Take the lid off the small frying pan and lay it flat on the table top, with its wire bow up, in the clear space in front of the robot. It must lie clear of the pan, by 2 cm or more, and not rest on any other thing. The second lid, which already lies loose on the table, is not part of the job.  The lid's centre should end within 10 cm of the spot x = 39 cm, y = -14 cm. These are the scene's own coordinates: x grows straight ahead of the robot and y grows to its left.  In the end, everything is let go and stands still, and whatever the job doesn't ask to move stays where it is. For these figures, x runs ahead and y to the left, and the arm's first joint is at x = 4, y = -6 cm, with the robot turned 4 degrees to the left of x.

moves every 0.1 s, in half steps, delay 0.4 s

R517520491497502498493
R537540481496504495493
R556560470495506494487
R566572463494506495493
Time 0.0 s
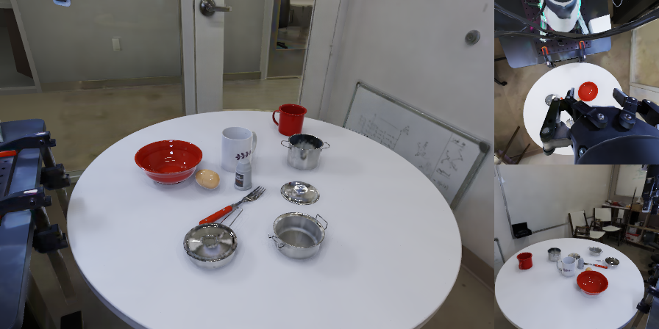C531 R433513388480597514478481596088e337418337

R570576458494506495495
R556558467495502496500
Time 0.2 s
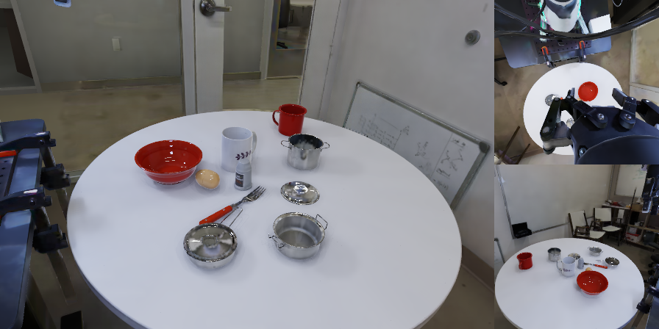C531 R434515388481597514478482596080e338417338

R556558467495502496492
R560558465495502494492
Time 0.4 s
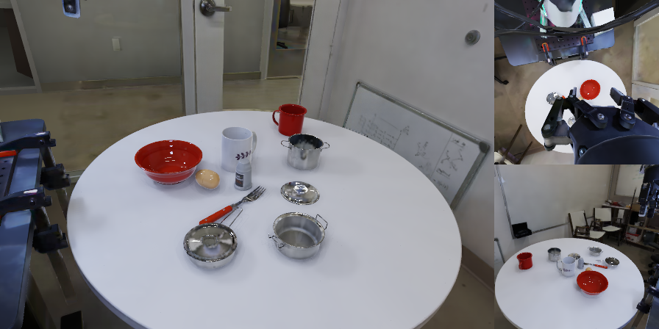C531 R438519386483598514480483596073e342416339

R568562461495502494495
R554548466495500496500
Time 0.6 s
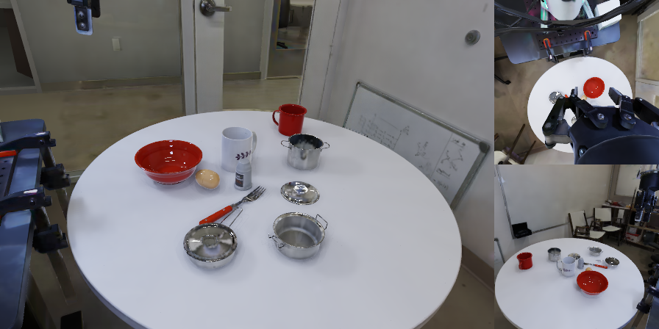C531 R442524384484598513481484597073e346414341

R557552466495500496493
R564556466494502495493
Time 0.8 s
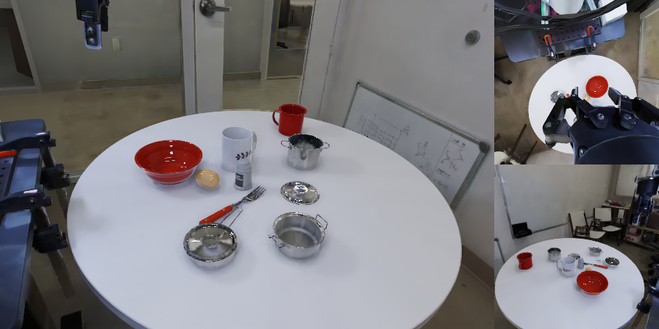C531 R445528382485598512482485597065e351413343

R572564462495502494495
R557552468495500496500
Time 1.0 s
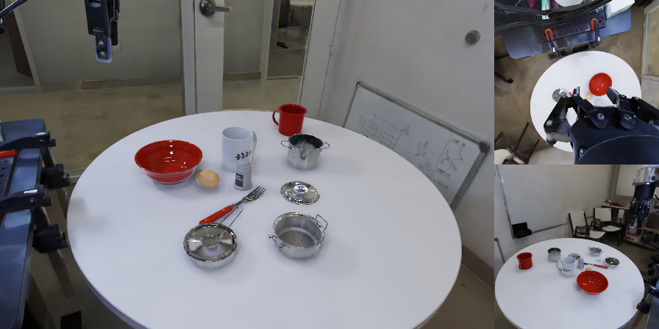C531 R449533380486598511483486598066e355412345

R558556467495500496493
R562558465494500495493
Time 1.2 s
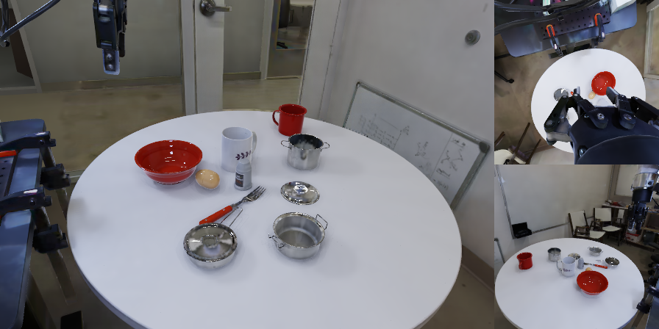C531 R452536379487599511484487598058e360411347

R571566461495502494493
R556552467495500496500
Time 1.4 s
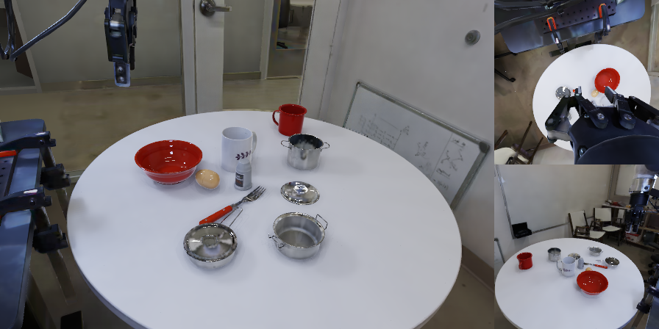C531 R456541377488599510485488598058e366411348

R558556467495502496492
R563560468495502494492
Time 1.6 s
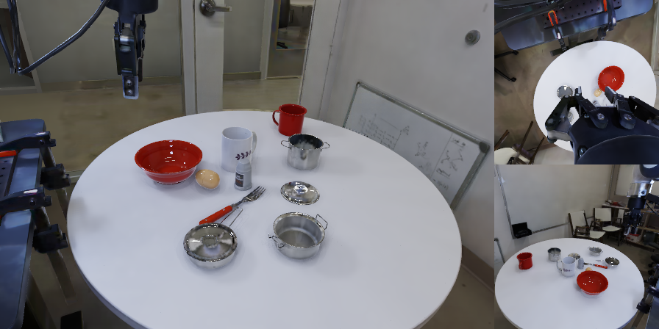C531 R460544375489599509485490598053e371411350

R570568465495502494495
R554556473
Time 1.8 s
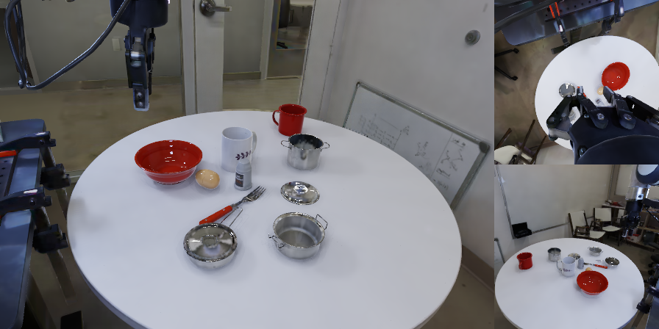C531 R463549373490599508486491599051e377411352

R555560471498502496493
R559564472498502496493
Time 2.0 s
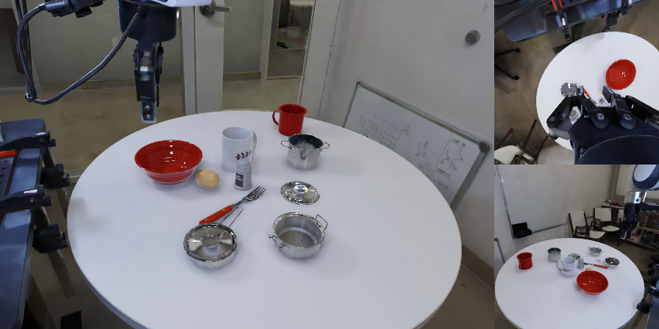C531 R467553371491599506487492599043e382412354

R564572469498504493495
R552558475
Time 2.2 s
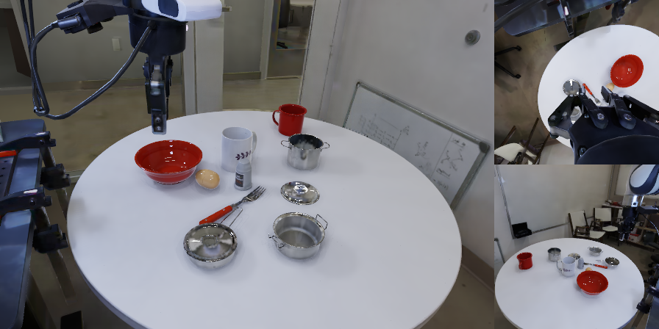C531 R471558368493600504487495599043e389414356

R552564475
R555568474498502496500
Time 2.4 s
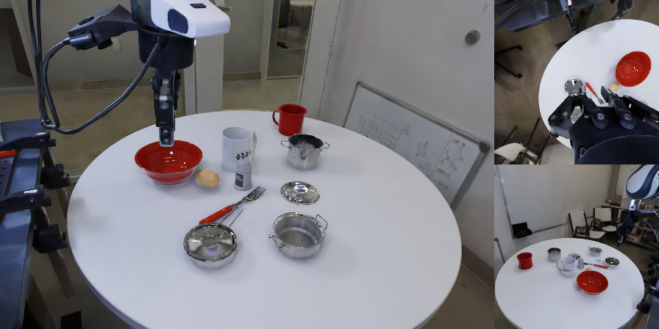C531 R474561367493600504488495599036e393415357

R558572474498502493500
R550560478499502494500
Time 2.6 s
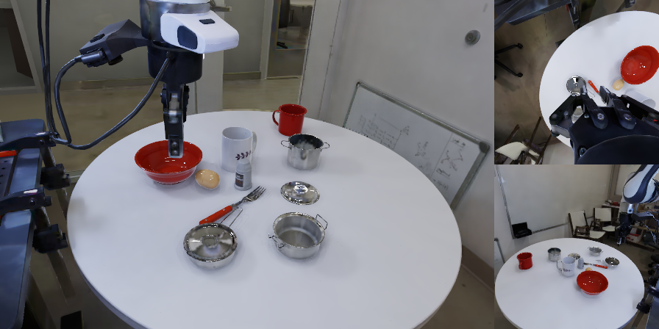C531 R477566365495600503489496599036e399417358

R541558483499502494500
R537552488
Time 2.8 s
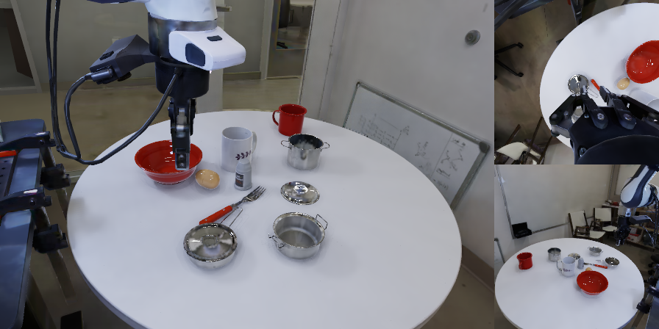C531 R480570364495600502490497599036e404420360

R532546492501502496500
R529540495
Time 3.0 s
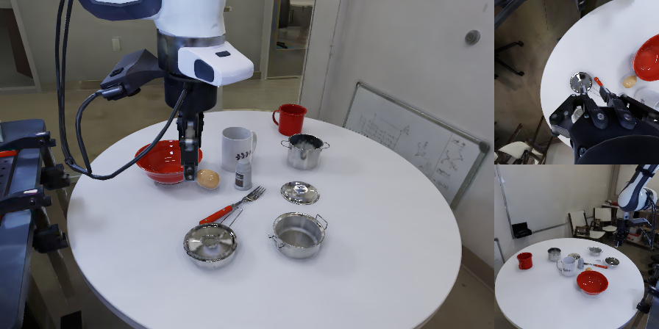C531 R483575362496600501490499600036e409423361

R526534495
R522528497501500496500
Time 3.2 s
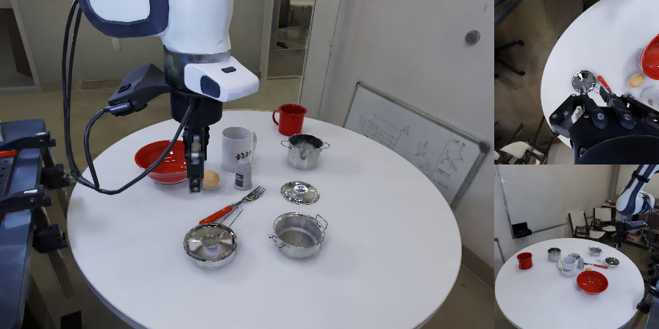C531 R485579360497600500491499600036e413425362

R521524496
R518522496
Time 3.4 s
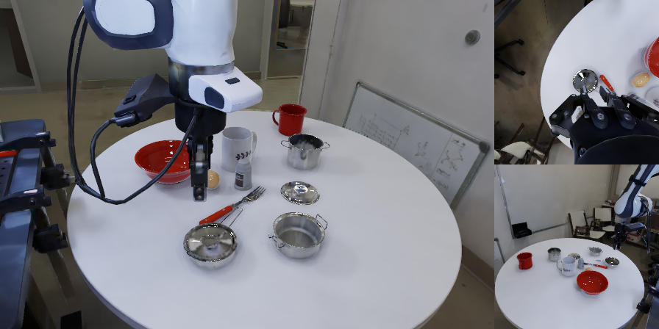C531 R486582360497600500492500600036e415427362

R517520498
R517520498
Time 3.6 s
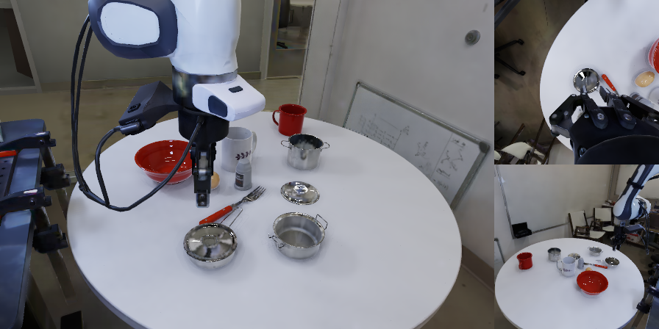C531 R488584359497600499492500600036e417429363

R516514499
R513510500
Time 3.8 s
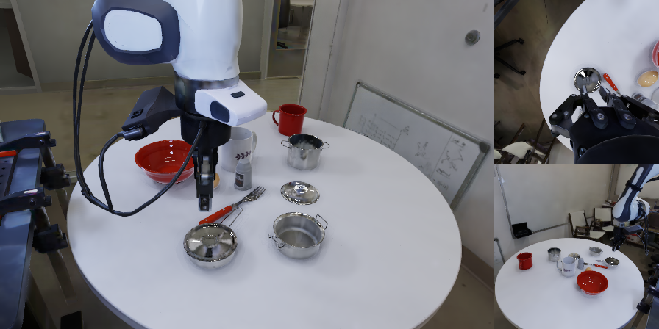C531 R488585359498600499492501600036e419430363

R512506501
R509504502
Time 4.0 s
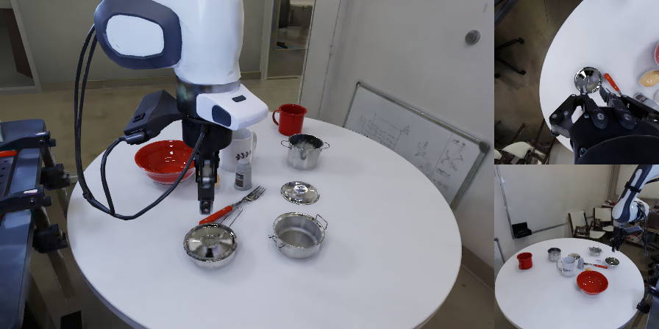C531 R489587359498600499492501600036e420431363

R509502502
R509502502
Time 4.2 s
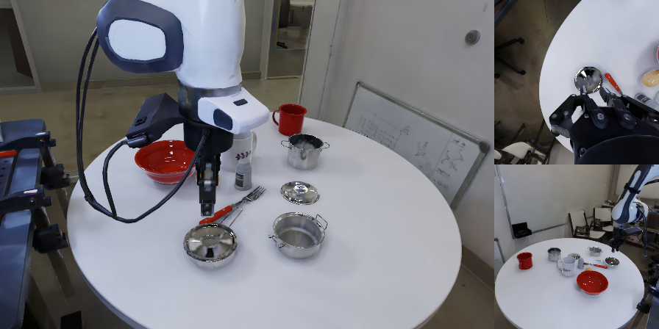C531 R489588358498600499492501600036e421432363

R507502500
R504502498
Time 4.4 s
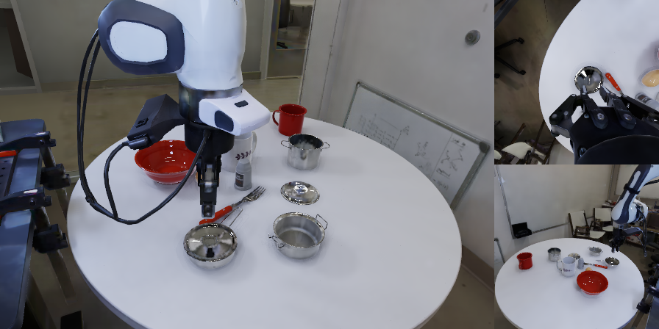C531 R489588358498600498492501600036e421432363

hold
hold
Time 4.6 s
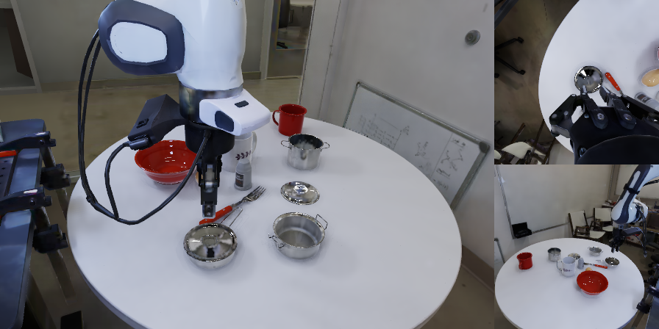C531 R490588359499600499492501600036e421432363

hold
hold
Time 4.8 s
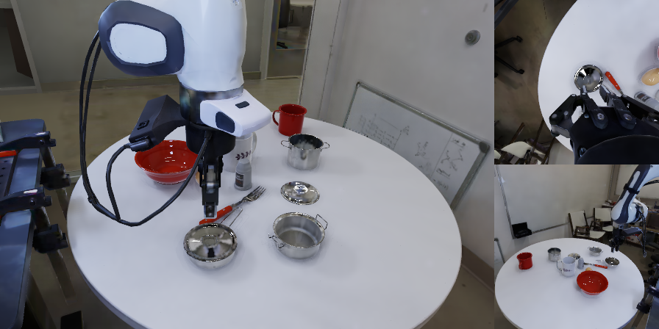C531 R490588359499600500492500600036e421432363

hold
hold
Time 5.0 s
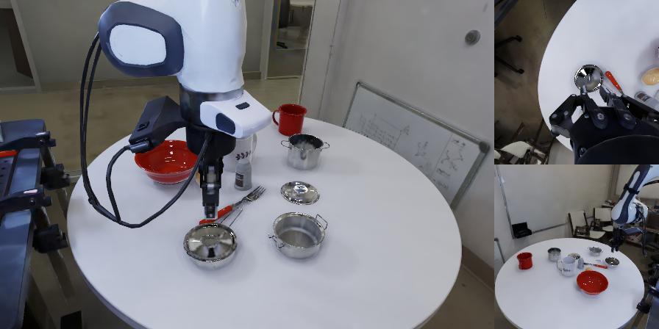C531 R491588358499600500492500600036e422432362

hold
R499522502
R498544503
R498572503
R499590502
R501584498
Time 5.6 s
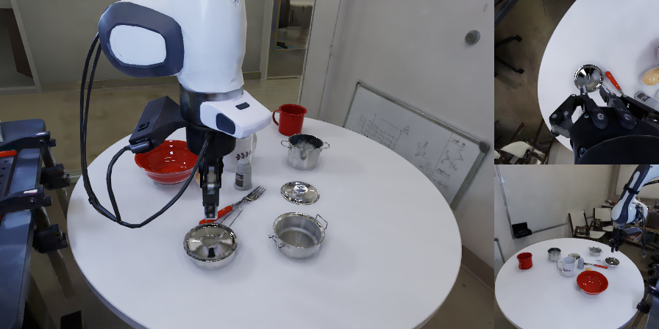C531 R491588359499600500492500600036e422433362

R504570498
R507548498
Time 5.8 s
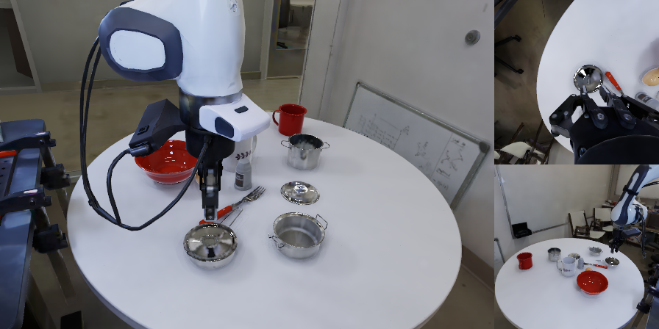C531 R490592359499600500492500600036e424435363

R508530499
R507516500
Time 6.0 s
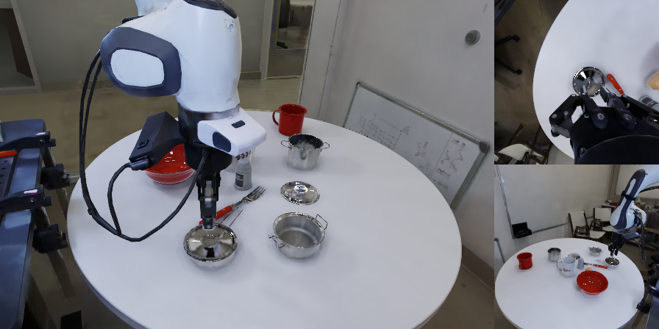C531 R489598359499600500492500600036e428439363

R506510499
R503506500
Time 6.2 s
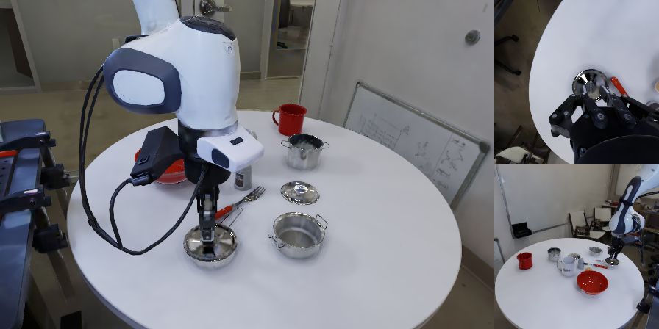C531 R489604359499600500492500600036e431443363

hold
R500502500500502500487
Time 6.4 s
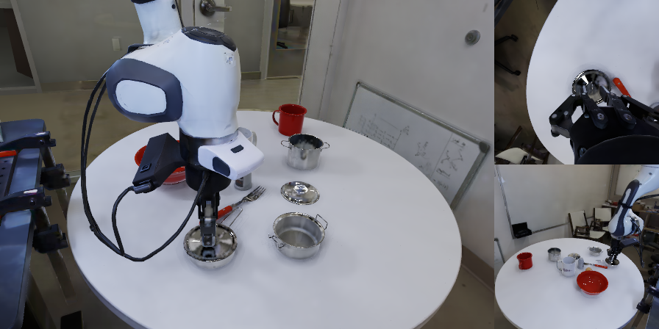C531 R490605359499600500492500600036e432444363

R500500500500502500487
R500500500500500500490
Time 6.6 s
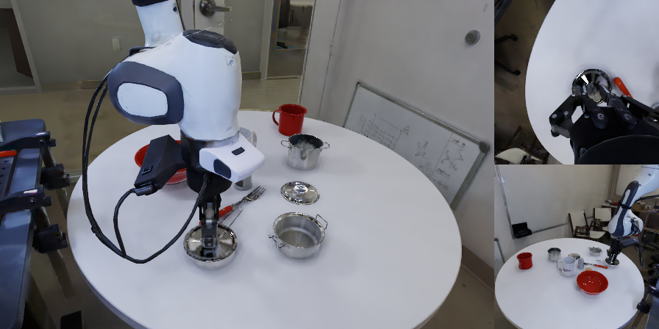C531 R490606359499600500492500600036e432444363

hold
hold
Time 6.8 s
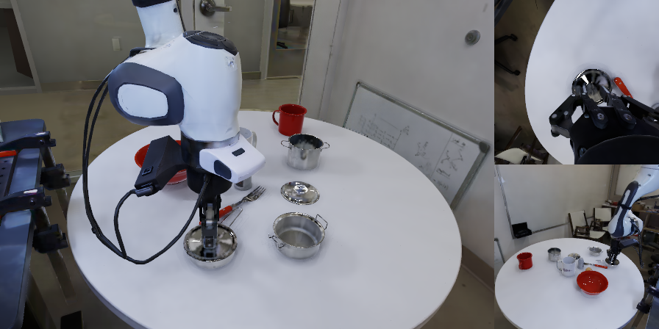C531 R490606359499600500492500600034e432445363

hold
hold
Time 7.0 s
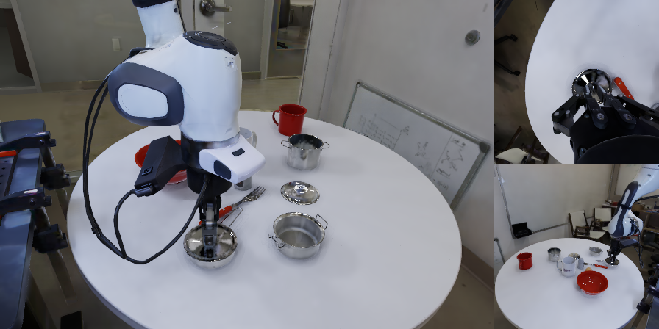C531 R490606359499600500492500600023e432445363

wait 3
R500500500500500500489
R500500500500500500489
R500500500500500500492
hold
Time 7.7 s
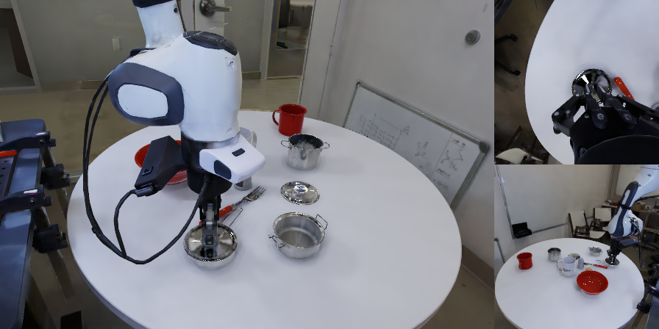C531 R490606359499600500492500600023e432445363

hold
hold
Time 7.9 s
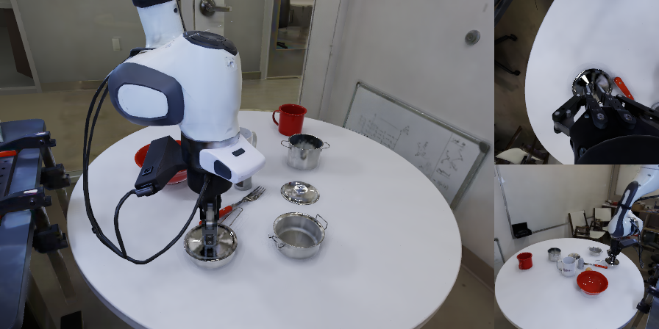C531 R490606359499600500492500600012e432445363

hold
hold
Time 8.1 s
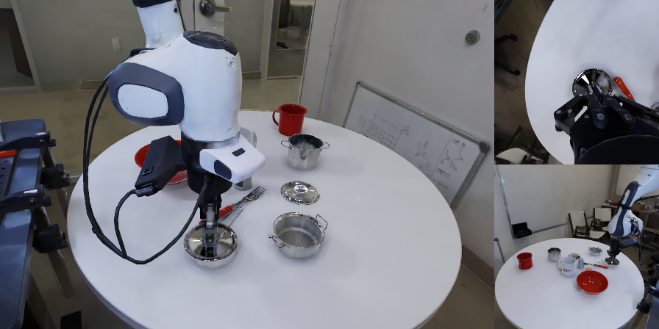C531 R490606359499600500492500600012e432445363

hold
hold
R498500499500500500488
R498500499500500500488
R498500499500500500491
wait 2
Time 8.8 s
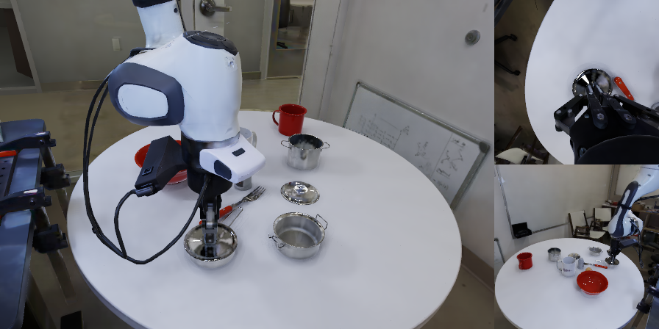C531 R490606359499600500492500600009e432445363

hold
hold
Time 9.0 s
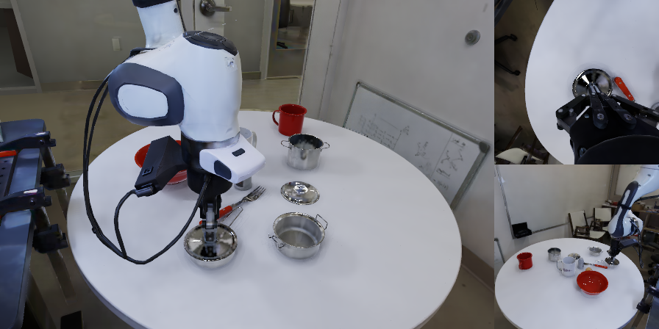C531 R490606359499600500492500600002e432445363

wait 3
R500488500
R500474500
R500452500
R499430502
R496424499
R488426499
R483444499
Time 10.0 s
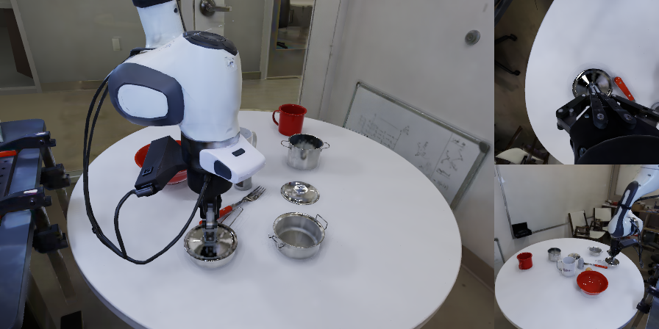C531 R491605359500600500492500600002e432444363

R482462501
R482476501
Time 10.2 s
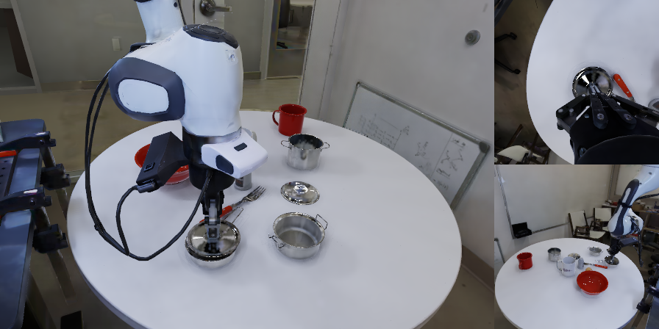C531 R492601359501600501493500600001e430442362

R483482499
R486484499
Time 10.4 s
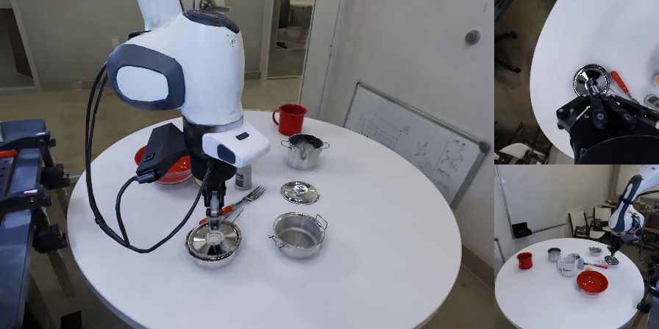C531 R492597359502600501493499600000e428439362

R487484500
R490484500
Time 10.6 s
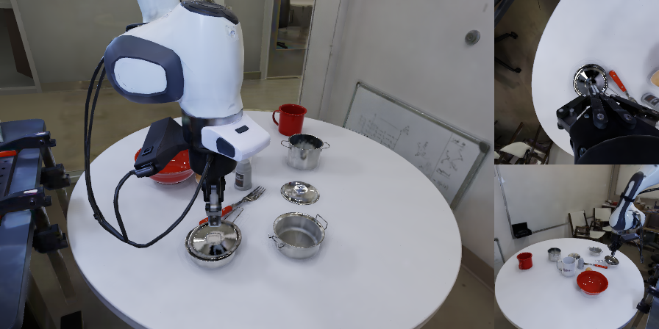C531 R492596359502600501492499600000e427438362

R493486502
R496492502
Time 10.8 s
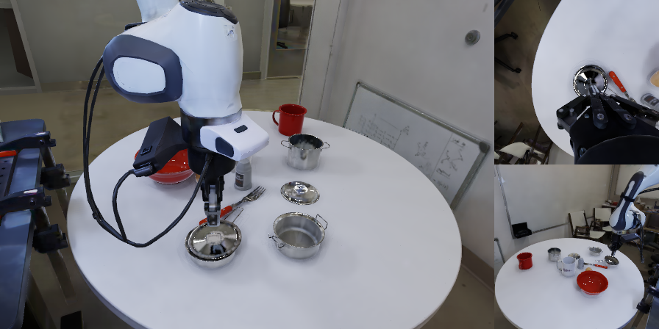C531 R491597359501600501492499600000e427438362

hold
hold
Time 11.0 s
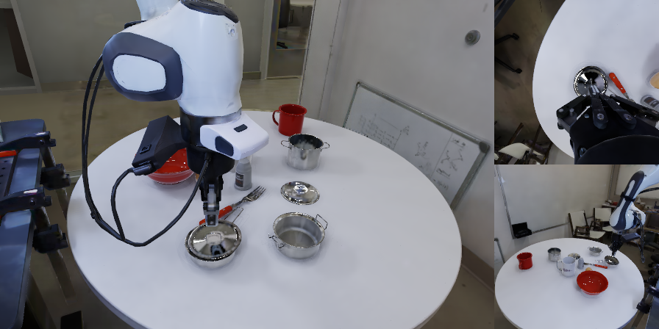C531 R491596359500600500491500600000e426437363

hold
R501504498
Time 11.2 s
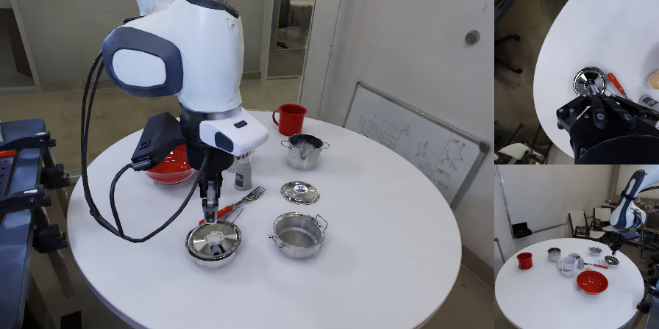C531 R490594359499600500492500600000e426436363

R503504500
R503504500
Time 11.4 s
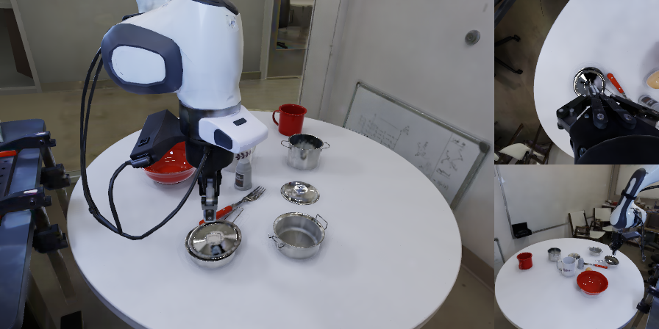C531 R490594359499600500492500600000e425436363

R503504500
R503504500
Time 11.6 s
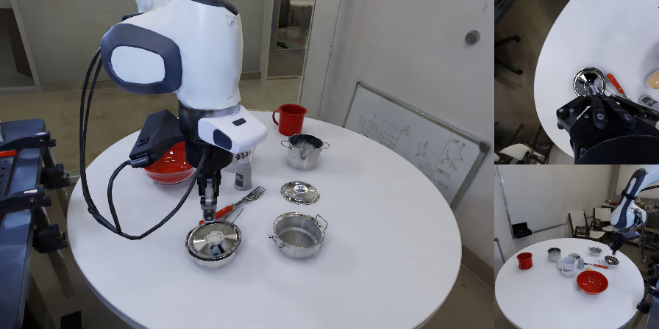C531 R490594359499600500492500600000e425436363

R503504500
R503502500
R503502500
R503502500
R503502500
R503502500
R503502500
R503502500
R513526503500500500535
R524550505500500500535
R525560507500500500532
R524564508501500498522
R520552507501500496513
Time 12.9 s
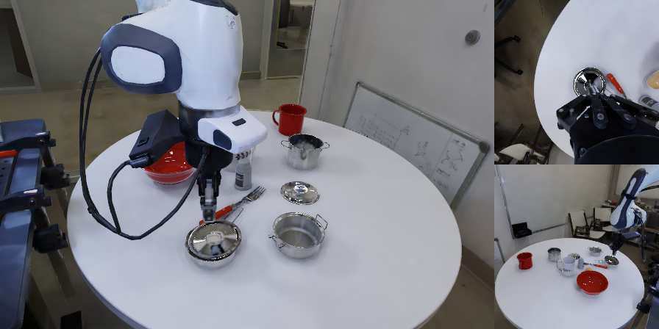C531 R490594359499600500492500600003e426437363

R518540506
R514526505
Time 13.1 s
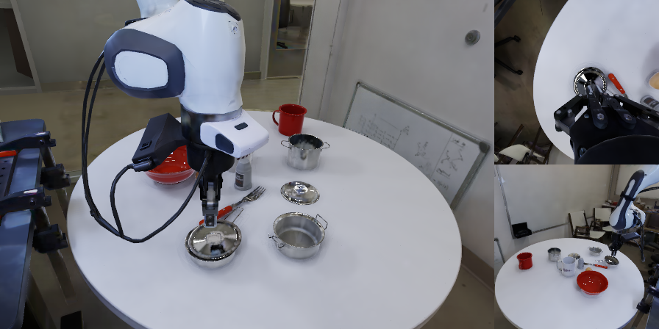C531 R491598359498600499492500600022e428439363

R514516505
R511510506
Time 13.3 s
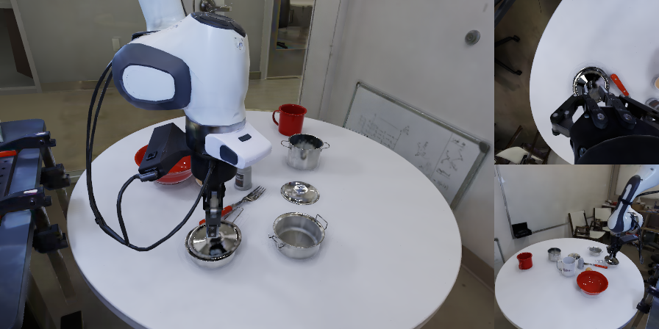C531 R492602359498600499492501600035e430442364

R506508505
R506506505502502497489
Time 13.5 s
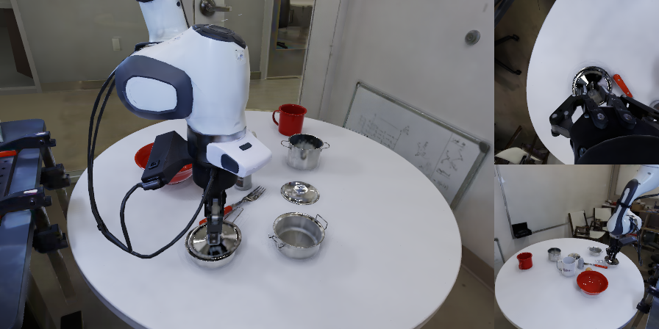C531 R492605359498600499491501600035e432444364

R506504505502502497489
R508502506502502497492
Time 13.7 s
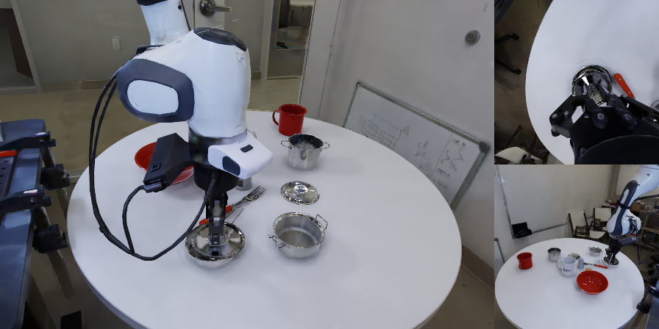C531 R492605359498600499491501600035e432445364

R506502505
R503502502
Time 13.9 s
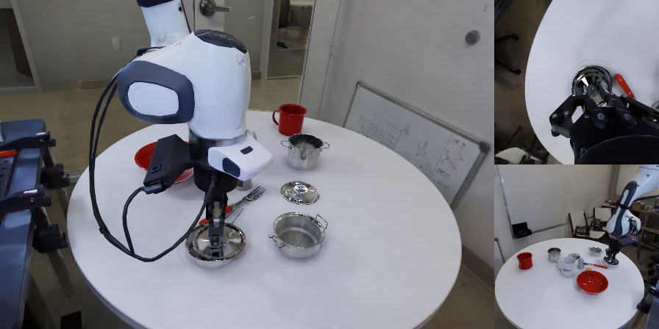C531 R492605359498600499491501600032e433445364

hold
hold
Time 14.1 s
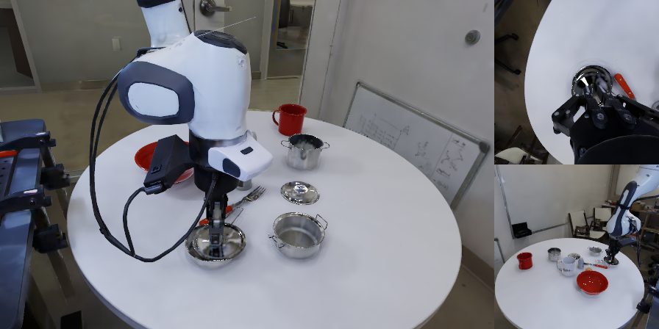C531 R493605360499600499492501600024e433445364

hold
hold
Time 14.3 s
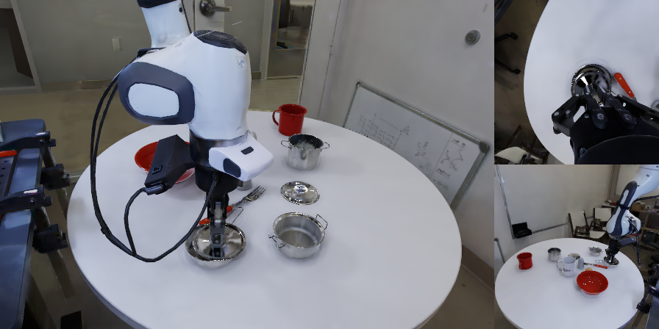C531 R493605360499600500492500600024e433446363

hold
R499502502500498500489
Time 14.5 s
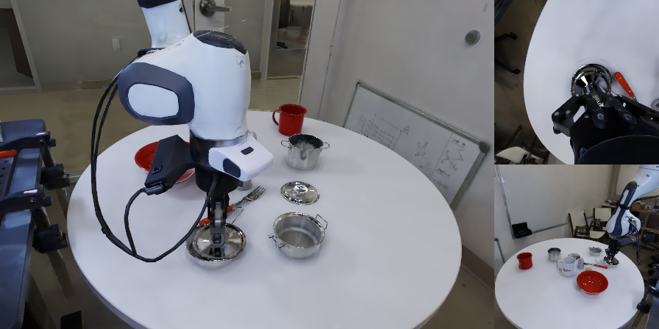C531 R493605360500600500493500600024e433446363

R499502502500498500489
R497502500500498500491
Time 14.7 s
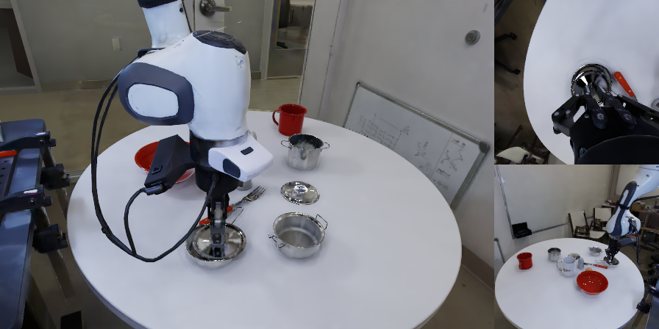C531 R493606360500600500493500600024e433446363

R497502500
R497502500
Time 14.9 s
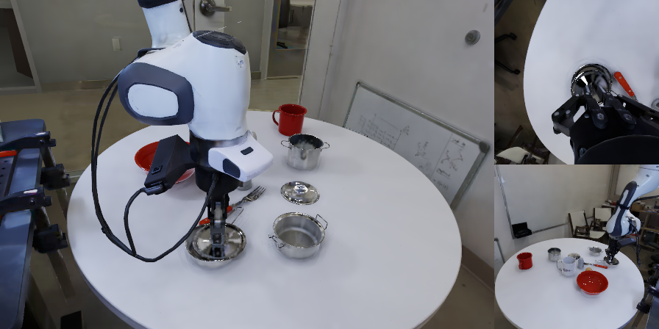C531 R494605360500600500493500600021e433446363

R497502500
R497502500
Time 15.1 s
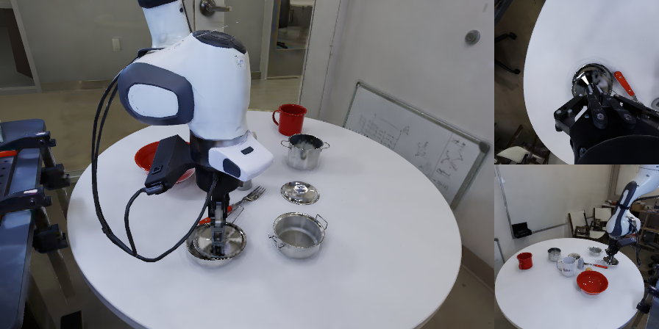C531 R494605360500600500493500600012e433446363

hold
hold
hold
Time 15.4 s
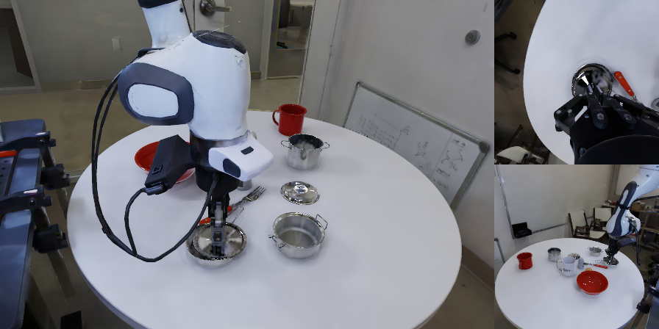C531 R494605360500600500493500600012e433446363

R497502500499500502488
R497502500499500502488
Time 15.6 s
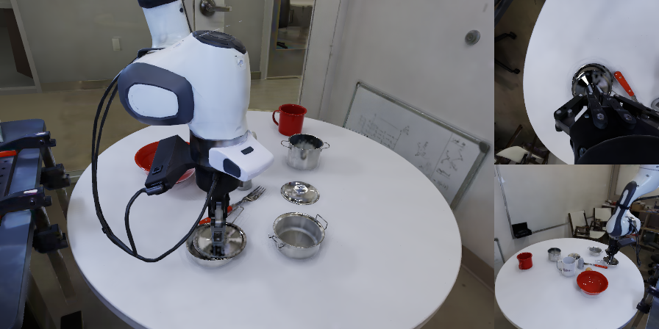C531 R494605360500600500492500600012e433446363

R497502500499500502491
hold
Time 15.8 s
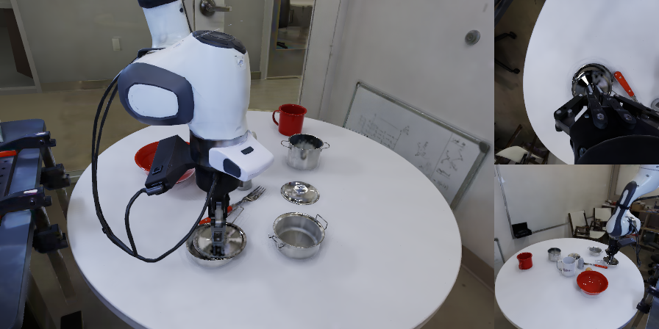C531 R494605360500600500492500600012e433446363

hold
hold
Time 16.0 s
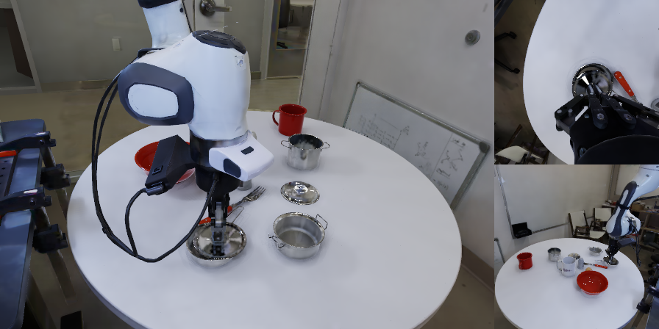C531 R494606360500600500492500600002e433446363

hold
hold
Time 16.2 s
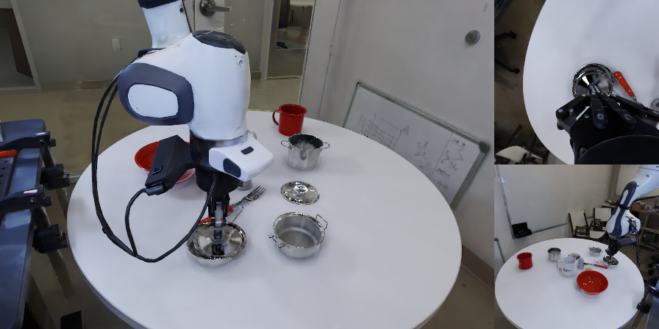C531 R494605360500600500492500600002e433445364

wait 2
R497488500
R497476500
R497454500
R496430499
R497422498
R492418497
R491432495
R486448495
R488460493
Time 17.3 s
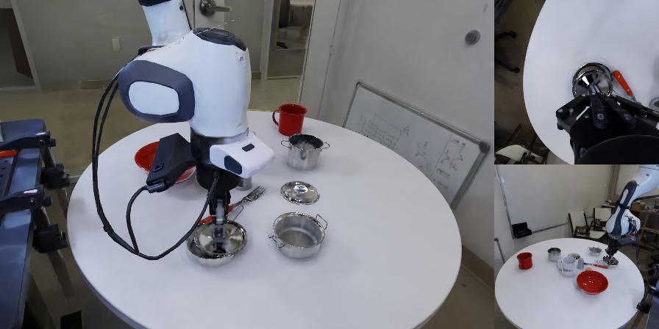C531 R494603361501600500491500600002e432444364

R488468493
R490470493
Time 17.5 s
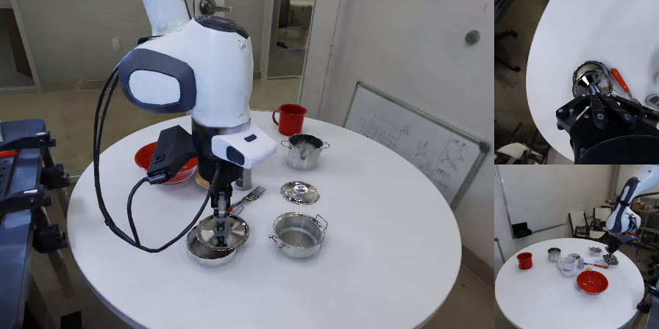C531 R495599361501600500491500600002e430442364

R492468494
R494470495
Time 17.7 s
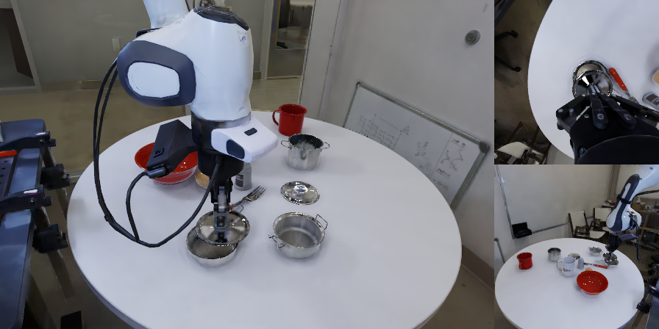C531 R495598361501600500491500600002e429441364

R494476498
R496486499
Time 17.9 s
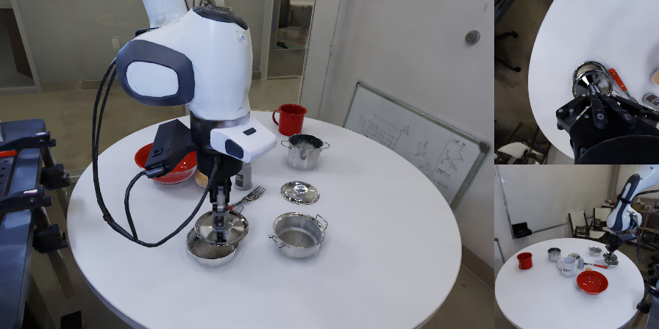C531 R494598361500600500491500600002e429440364

R497496500
R500504500
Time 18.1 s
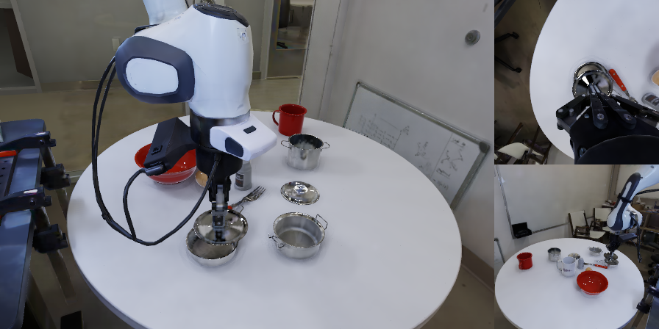C531 R494596360500600500492500600002e427438364

R501508498
R503508500
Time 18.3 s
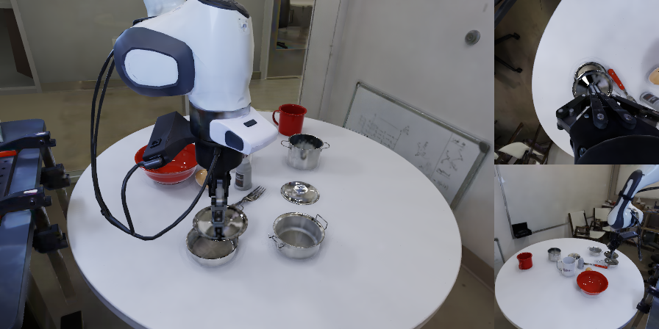C531 R493594360500600500492500600002e426437364

R506506499
R506506499
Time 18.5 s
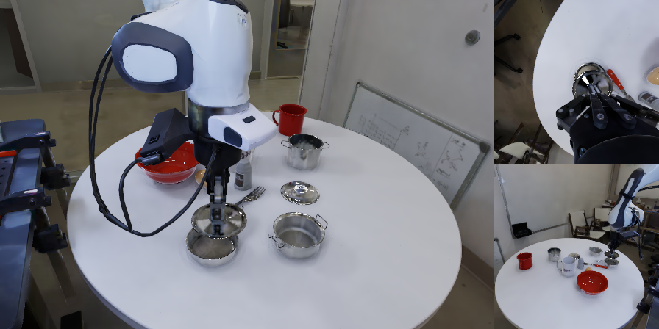C531 R493594360499600500492500600002e426437364

R506506499
R506506499
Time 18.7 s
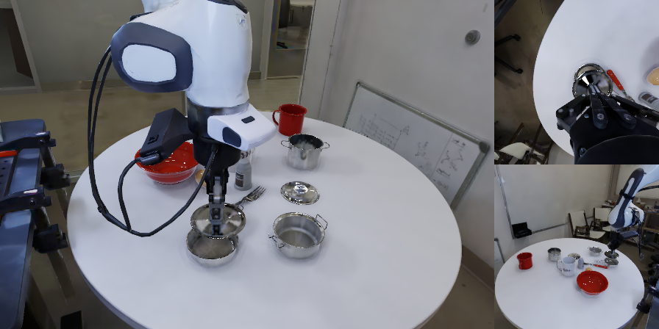C531 R492594360499600499492500600002e426437364

R506506499
R506506499
R507504500
R507502500
R504502501
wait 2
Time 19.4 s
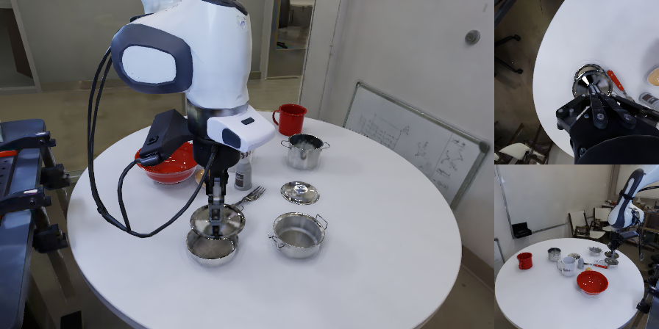C531 R493594360499600499492501600002e426437364

hold
hold
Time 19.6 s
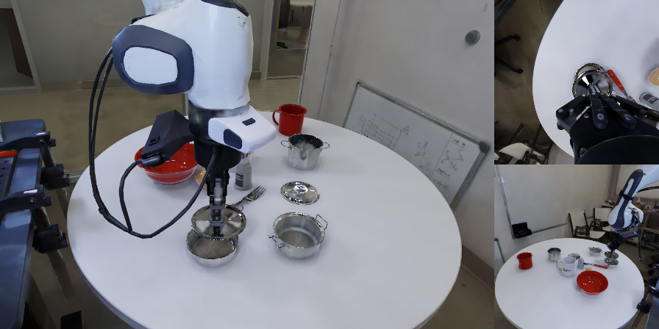C531 R493595360499600499492501600002e426438364

R478486503
R455474506
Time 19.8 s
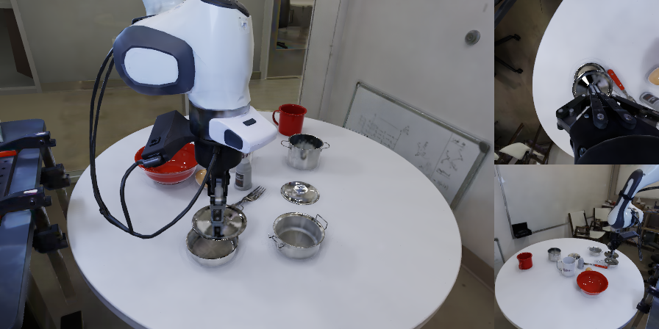C531 R493595360499600499492501600002e426438364

R426472511
R403470514
R391470514
R383474514
R382478515
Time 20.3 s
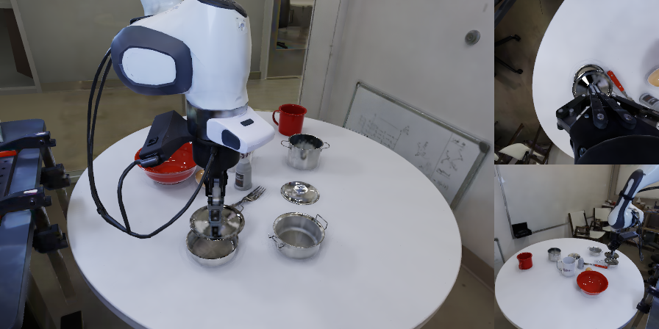C531 R490595360499600499492501600002e425437364

R384482517
R391498517
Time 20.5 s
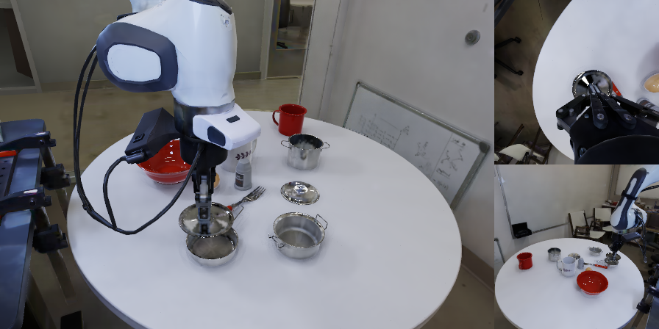C531 R482594362499600498492501600002e422434365

R397514516
R403526514
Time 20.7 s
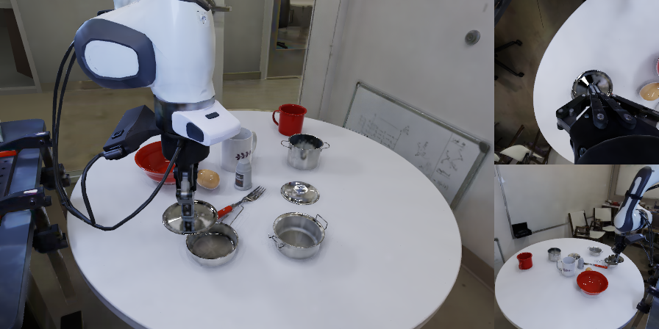C531 R476594362498600498491502600002e421432365

R428548508
R452568501
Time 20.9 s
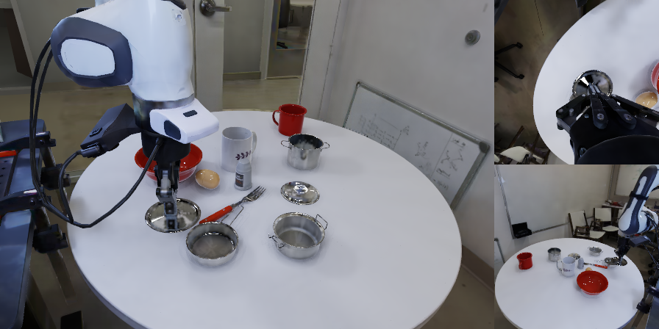C531 R467595364499600498491502600002e419431365

R472564496
R486562495
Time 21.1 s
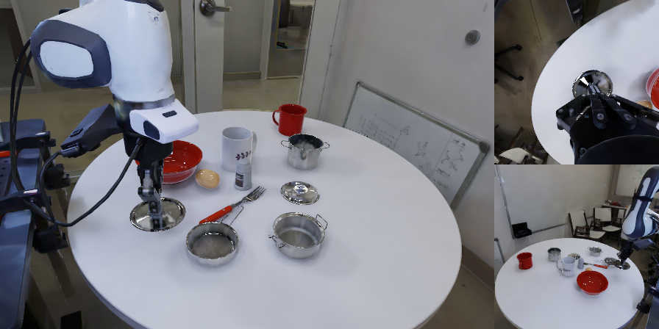C531 R461596365499600499491501600002e419431365

R497556498
R504544501
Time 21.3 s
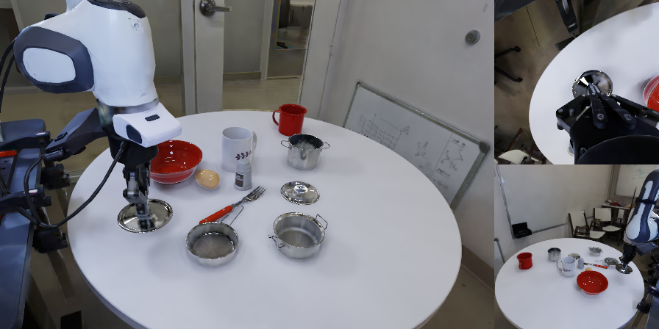C531 R457600366499600499491501600002e422433365

R504536501
R504524501
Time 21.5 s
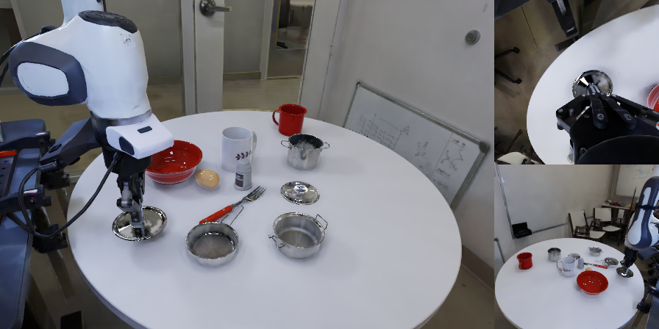C531 R455605365499600499491501600002e426437364

R503516500
R503508500
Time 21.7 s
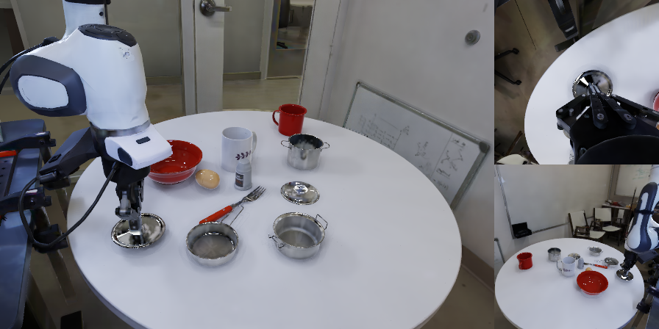C531 R455608365499600499492501600002e429440364

R502504501
R502500501504502498524
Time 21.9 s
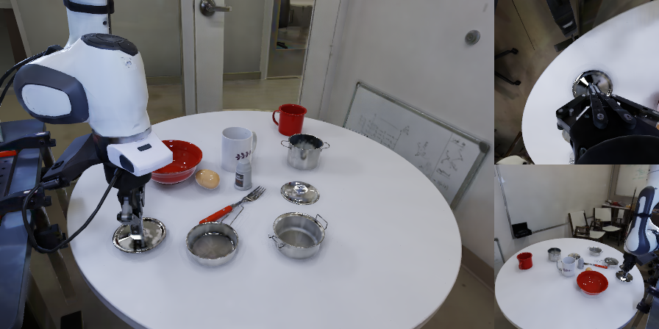C531 R455611365499600499492501600002e431443364

R500500500504502498524
R498500499503500500522
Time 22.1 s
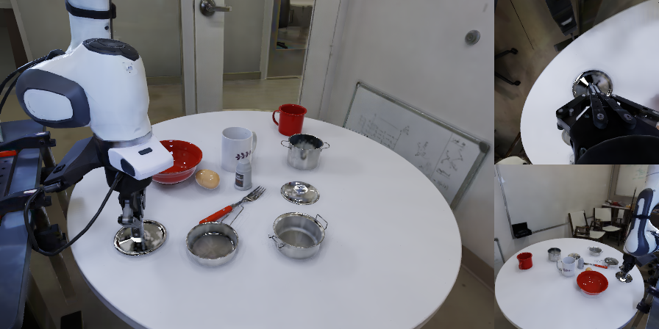C531 R455612365499600499492501600002e432444364

R500500497501500498512
hold
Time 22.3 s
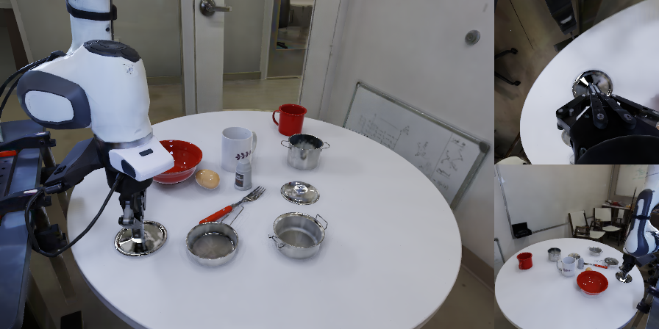C531 R455612365499600499492501600004e432444364

hold
hold
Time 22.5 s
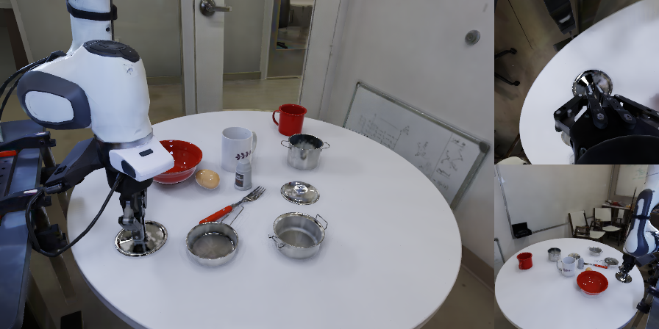C531 R455612365499600499493500600025e432444363

R497498498
R497498498
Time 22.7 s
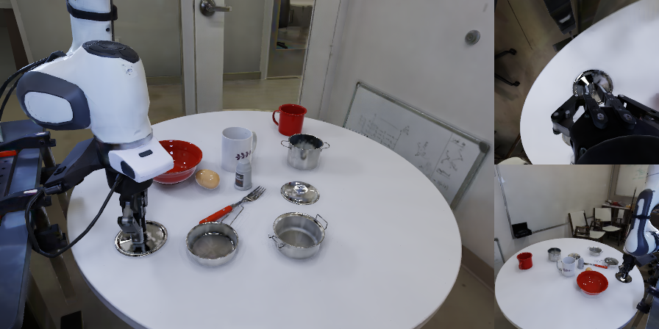C531 R456612365500600500493500600026e432444362

R497498498
R496498499
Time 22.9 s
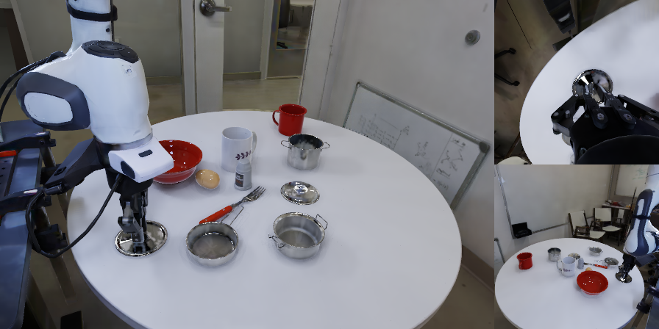C531 R455612365500600500493500600026e432444362

hold
R500480500500500500526
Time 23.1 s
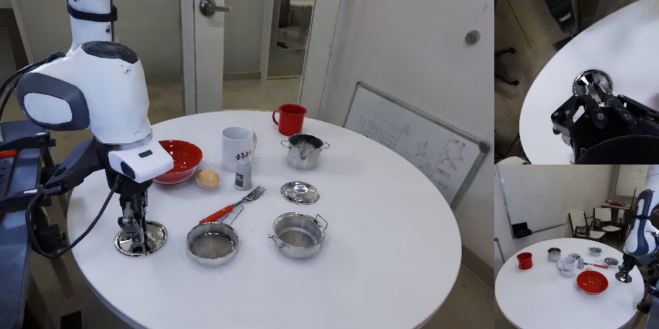C531 R455612365500600500492500600026e432445362

R500462500500500500526
R500424500500500500540
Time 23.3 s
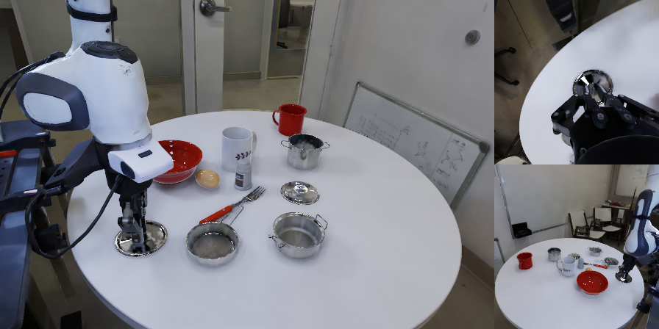C531 R455612365500600500492500600026e432445362

R499392502500500500540
R496372502500500503540
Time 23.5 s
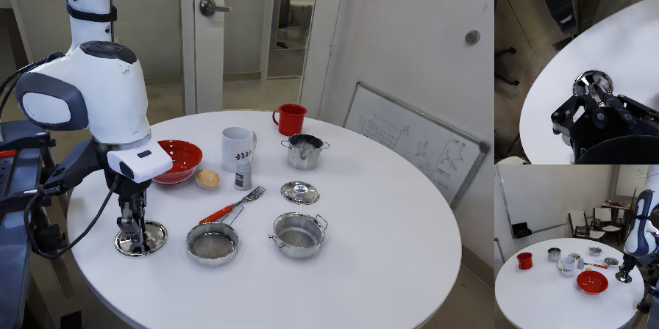C531 R455612365500600500492500600034e432444362

R490364503499500504531
R488382503501500506522
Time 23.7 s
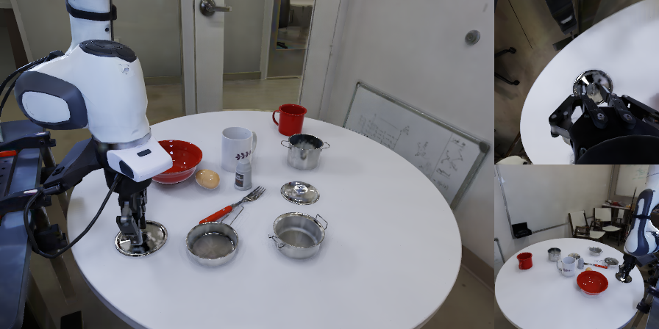C531 R456610365501600500492500600048e431442362

R485404506502500504512
R482438507
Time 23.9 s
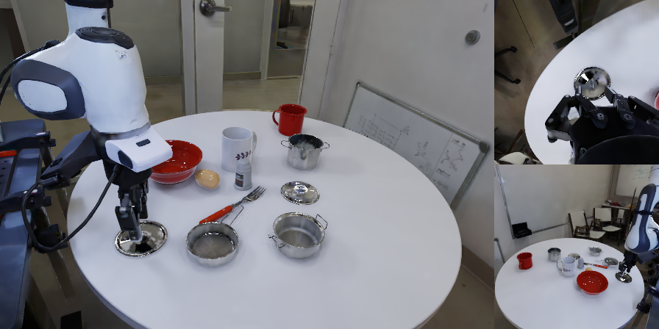C531 R457604365502600500493500600066e425436362

R484464505
R485482503
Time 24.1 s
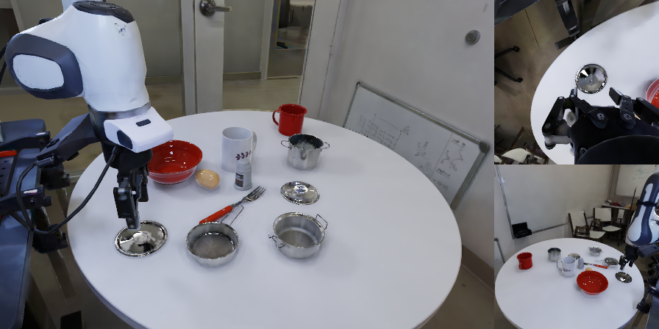C531 R457595364501600499492501600084e418430363

R490488503501502506500
R492490504
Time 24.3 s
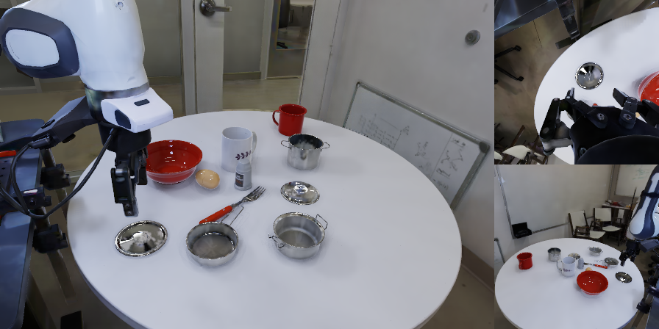C531 R457590365502600500491500600088e412425363

R495490504
R498490506
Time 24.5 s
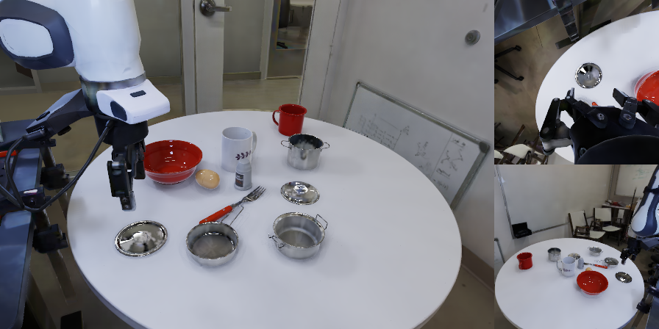C531 R456589365502600500491500600088e410424363

R501490506
R502494504
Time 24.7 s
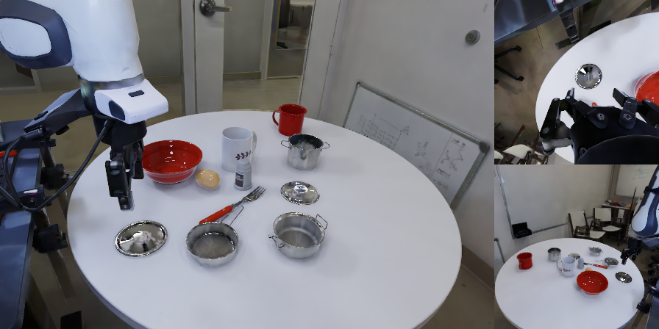C531 R455589365501600500491500600088e410424363

hold
hold
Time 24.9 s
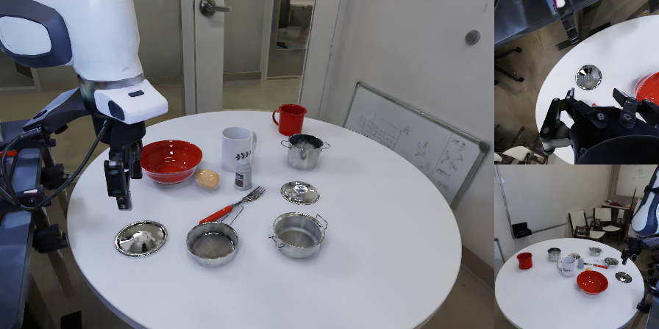C531 R455588365500600500491500600088e409423363

hold
hold
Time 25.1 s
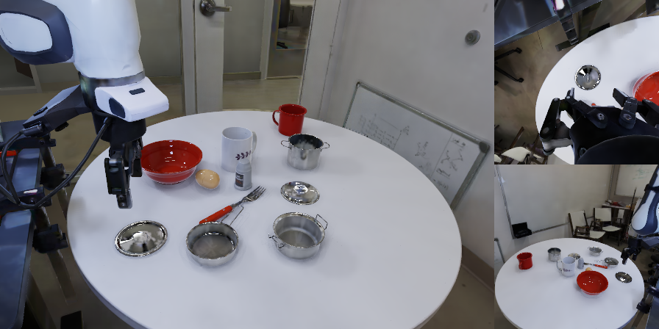C531 R455587365500600500492500600088e408423363

hold
hold
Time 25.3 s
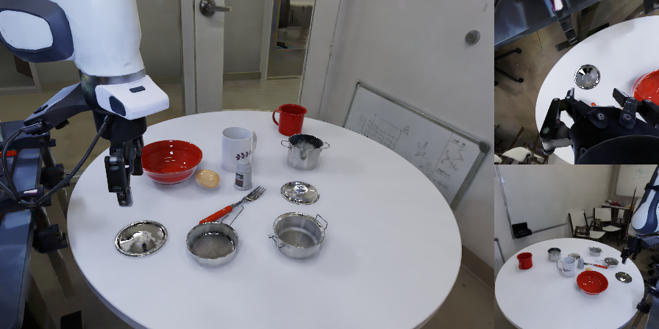C531 R455587365500600500492499600088e408422363

hold
hold
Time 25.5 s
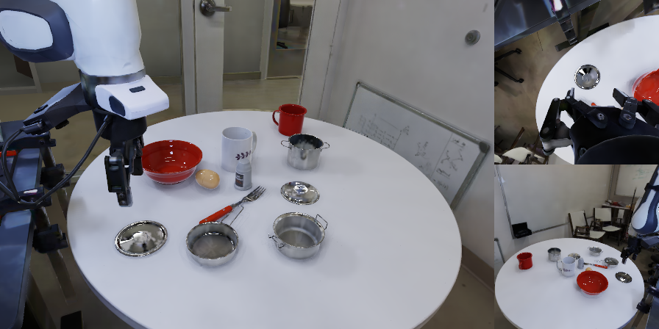C531 R455587365500600500492499600088e408422363

hold
R500504497
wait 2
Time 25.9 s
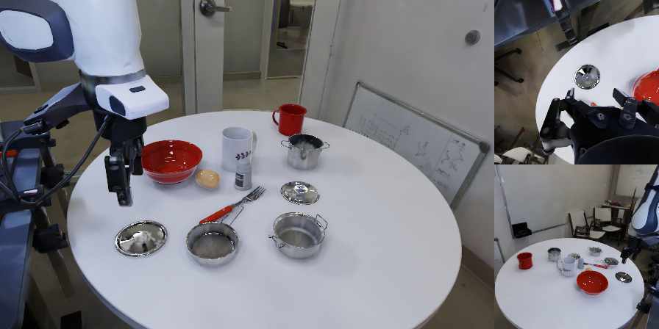C531 R455587365500600500492500600088e408423363

hold
hold
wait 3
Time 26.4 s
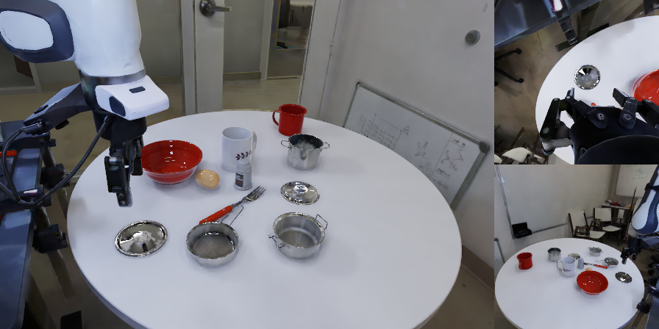C531 R455587365499600500492500600088e408423363

hold
hold
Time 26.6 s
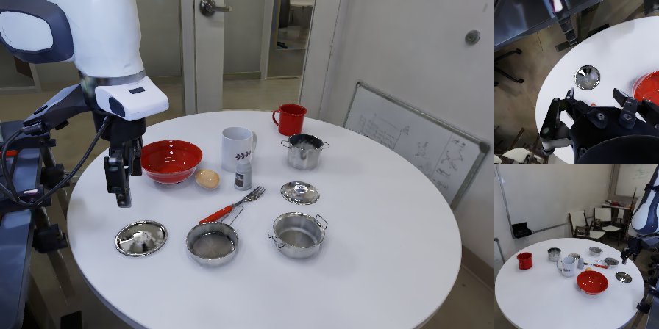C531 R455587365499600500492500600088e408423363

hold
hold
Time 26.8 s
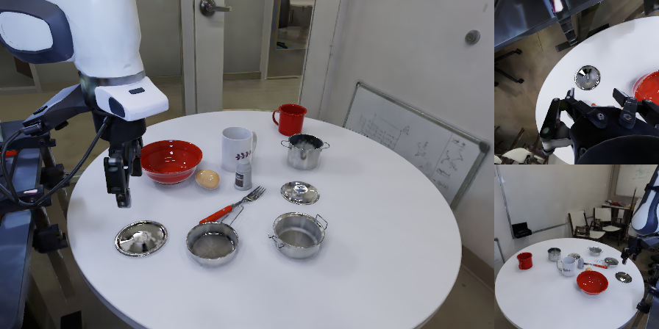C531 R455587365499600500492500600088e408423363

hold
hold
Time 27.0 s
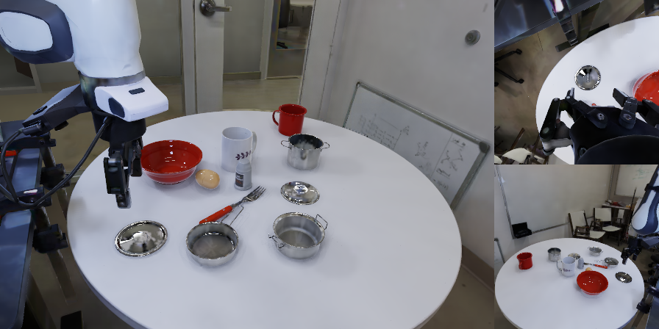C531 R455587365499600500492500600088e408423363

hold
hold
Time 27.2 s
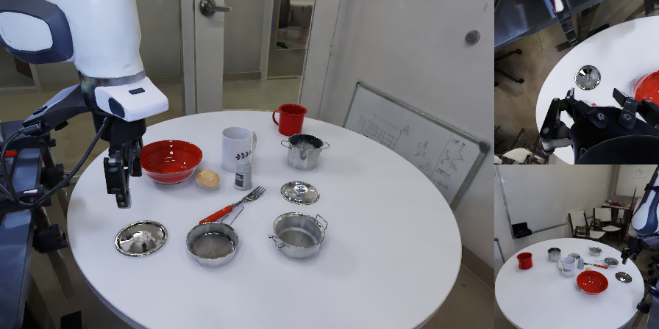C531 R455587365499600500492500600088e408423363

hold
hold
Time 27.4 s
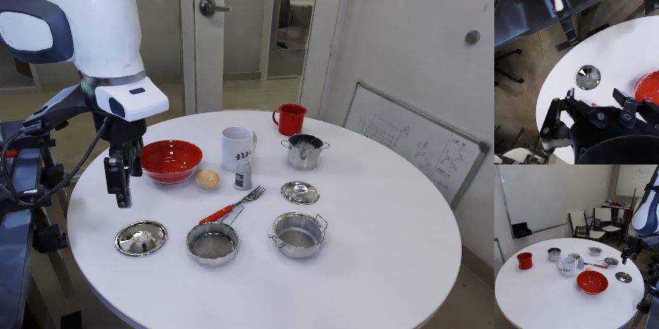C531 R455587365499600500492500600088e408423363

hold
hold
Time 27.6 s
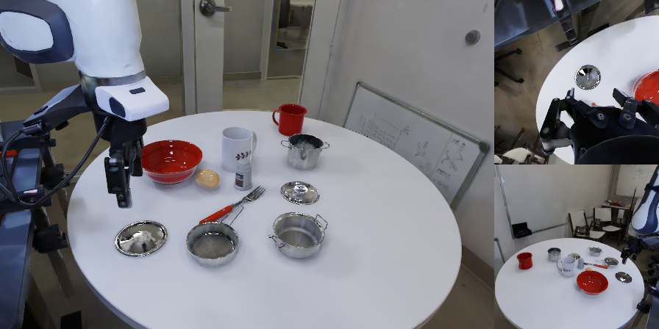C531 R455587365499600500492500600088e408423363

done
